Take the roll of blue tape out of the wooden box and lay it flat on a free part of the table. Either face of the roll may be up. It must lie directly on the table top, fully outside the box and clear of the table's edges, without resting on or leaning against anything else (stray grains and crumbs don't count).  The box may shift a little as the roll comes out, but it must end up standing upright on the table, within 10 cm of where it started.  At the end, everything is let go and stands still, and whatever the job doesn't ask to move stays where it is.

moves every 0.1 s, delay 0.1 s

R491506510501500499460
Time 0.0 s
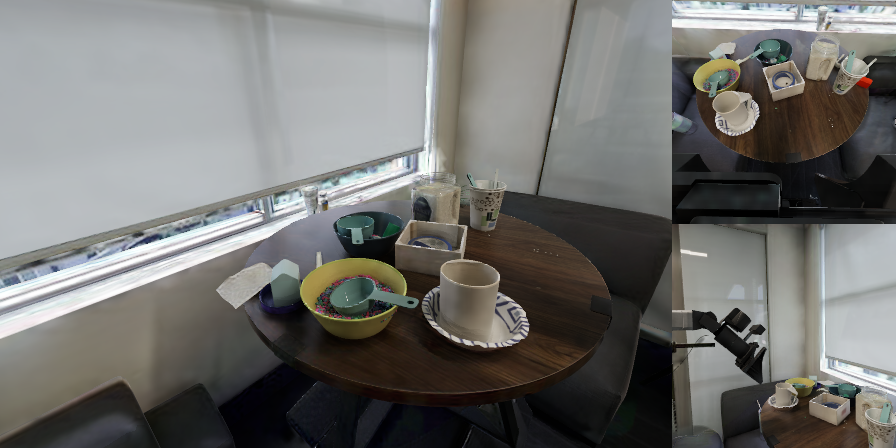C523 R607534343450569552571498570074

R481512520503500498460
R478514523503500497468
R474520529504500496490
R472521530505500496508
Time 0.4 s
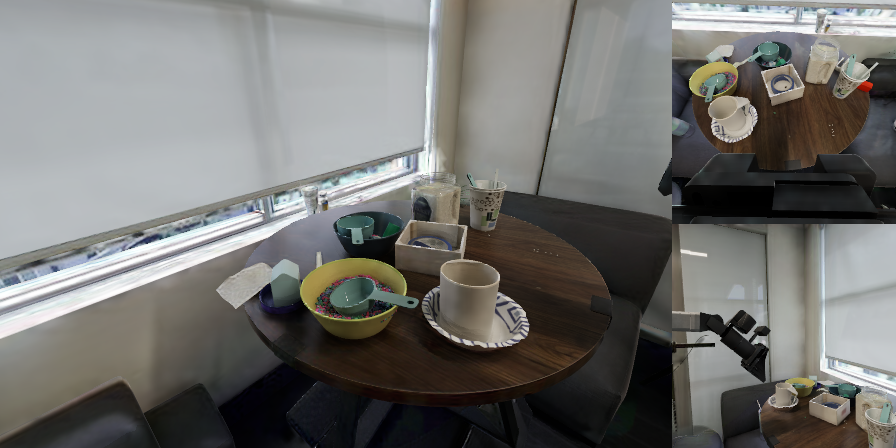C523 R603536347451569553572497570025

R471519533506500496500
R469519535506500496500
R469519535507500496500
R469519534507500496500
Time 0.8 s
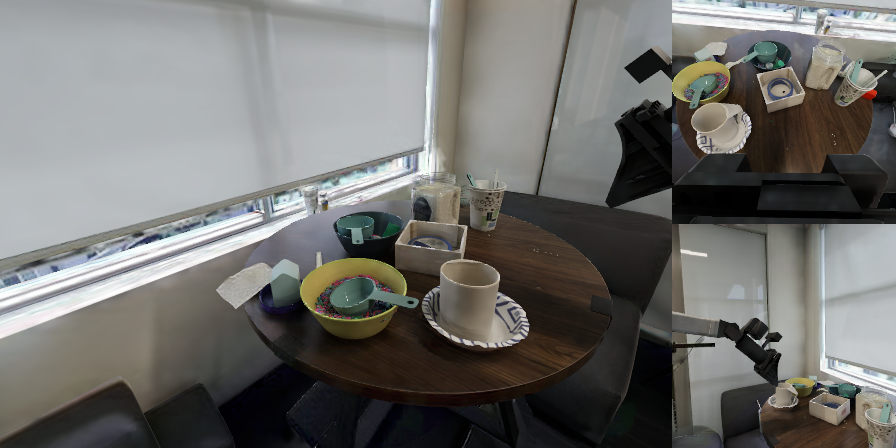C523 R595541356453568556571492570028

R469521533507500495500
R469522534506500495500
R470522533506501495500
R471524533506501495500
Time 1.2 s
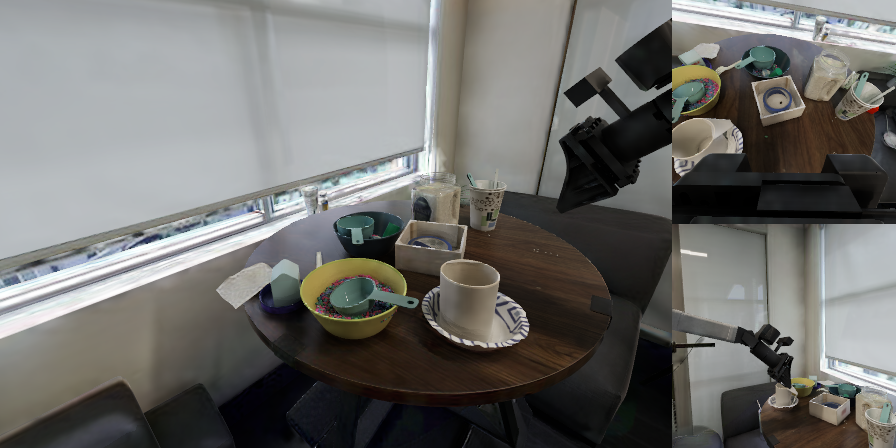C523 R585546366455566560571486569028

R471525532506500494500
R472525531505500494500
R472526530505500494500
R475525527505500494500
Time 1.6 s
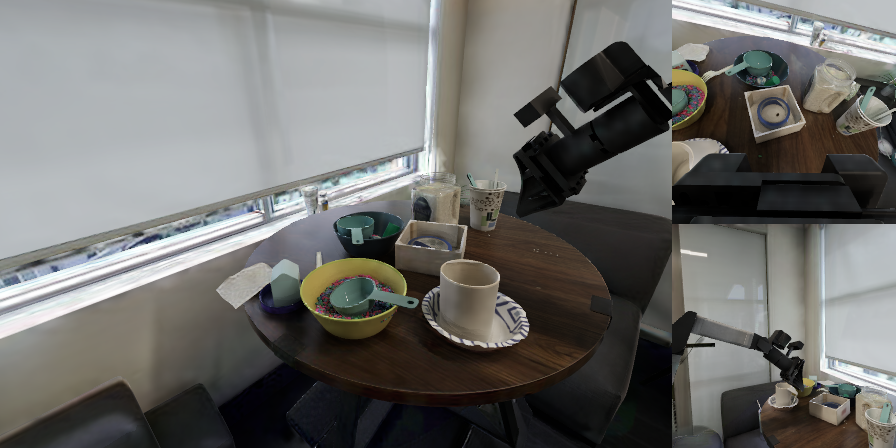C523 R575552377457564564571480568028

R479524523504500494500
R483523519503500494500
R489520512502500495500
R491520510501500495500
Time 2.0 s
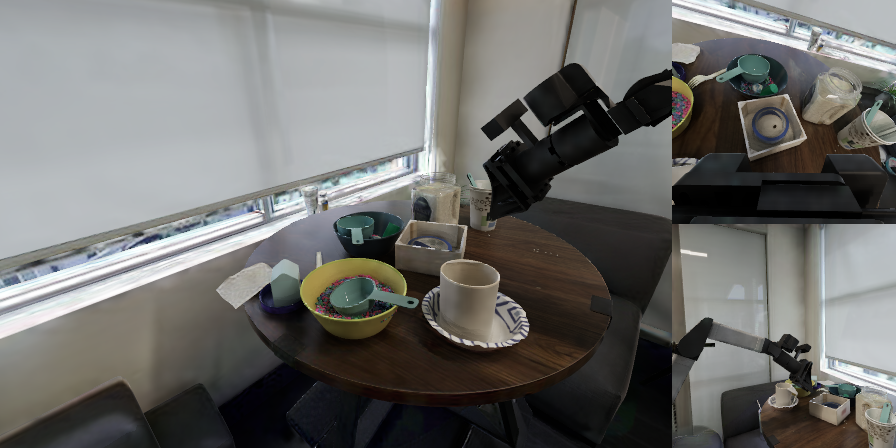C523 R570555383458562566570476567028

R491520508501500495500
R490521508501500495500
R492523506500500495500
R493523505500500495500
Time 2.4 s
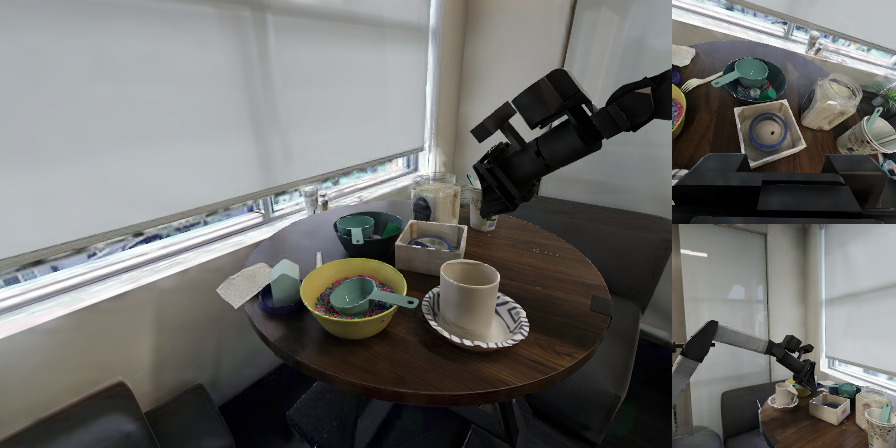C523 R567555386459561568570474566028

R493522506500500495500
R493521506500500495500
R493521504499500495500
R496520501499499495500
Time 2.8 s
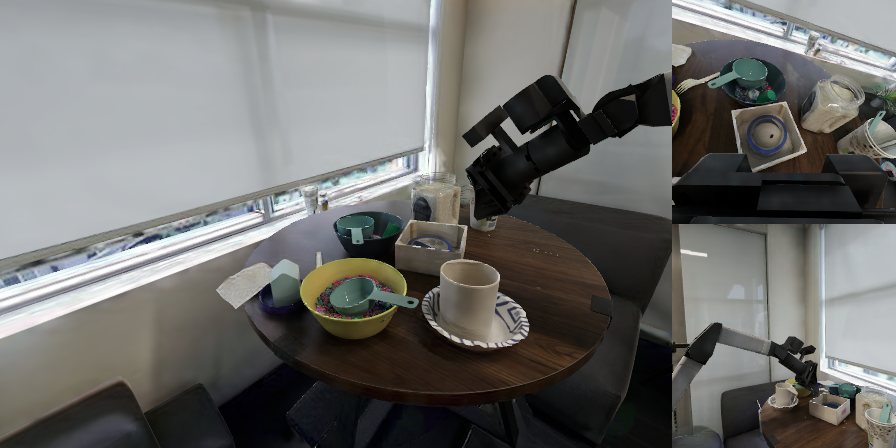C523 R565557389460560569570472565028

R498521499498499495500
R500521498498499495500
R500521498498500495500
R500521498498500495500
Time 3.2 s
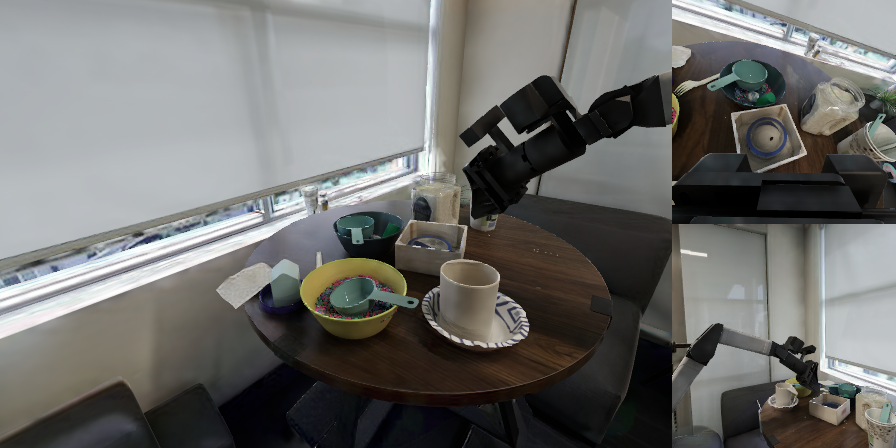C523 R565556389459560569570472565028

R499521498498500495500
R499519498498500496500
R500513498498500497500
R501504499
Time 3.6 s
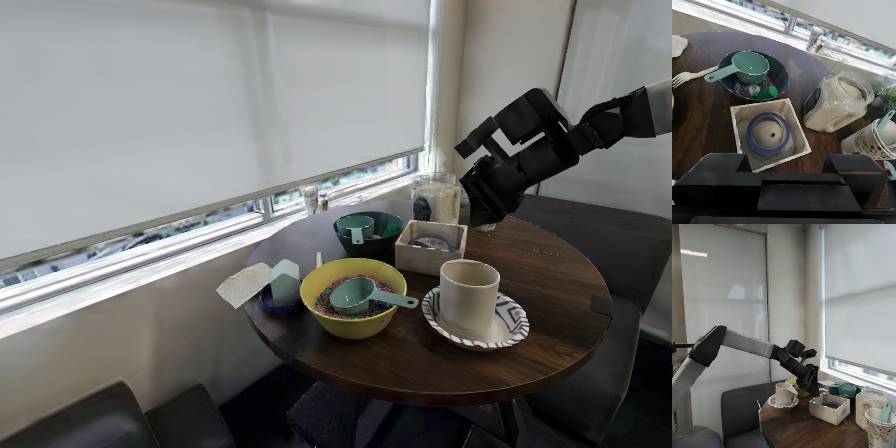C523 R564561389461562568569471566028

hold
R502498500
hold
R502500499
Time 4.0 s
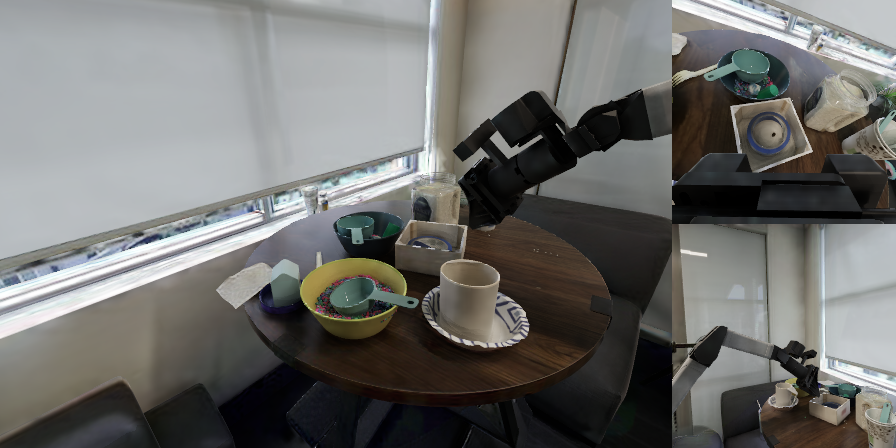C523 R564562389461562568569470566028

R502500499
R502501499
R502501499
R502501499
hold
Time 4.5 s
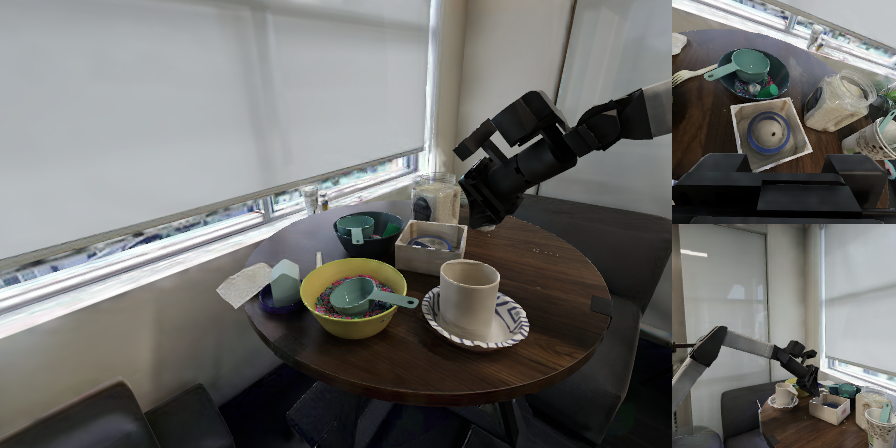C523 R564562389462563568569470566028

hold
hold
hold
R494506512500501501500
R489514523500503501500
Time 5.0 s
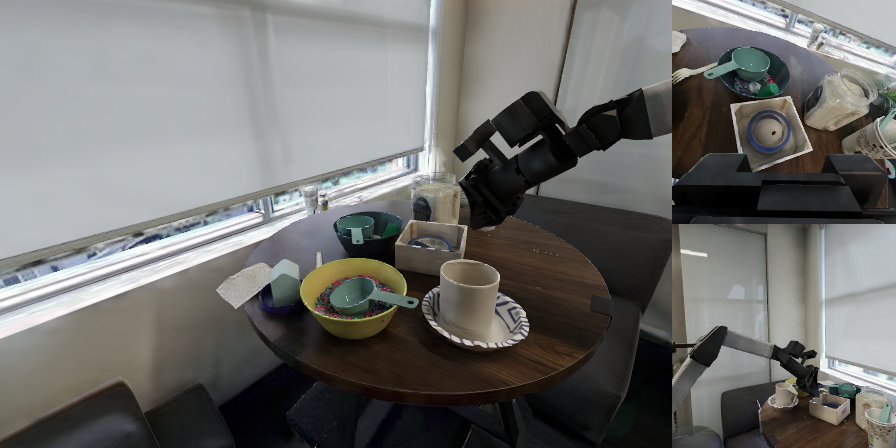C523 R564562389462563568569470566028

R483523532500504501500
R486534533499505500500
R493539531497506498500
R496538528497506499500
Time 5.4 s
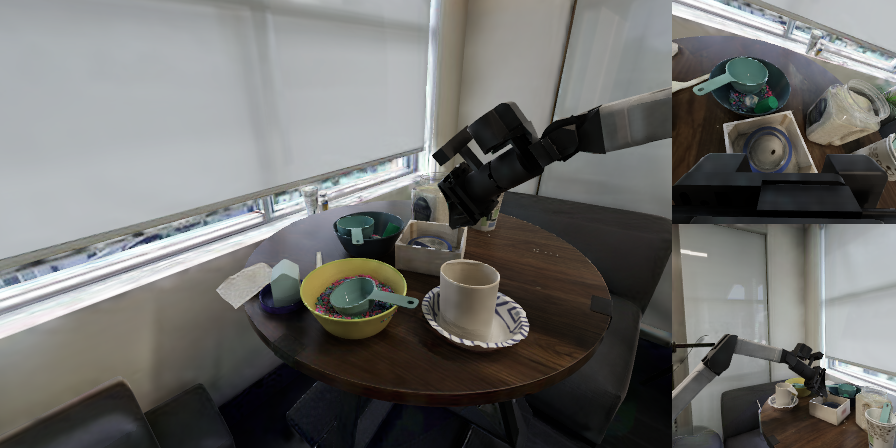C523 R557566398461560570570470565028

R497533524498505499500
R498528519498504500500
R500522512498503500500
R501520509498502500500
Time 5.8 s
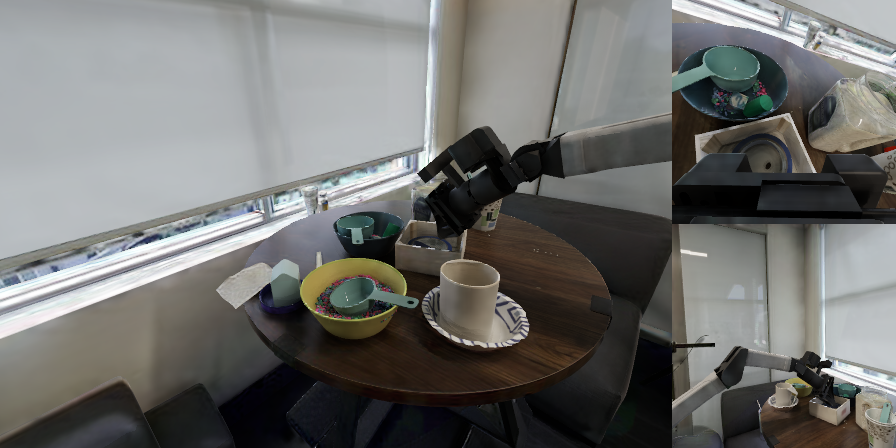C523 R554575405464561571572470563028

R501520508
R500520509
R502518507
R503518505
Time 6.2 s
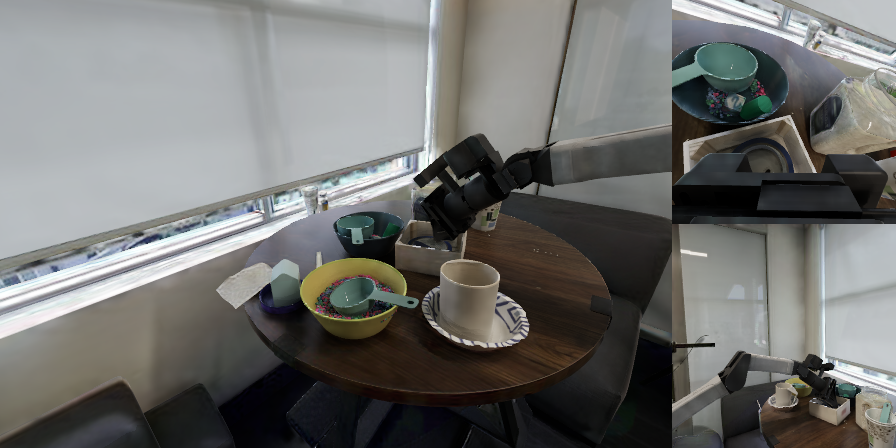C523 R553578407464561571572470562028

R503517505
R502517506
R502516505
R503517504
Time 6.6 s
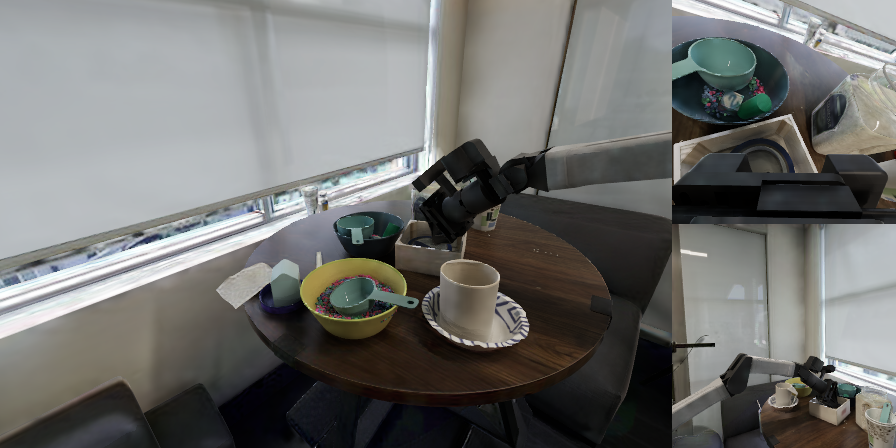C523 R553580408465561571573470562028

R502518504
R503516504
R503514504
R503512502
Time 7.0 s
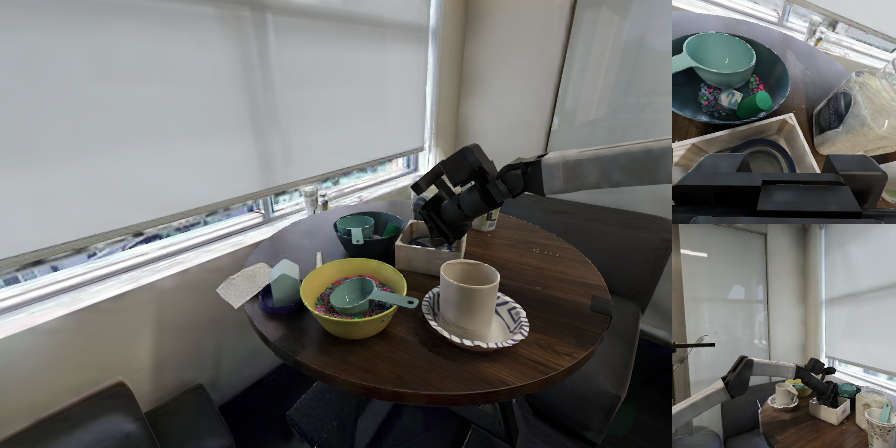C523 R552582409465561571573470562028

R503509503
R503509502
R503510502
R503510501
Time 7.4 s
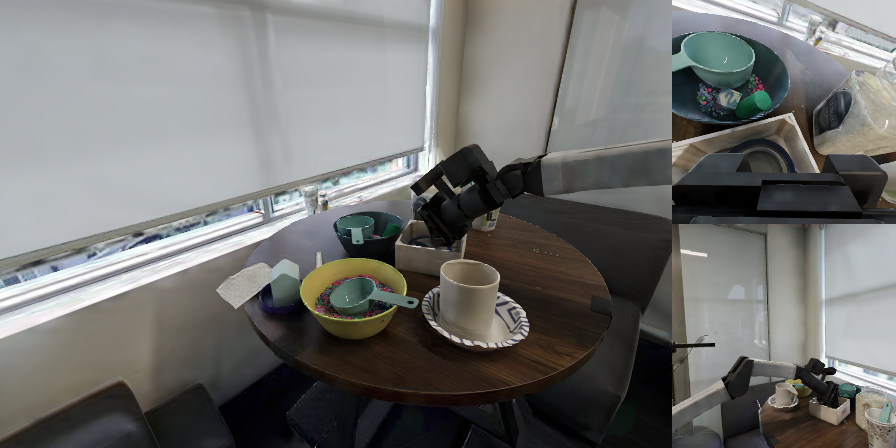C523 R553582409465561571573470562028

R502509500
R500508499
R501508500
R501508500
R501507500
R501507500
R500507499
R500506499
R500506499
R500506499
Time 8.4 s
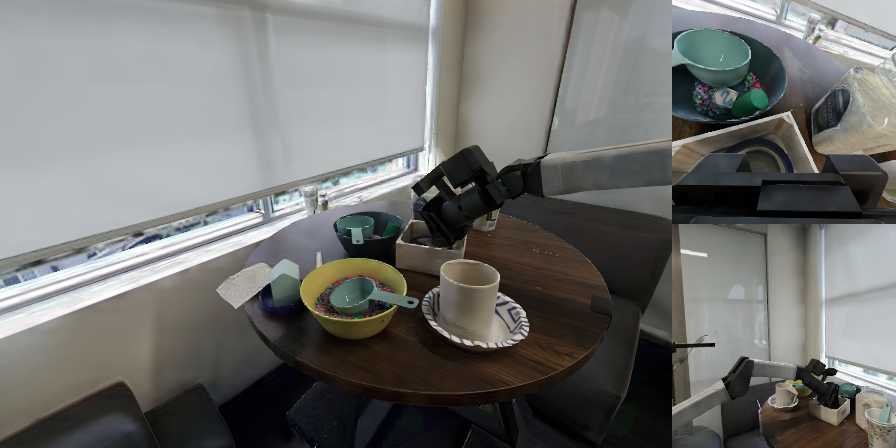C523 R553583410466562571573470561028

R500506499
R500506499
R501506499
R501506498
R502505498
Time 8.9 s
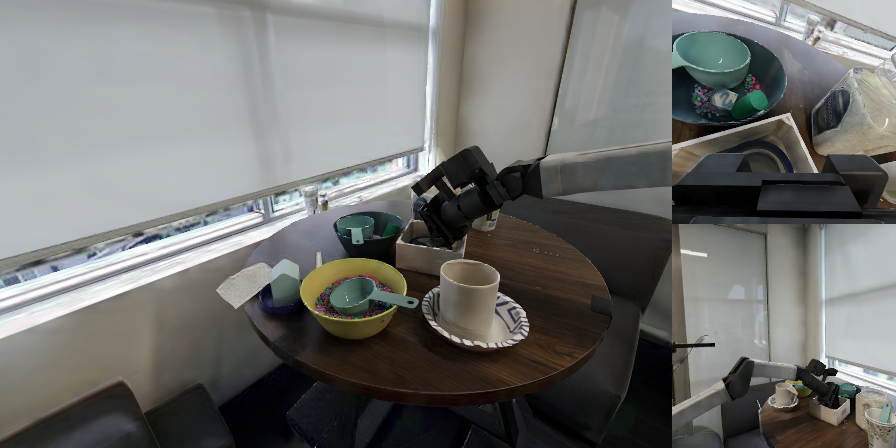C523 R553583410465561571574471561028

R502505497
R502505497
R502505497498500498471
R502505497498500498471
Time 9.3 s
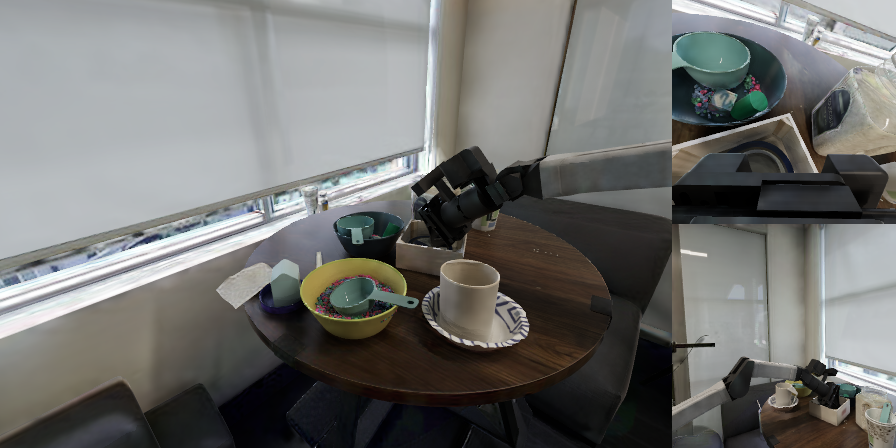C523 R553583411465561572574471561022

R501504496498500499484
R501504494498500498487
R501504494498500498487
R501504495498500498487
R501504495
R502504495
R502503496
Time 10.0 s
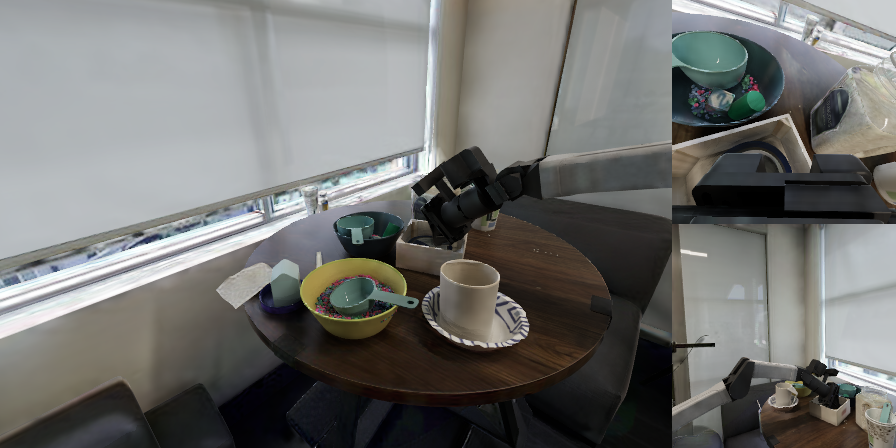C523 R553583411465561572574471560013

R503503497
R503503497
R503503498
R503503498
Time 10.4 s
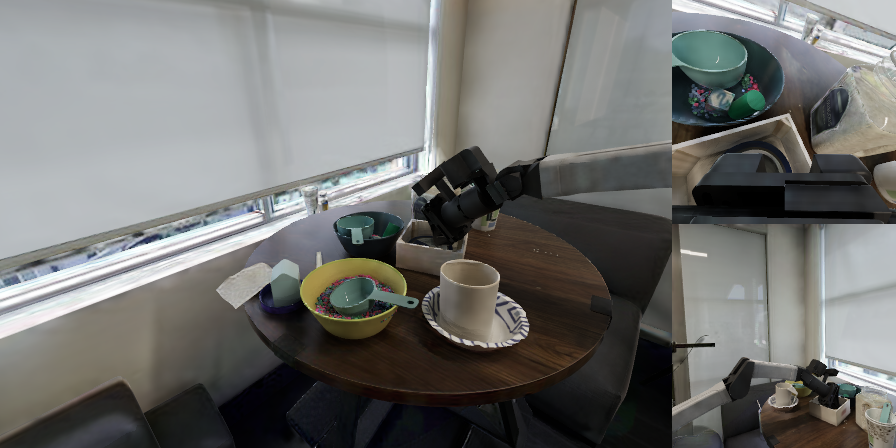C523 R553583411466561571574471560013

R503503499
R503503499
R502503499
R502503498
R502503499
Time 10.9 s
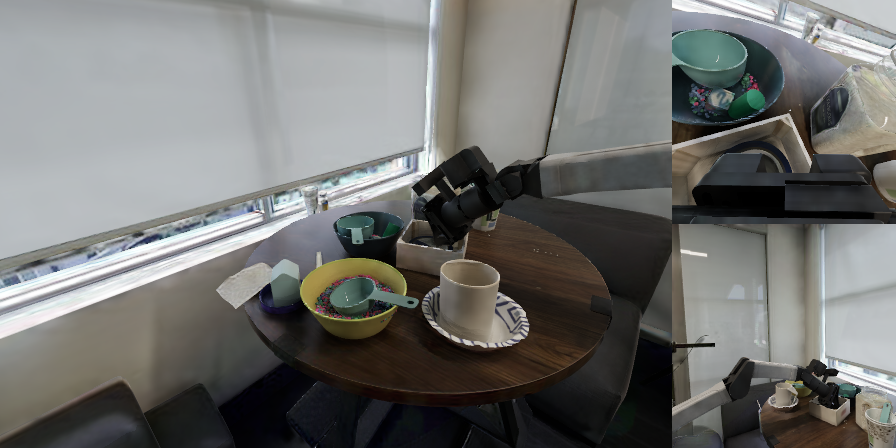C523 R553583411466562571574472560013

R501503499
R501503500
R501503499
R501503500
R501503499
R501503499
R501503499
R501503500
R501503500
R501502500
R499492500501499500490
R499481501502500501490
R499469500499500506490
R499456500496500511490
R498444499494500517490
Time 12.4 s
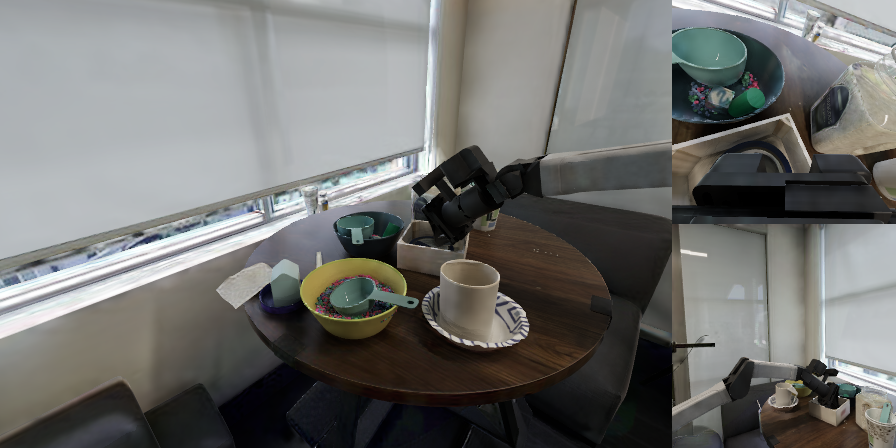C523 R554583409466564569574473561012

R496433499493499522490
R495420502499499522490
R493420505504500519490
R489421509509500517490
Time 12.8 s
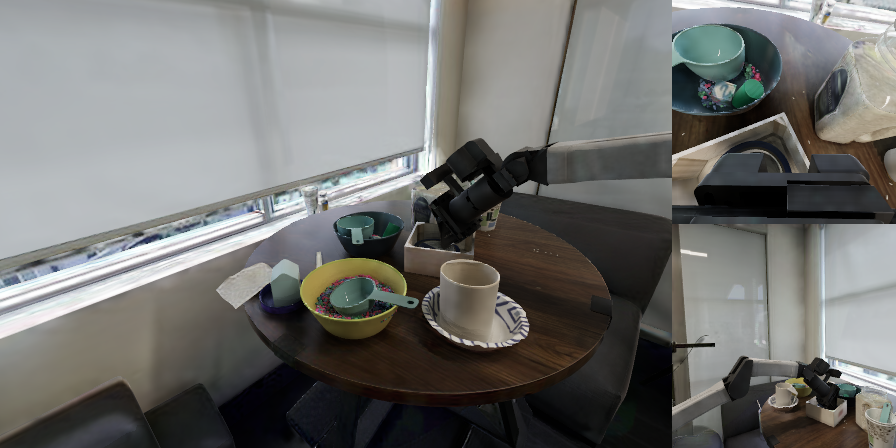C523 R557583406463571560576486563011

R484421514512500516490
R483421516514499516490
R483420516514499516490
R482421518515499516490
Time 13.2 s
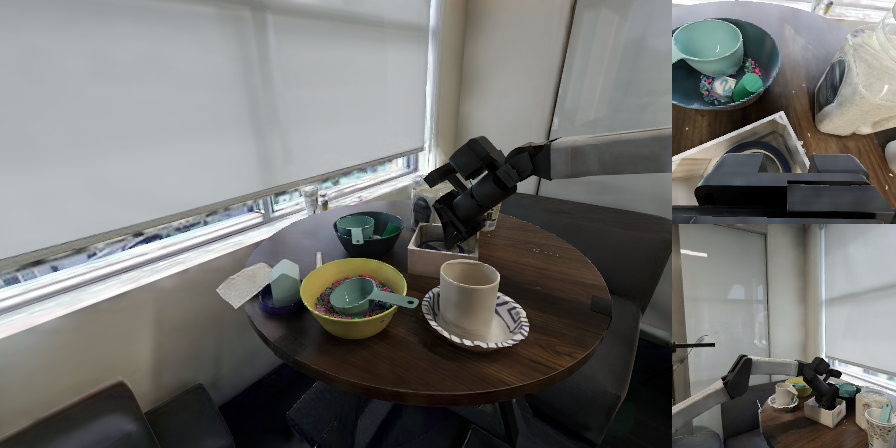C523 R558583404463573557577489563011

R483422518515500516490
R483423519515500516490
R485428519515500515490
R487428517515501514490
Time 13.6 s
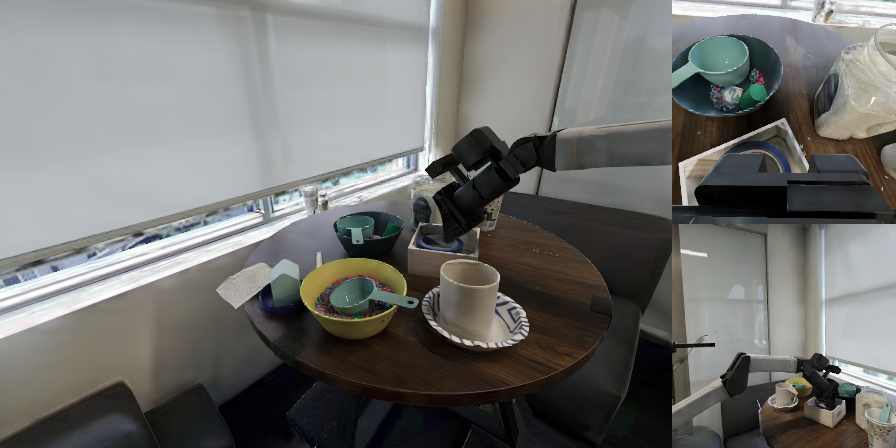C523 R556576405459570558576491564011

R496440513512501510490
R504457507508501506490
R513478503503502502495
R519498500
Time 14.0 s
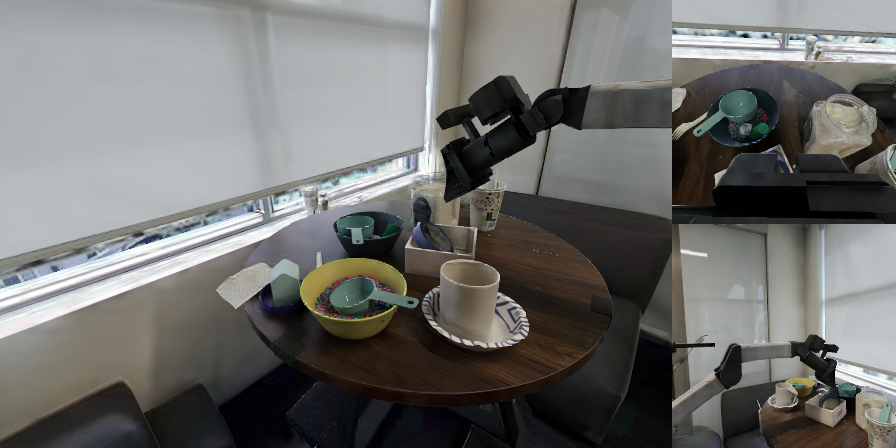C523 R556553407452558566578493562000

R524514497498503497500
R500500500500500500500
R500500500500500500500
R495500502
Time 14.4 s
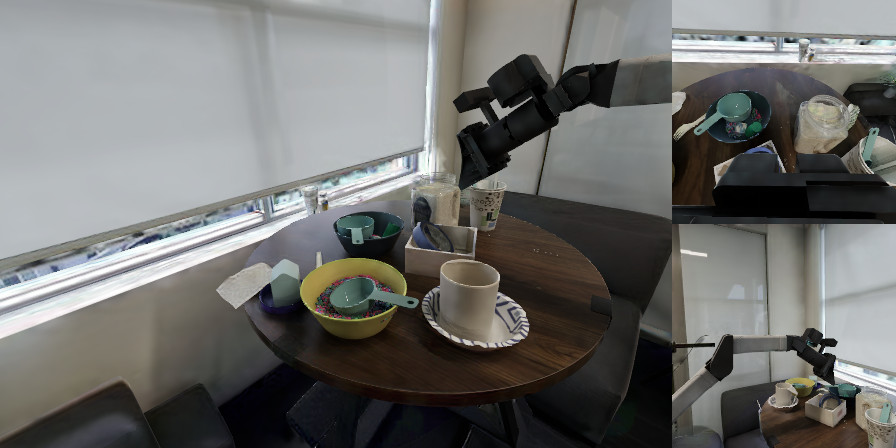C523 R561546407453556568579493561000

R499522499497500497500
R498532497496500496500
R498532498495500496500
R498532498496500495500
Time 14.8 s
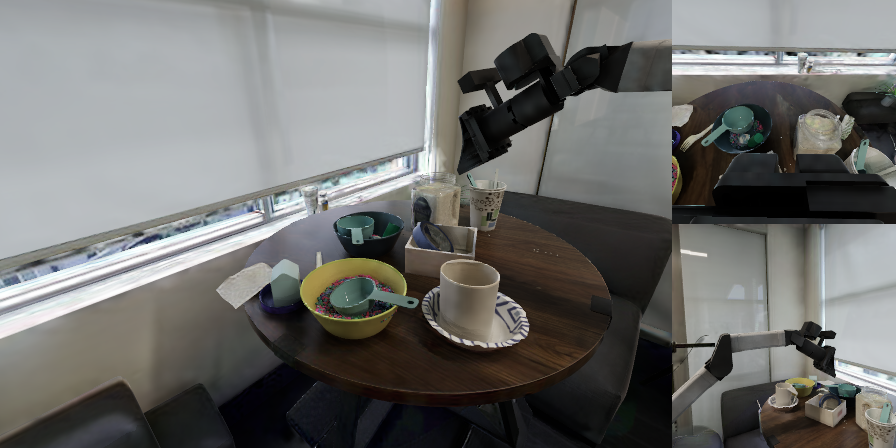C523 R561541407452553569579494560000

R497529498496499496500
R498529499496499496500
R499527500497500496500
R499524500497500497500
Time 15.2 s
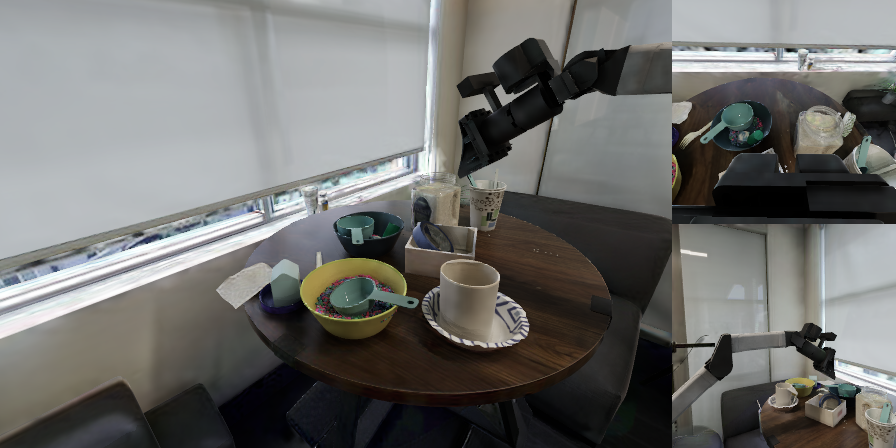C523 R561543407452555569579494560000

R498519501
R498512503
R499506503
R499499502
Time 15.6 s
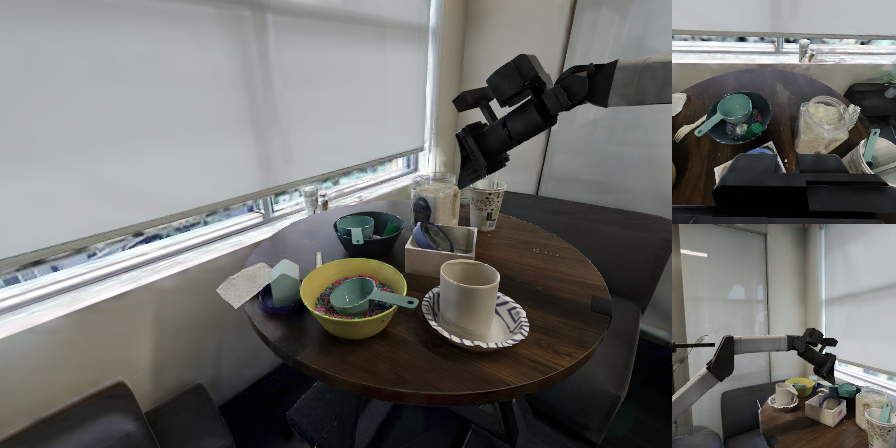C523 R561549406454559567579493561000

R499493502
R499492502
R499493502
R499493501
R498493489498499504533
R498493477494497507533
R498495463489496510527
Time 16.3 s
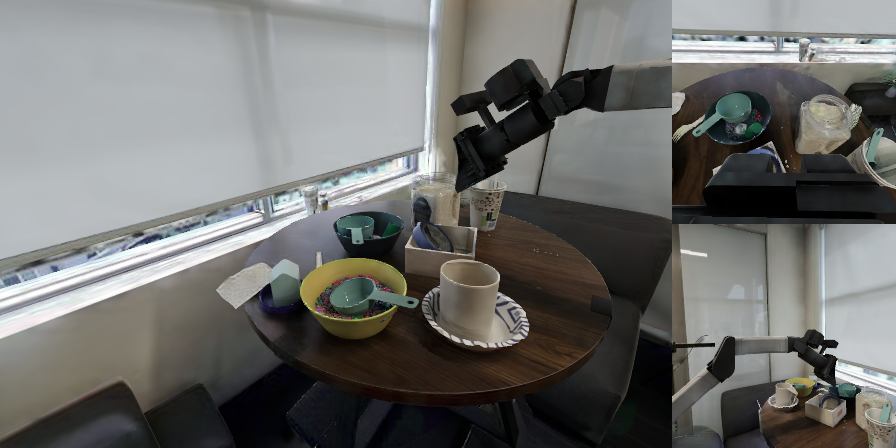C523 R561551406454559566579494561016

R496487455488495514505
R493474466493496515500
R489471470495496516500
R488474473496496515500
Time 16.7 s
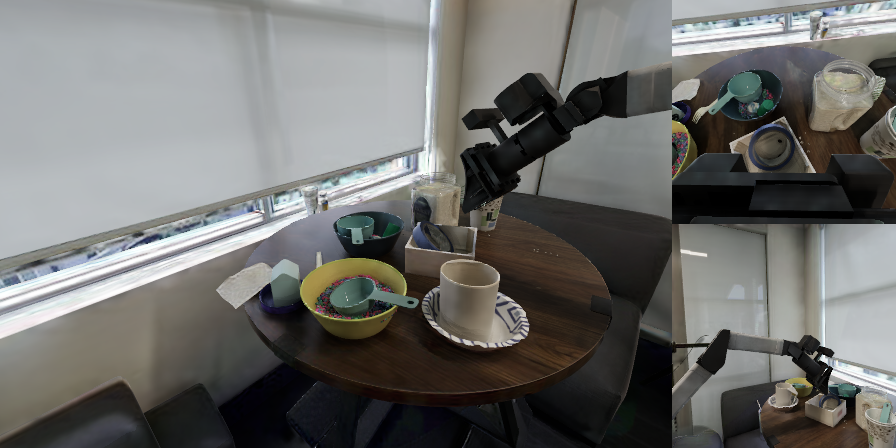C523 R563556396449565556578507562033

R491483470494496513500
R492487472494496511500
R492486476495496511500
R493484479496497510500
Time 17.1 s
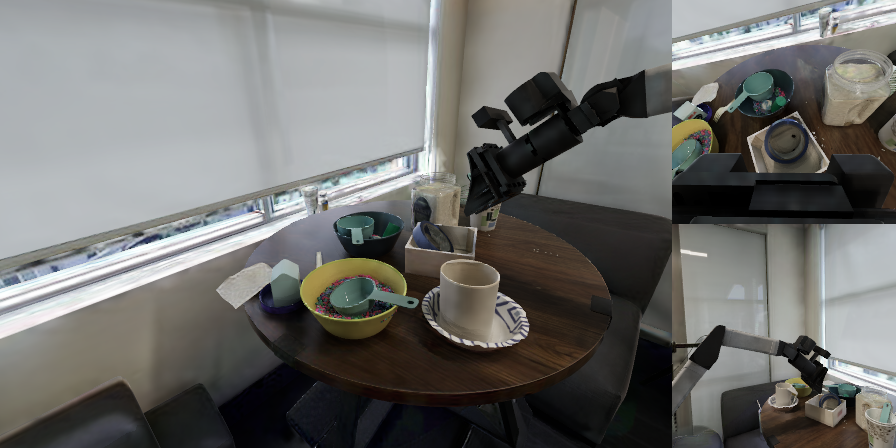C523 R562557390442564551576518563033

R494481482497497509500
R495480483498498508500
R496480484498498508500
R497482483498498507500
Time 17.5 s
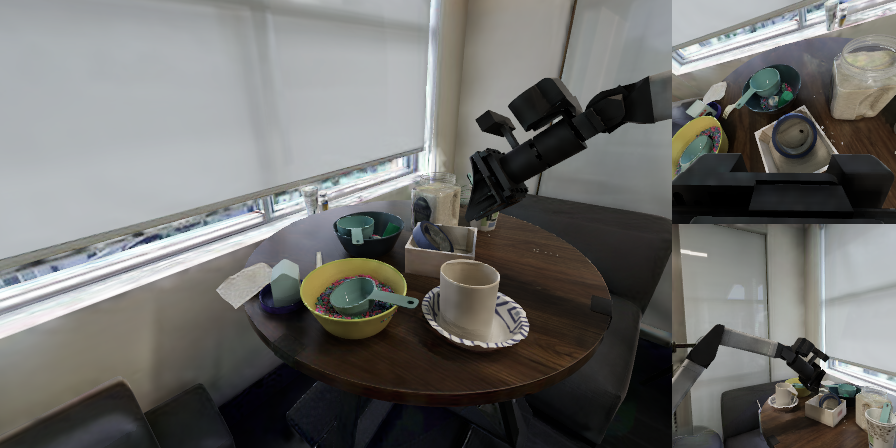C523 R561558386438563547574525563033

R496483485498498507500
R497482487499498506500
R497481489500498505500
R498480491501498504500
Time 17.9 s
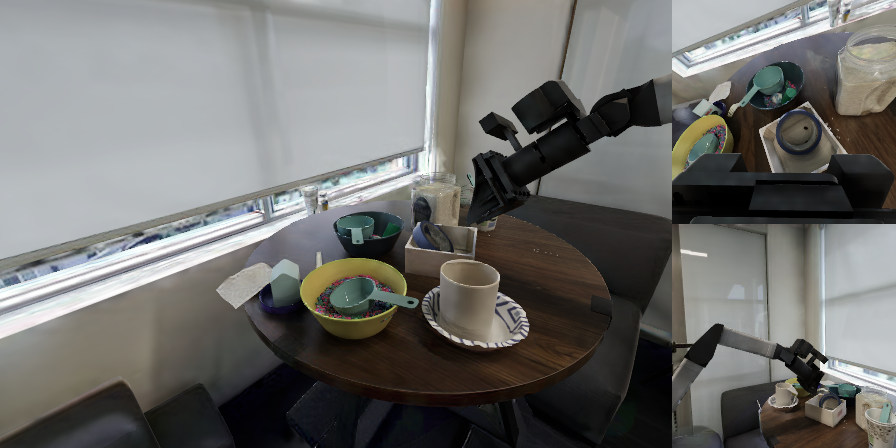C523 R560559384437563545573528562033

R498479491501498504500
R498480492501499504500
R499480492501499504500
R498482493501499503500
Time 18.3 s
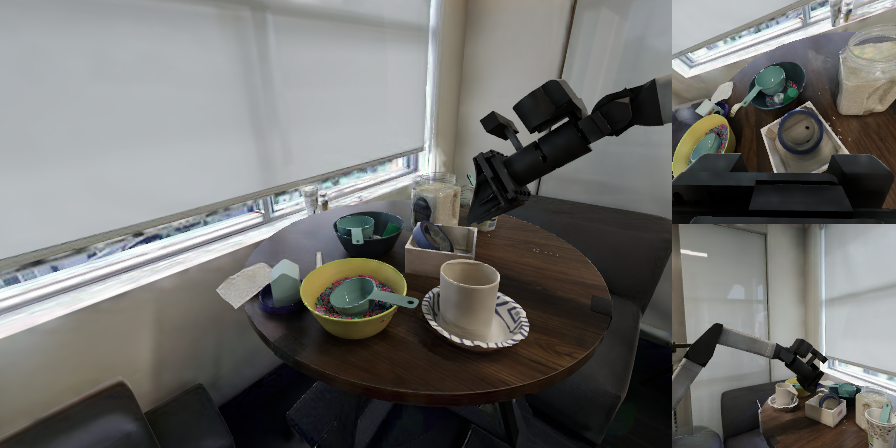C523 R560558383436562545572529563033

R498488495
R499498497
R500505499
R502506500
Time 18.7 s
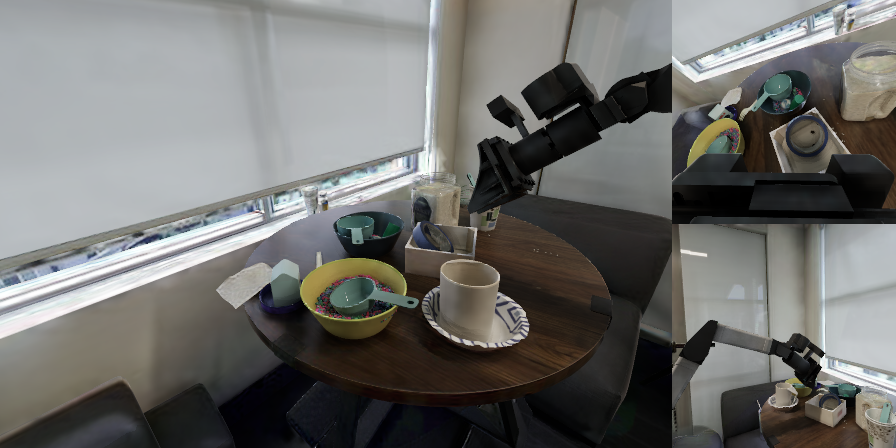C523 R559553382433559545570531564033

R502506500
R502506500
R502506500
R502506500
R502505501
R501505501
R501504501
R493515505
R485525510499500498500
R477534515
R471536519499499498500
R469528519
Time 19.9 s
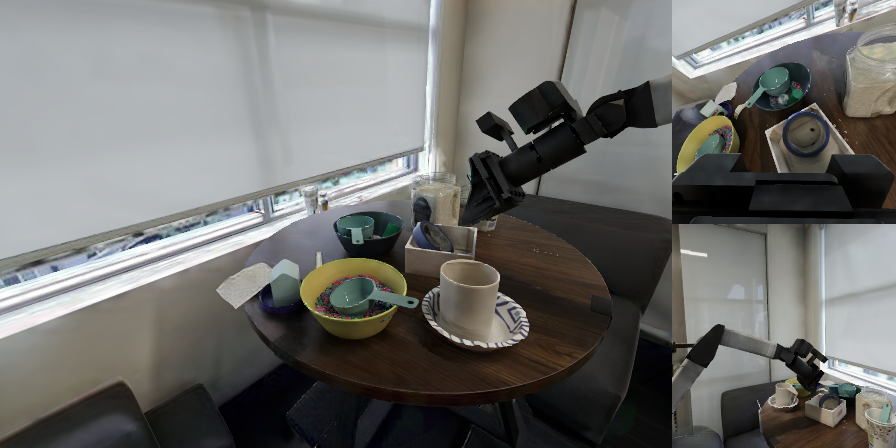C523 R556563384435563542571531563033

R470519519
R474514517
R477514515
R484512511
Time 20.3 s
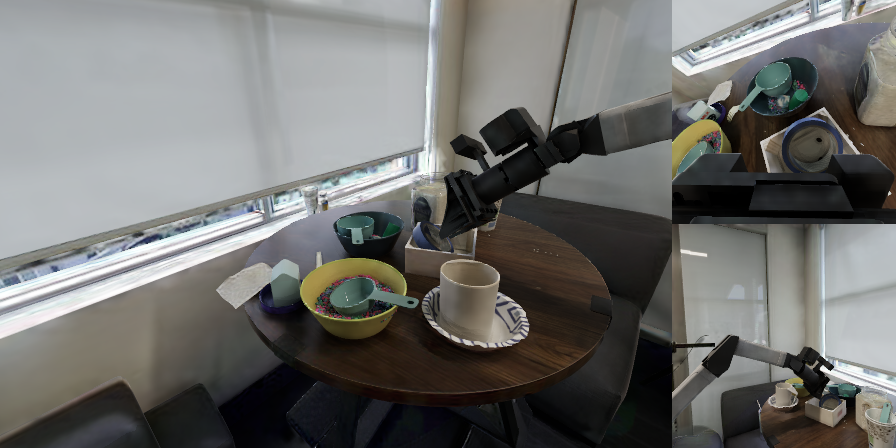C523 R548568389434562542570531565033

R487514509
R489513507
R489512508
R491513506499501497500
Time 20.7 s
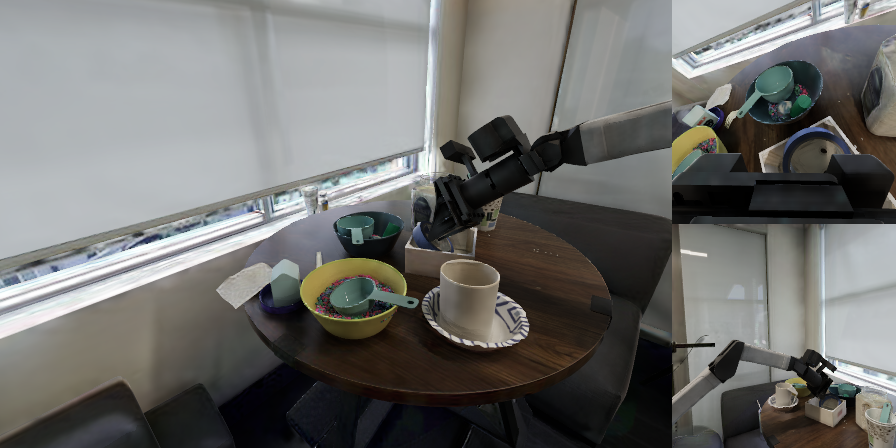C523 R544571392432560543569531565033

R493514504499501497500
R494515504499502497500
R496514502499502497500
R495514502499502497500
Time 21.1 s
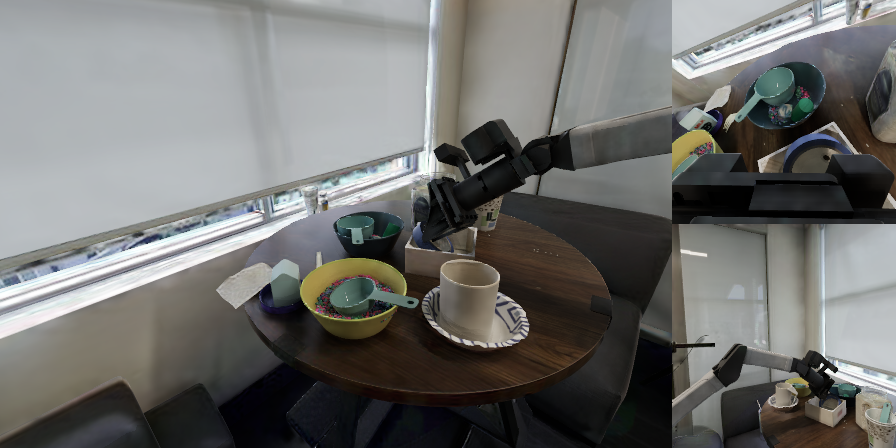C523 R542572393432560543569531565033

R495513503499501497500
R496511503499502497500
R498510502499502497500
R500510500499502497500
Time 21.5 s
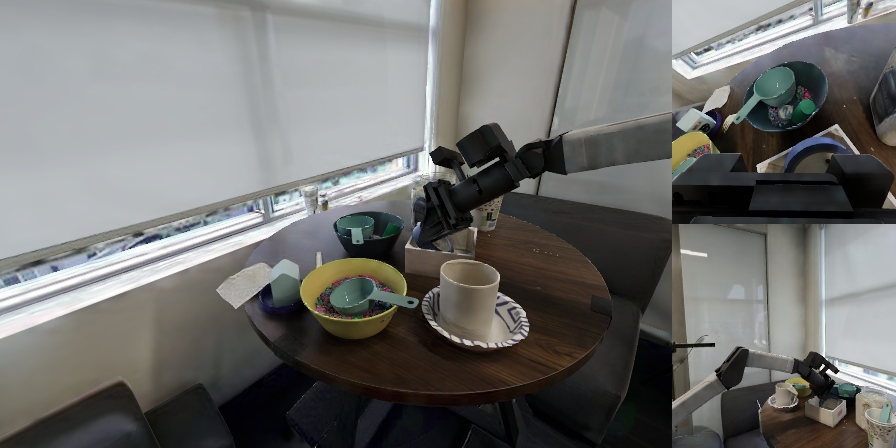C523 R540573394432560543569531565033

R500509500499501497500
R500509500499501497500
R500508500
R501507499
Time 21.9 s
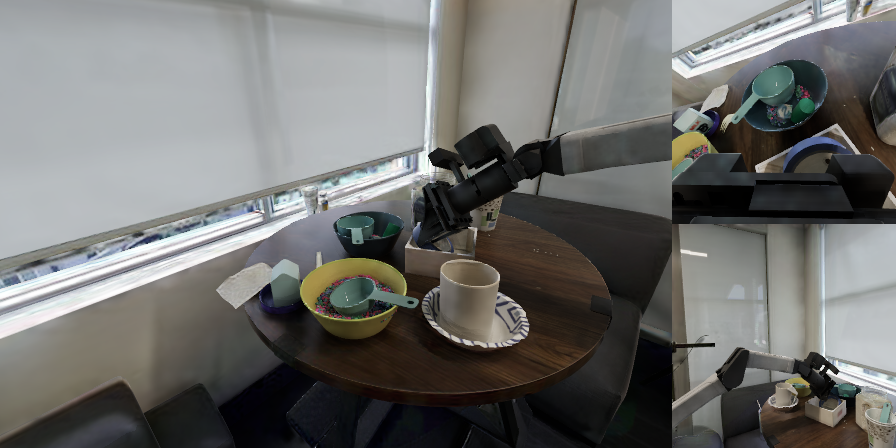C523 R540574394433561543570531565033

R501504499
hold
hold
R500498501
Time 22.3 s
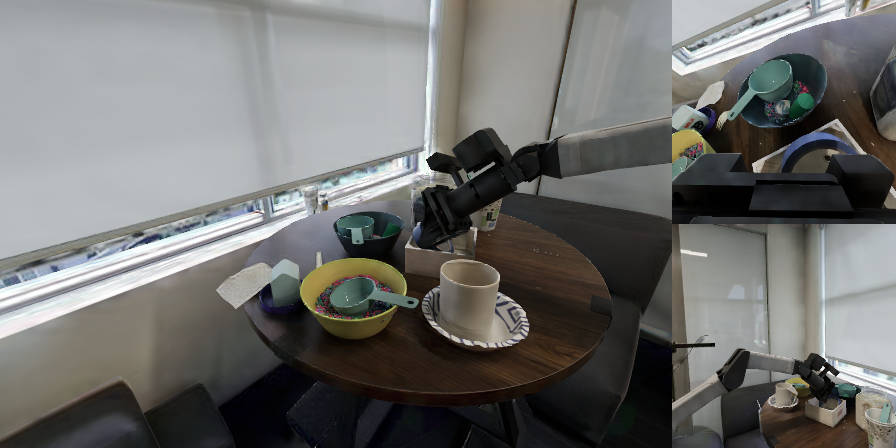C523 R541576393435563542571530564033

R500498501
R499498501
hold
hold
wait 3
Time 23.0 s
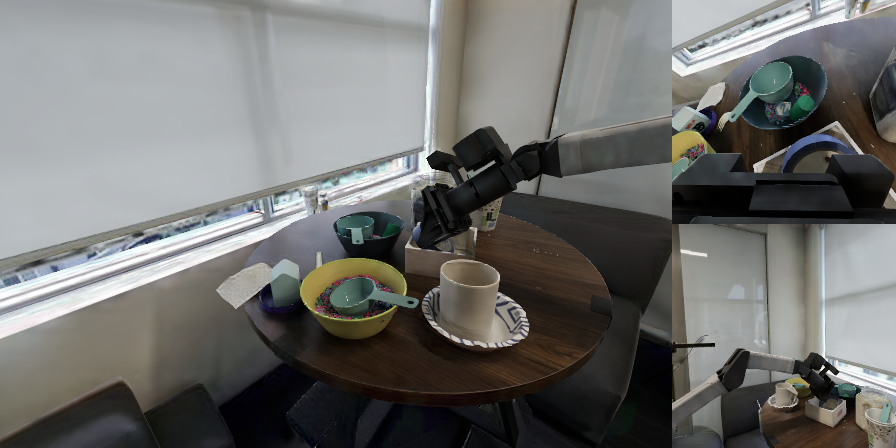C523 R540575394434562543570530564033

R500501500500500500466
R500501500500500500466
R500501500500500500481
R501502500500500500489
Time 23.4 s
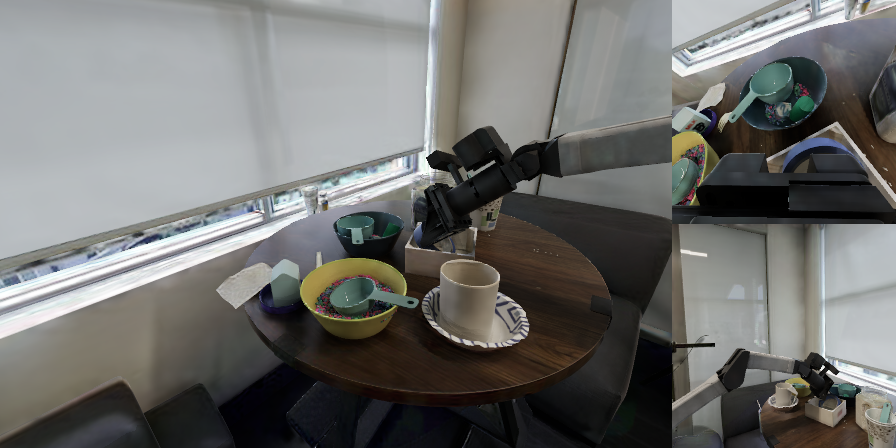C523 R540575394434562543570530564010

R501501500500500500489
R501501500500500500489
hold
hold
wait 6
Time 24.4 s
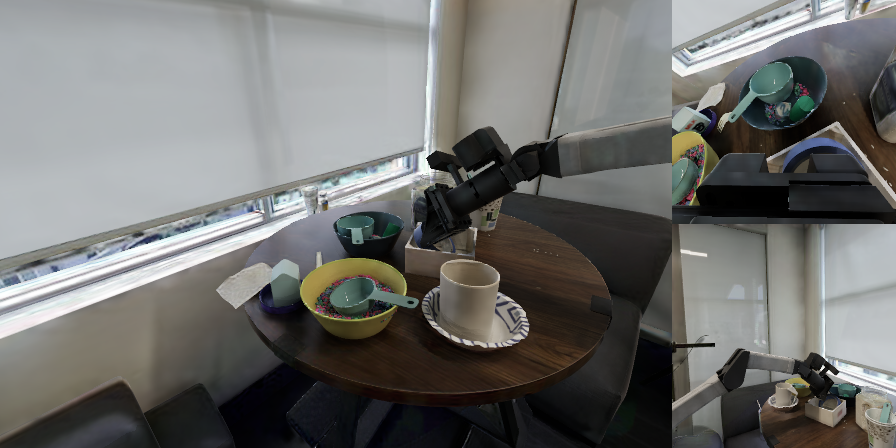C523 R540575394434562543570530564010

hold
R501501499
R501501498
R501501498
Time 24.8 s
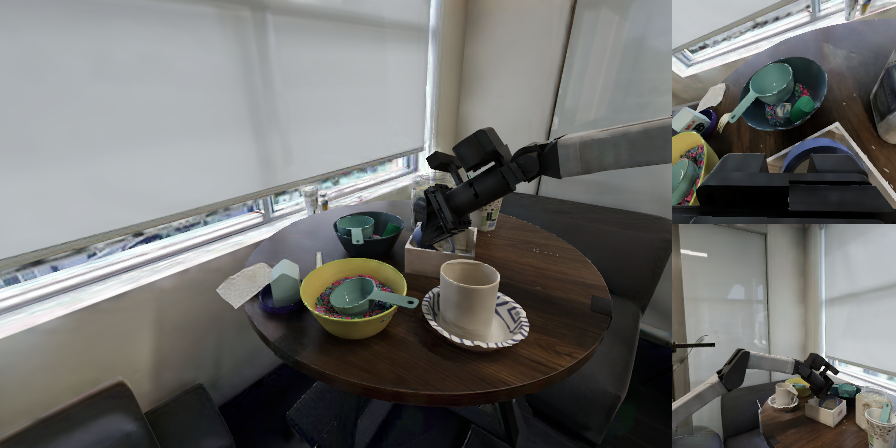C523 R540575394434561543570530565010

R502501499
R501493498
R501485496
R500472495
R501461494500500501490
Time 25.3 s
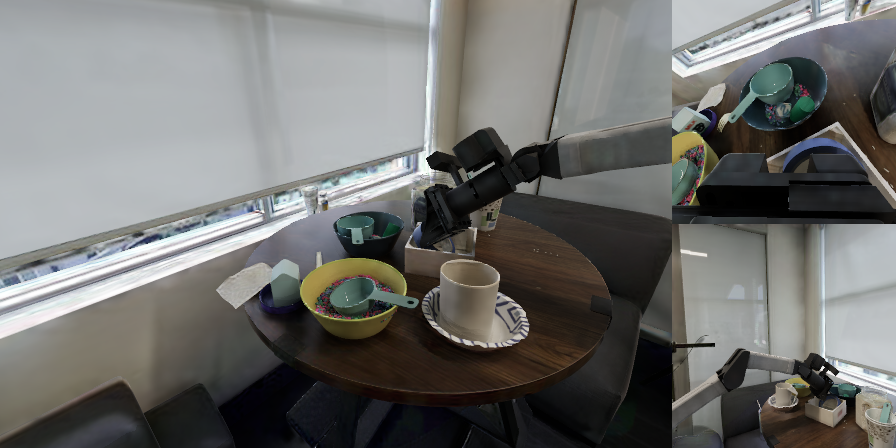C523 R540575394434562543570530564010

R501448493502500502490
R499438495505500505490
R502423495506500507490
R499423498508500508490
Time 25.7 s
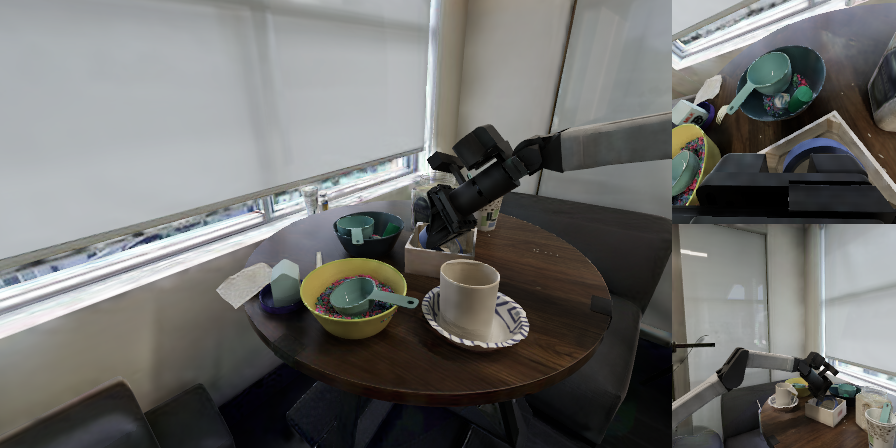C523 R543575391437567540572530563010

R502419498508500508490
R513422496506501505490
R525424492504501502490
R534429491502501499490
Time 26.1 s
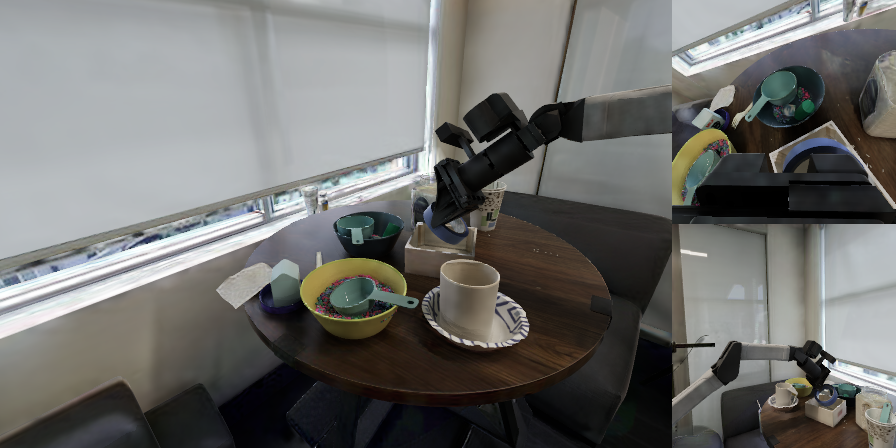C523 R545561389436565541571530564010

R541434491502502497490
R542445495501502496490
R546461495499502493490
R548473493498502490490
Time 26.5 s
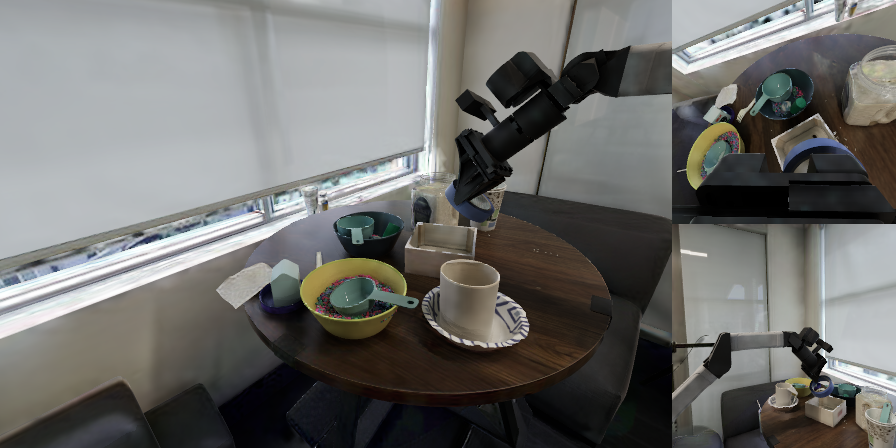C523 R557549386441570540574528561010

R546476491498502490490
R546479491497501489490
R546483491497501488490
R541487493497501488490
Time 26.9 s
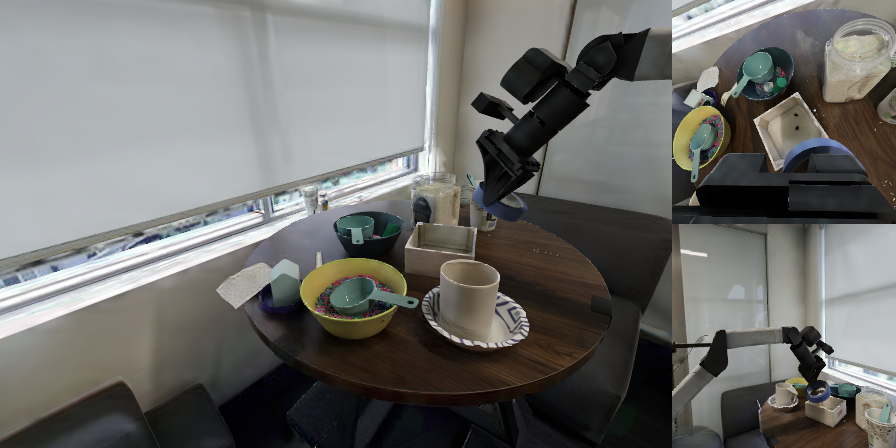C523 R570552383452581534579522557010

R539494494497502488490
R536499496497502488490
R530501498497501489490
R527512499496501488490
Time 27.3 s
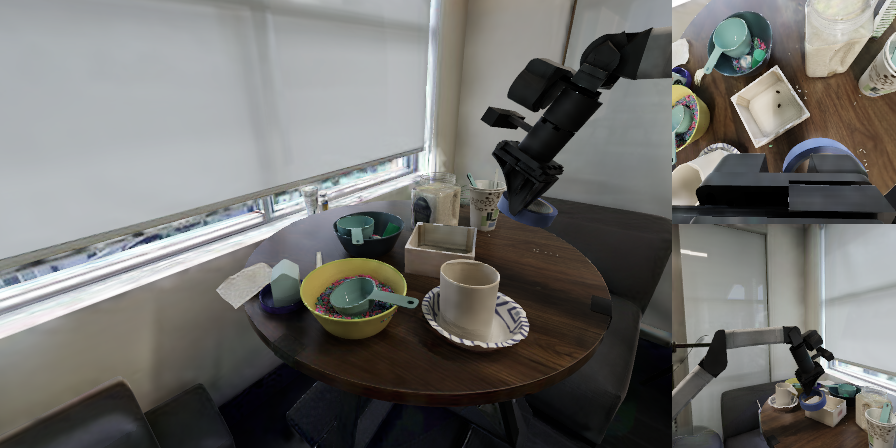C523 R579555381463588529582516554010

R524523500494501487490
R520529502494501488490
R515532503495501489490
R511526505497501492490
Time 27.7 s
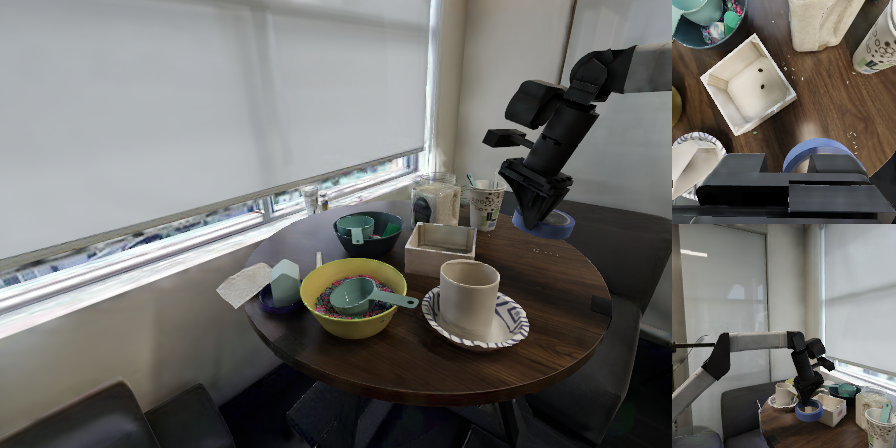C523 R586564379476595522585510552010

R507519506498500494490
R505517506499500495490
R504514506499500496490
R502508507
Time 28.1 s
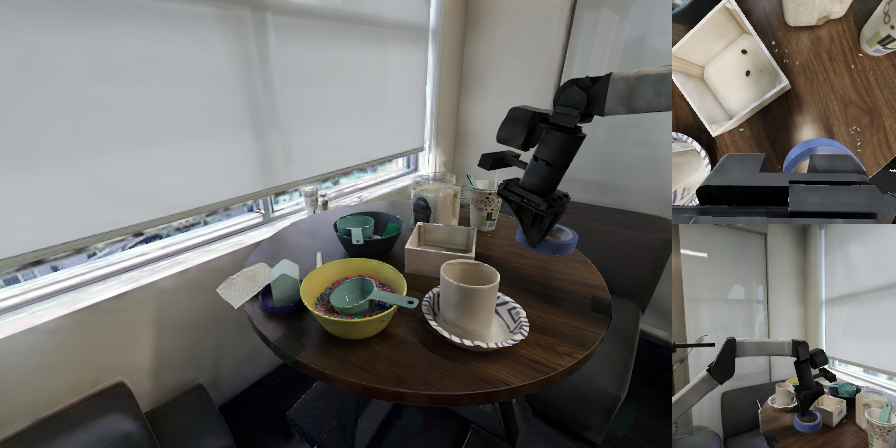C523 R588572378483597517585506552010

R501504508
R500504509502500500490
R499505510
R497504512504500501490
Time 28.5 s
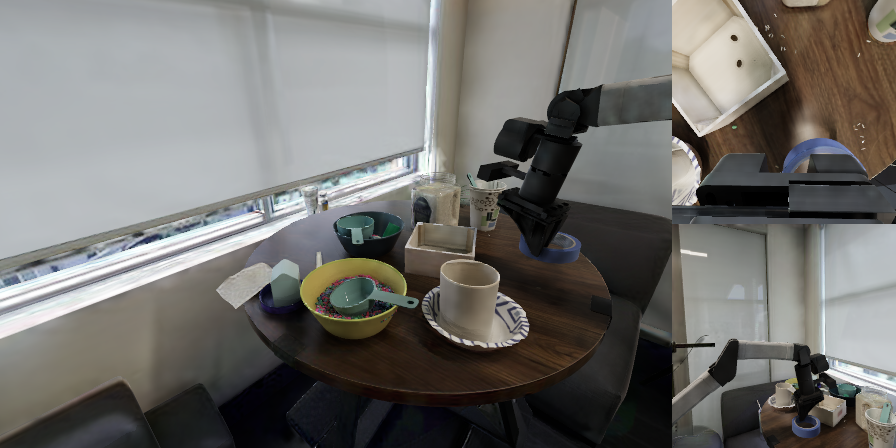C523 R589575377486598514586505551010

R497506512503500501490
R497506512503500501490
R497505512504500501490
R496503513504500502490
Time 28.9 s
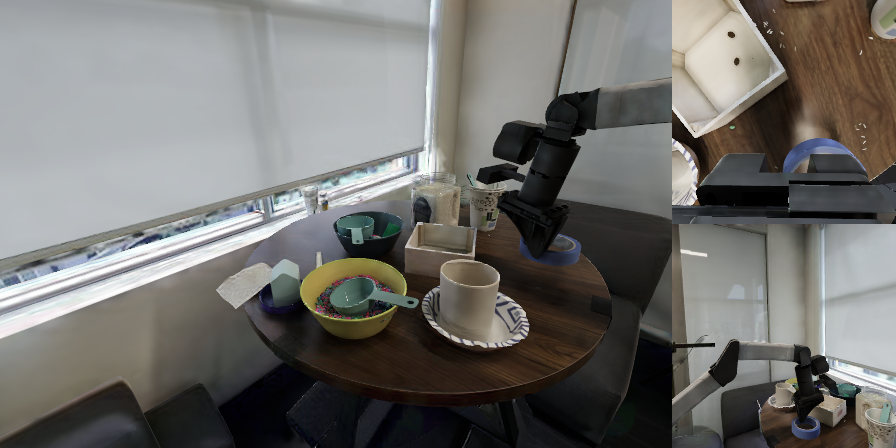C523 R590577377487598513586505551010

R496501513504500502490
R495499514505500503490
R495499514505500503490
R495499513505499502490
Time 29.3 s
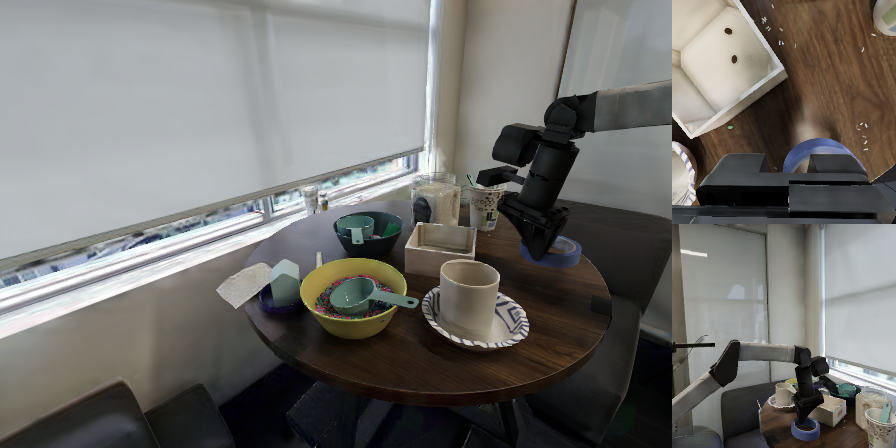C523 R589577377486598514586505551010

R497499510504499502490
R497498507
R497496505
R498496503
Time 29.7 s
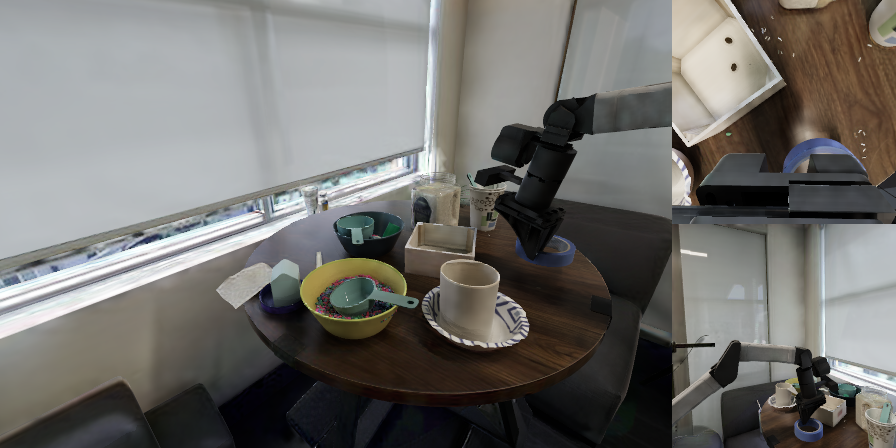C523 R589578379485598516585504552010

R499496501
R500497501
hold
hold
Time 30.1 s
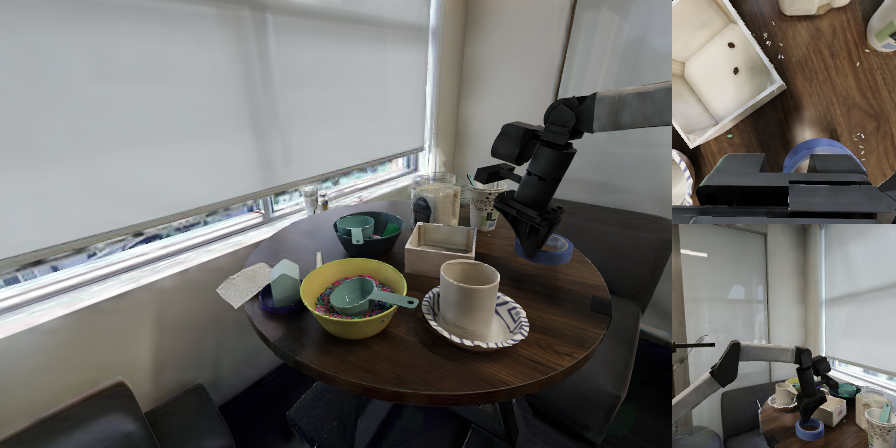C523 R589577380485597517585504552010

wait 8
R500507498
R500513499
R500514499
R501517498
R500516499
R500516499
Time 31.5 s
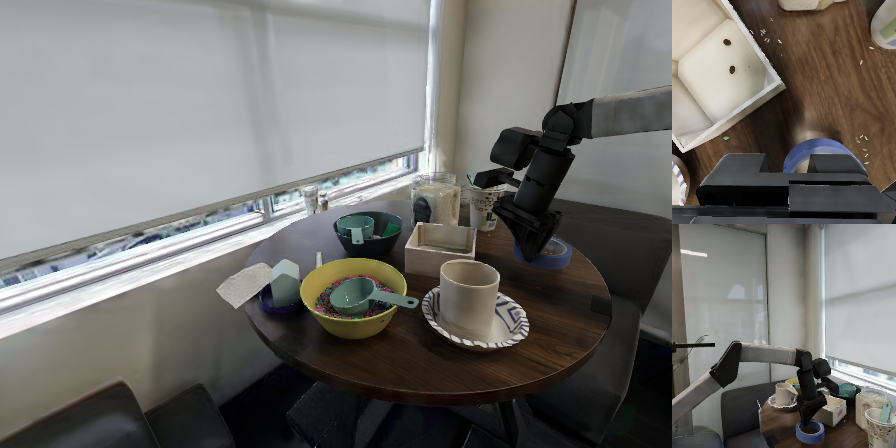C523 R589580380485597517585504552010

R499513499
R499512500
R500512499
R499511499
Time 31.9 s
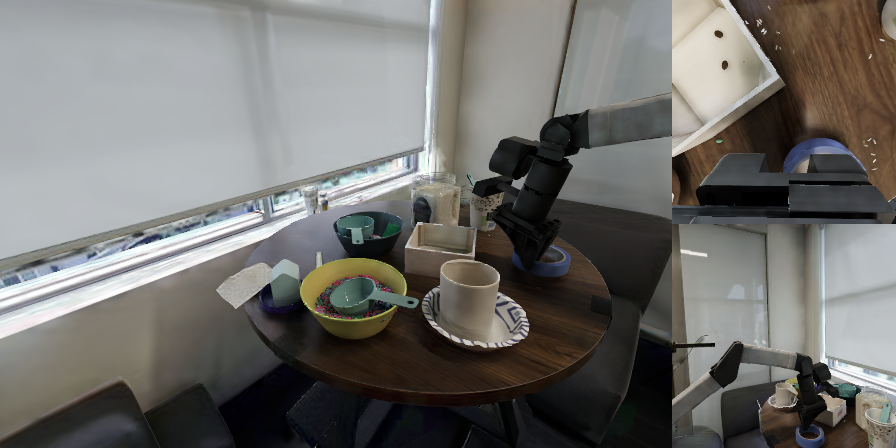C523 R589584380485598516585504552010

R500510499
R499507499
R500505499
R500505499
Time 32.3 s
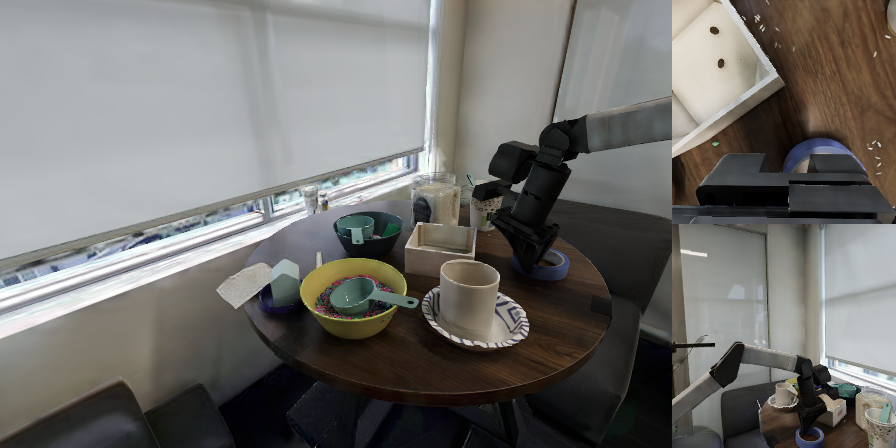C523 R589586380485598516585504552010

R500505499
R500505499
R500505499
R500505499
R500505499
R500505499
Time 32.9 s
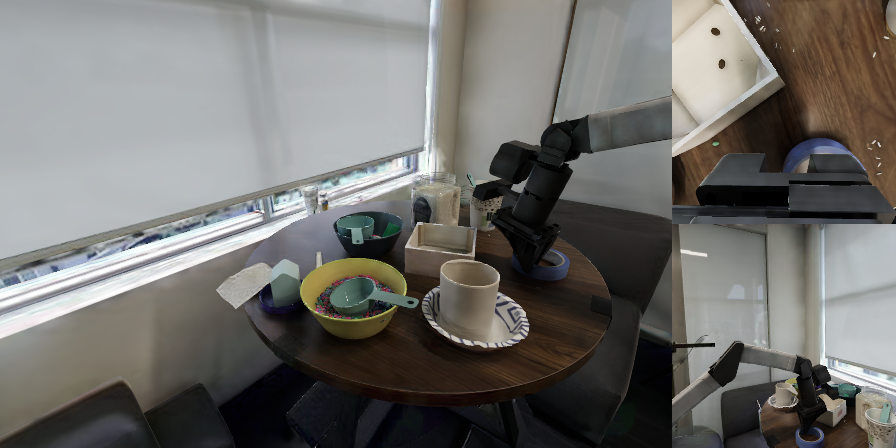C523 R589586380484597517585504552010

R500504499
R500504499
R500504499
R500504499
R500504499
R500504499
R500503499
R500503499
R500503499
R500503499
R500503499499501499519
R500503499499501499519
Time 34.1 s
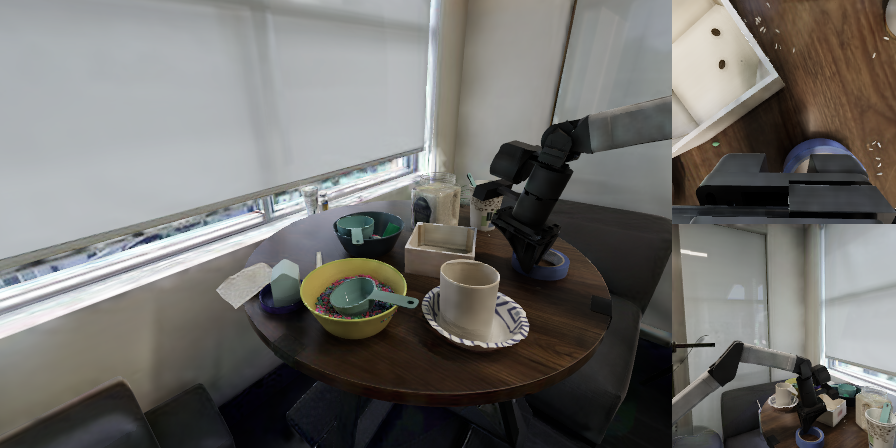C523 R589586380484597518585504552010

R500503499499500499518
R500498498
R500500500
hold
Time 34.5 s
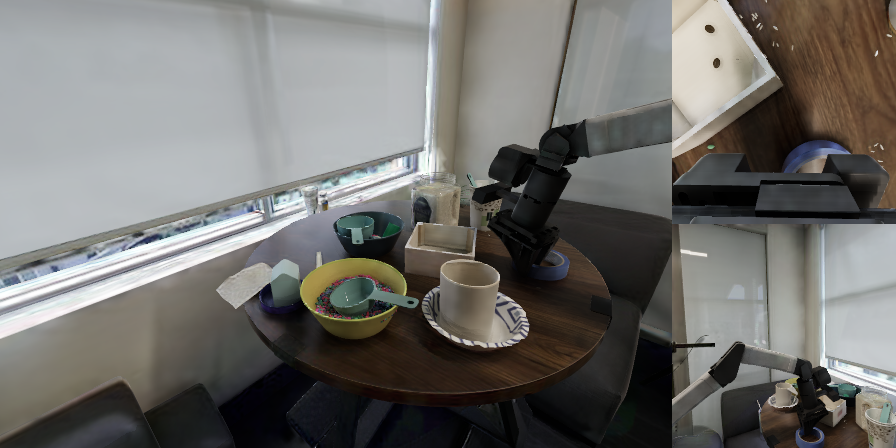C523 R589588380485597518585504552029

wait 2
R498493501501500501510
R497486503502500502510
R496473505505500504507
R498461509507501505500
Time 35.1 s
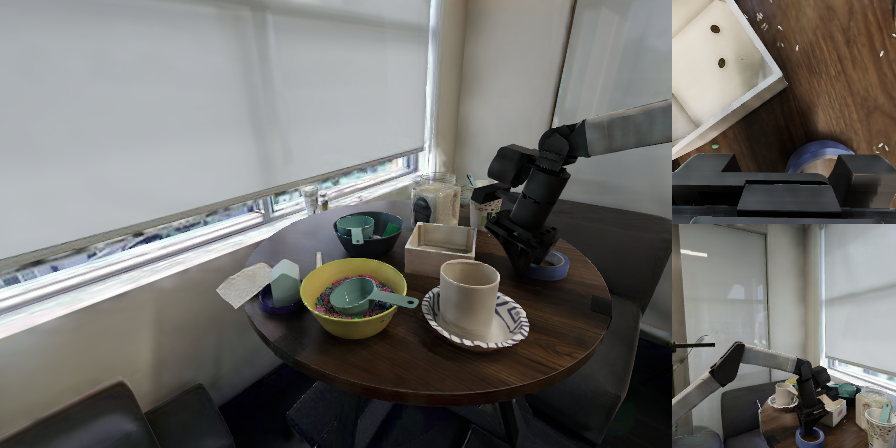C523 R588588380484597517585505552040

R498445509509501506500
R498429508511500508500
R498430508511500508500
R505423499510500507500
R512423490507501505500
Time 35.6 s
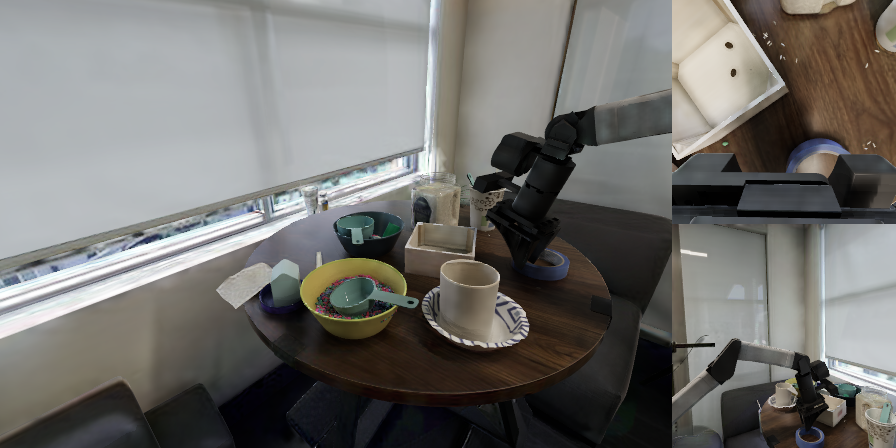C523 R587581381481596521585505552040

R517435483505501503500
R520449480
R520463480
R516471484
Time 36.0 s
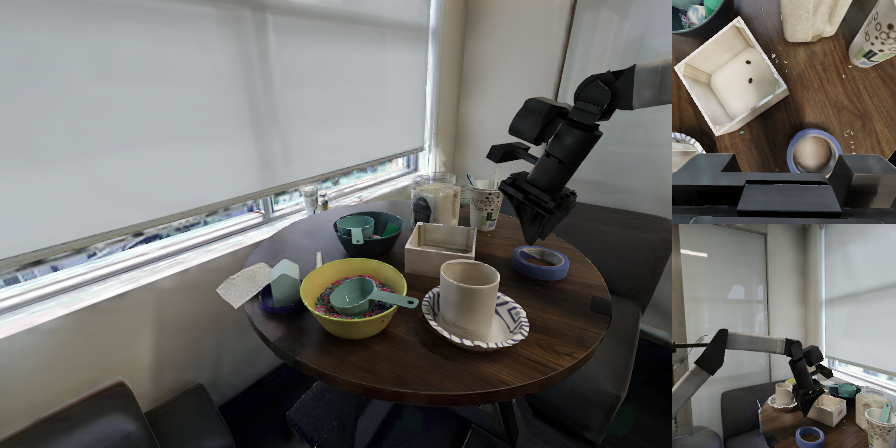C523 R590568378478594526585506553040

R514472487
R513469488
R512465490503500502500
R511462491504500503500
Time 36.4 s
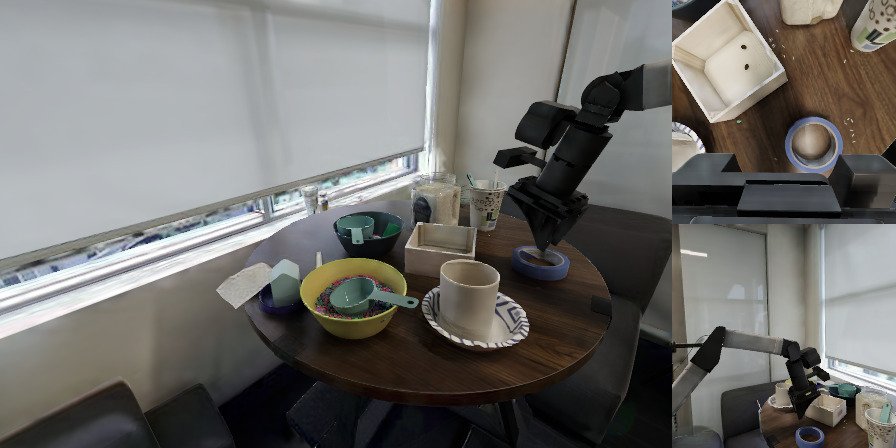C523 R592570375480595523585505552040

R509464494504500503500
R507467495504500503500
R506469497504500503500
R506471497504500503500
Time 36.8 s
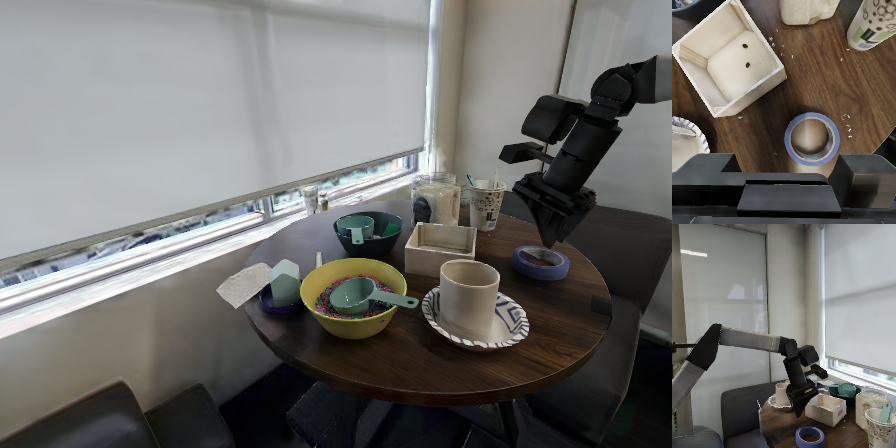C523 R593568373480595523585505552040

R505470498504500503500
R504469499504500503500
R503470499504500503500
R503477498503500502500
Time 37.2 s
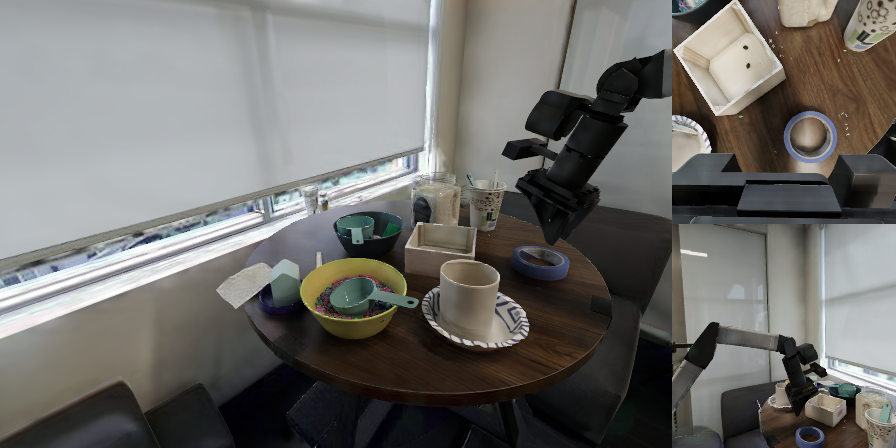C523 R594565373479594525585505552040

R502486498
R501495498
hold
R500502500
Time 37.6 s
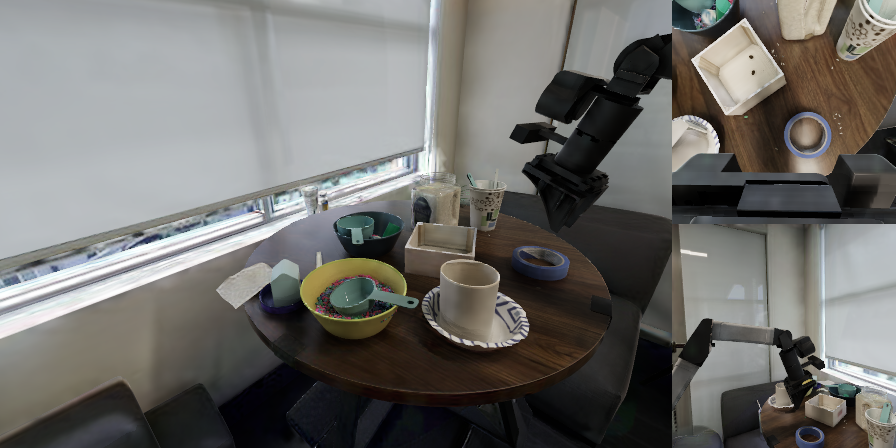C523 R594560373477593527585506552040

R500503500
R499504501
R499504501
R499504501
R499504501
R500505500
R500505500
R500505500
R500504500
R500504500
R500504500
R500504500
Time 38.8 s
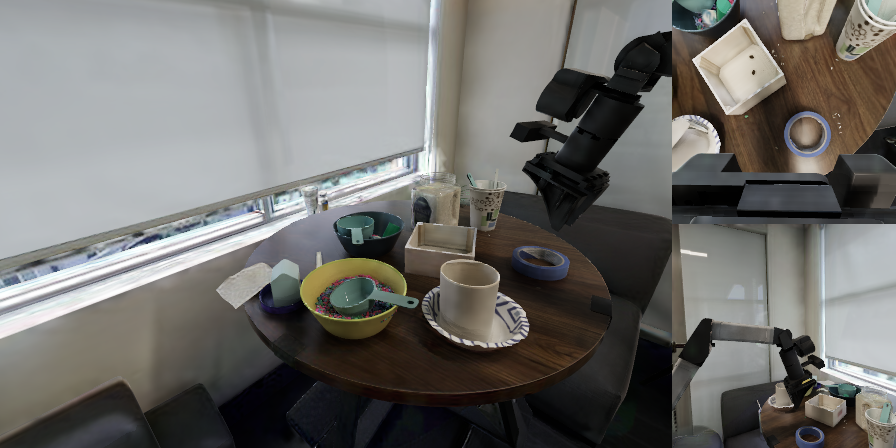C523 R595559373477593527585506552040

R500503500
hold
hold
hold
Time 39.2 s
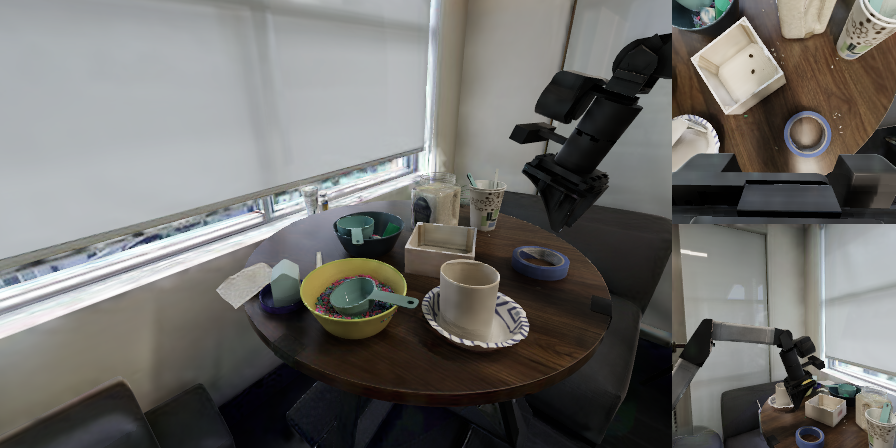C523 R595560373477594527585506552040

hold
hold
hold
hold
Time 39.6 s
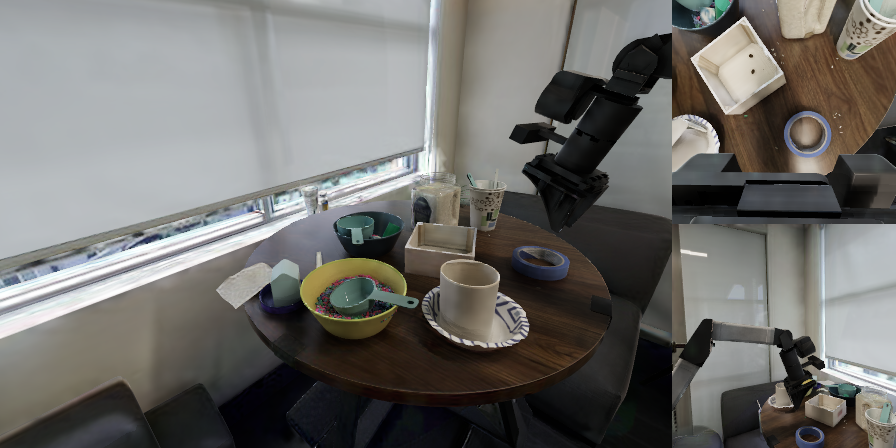C523 R595560373477594527585506552040

done
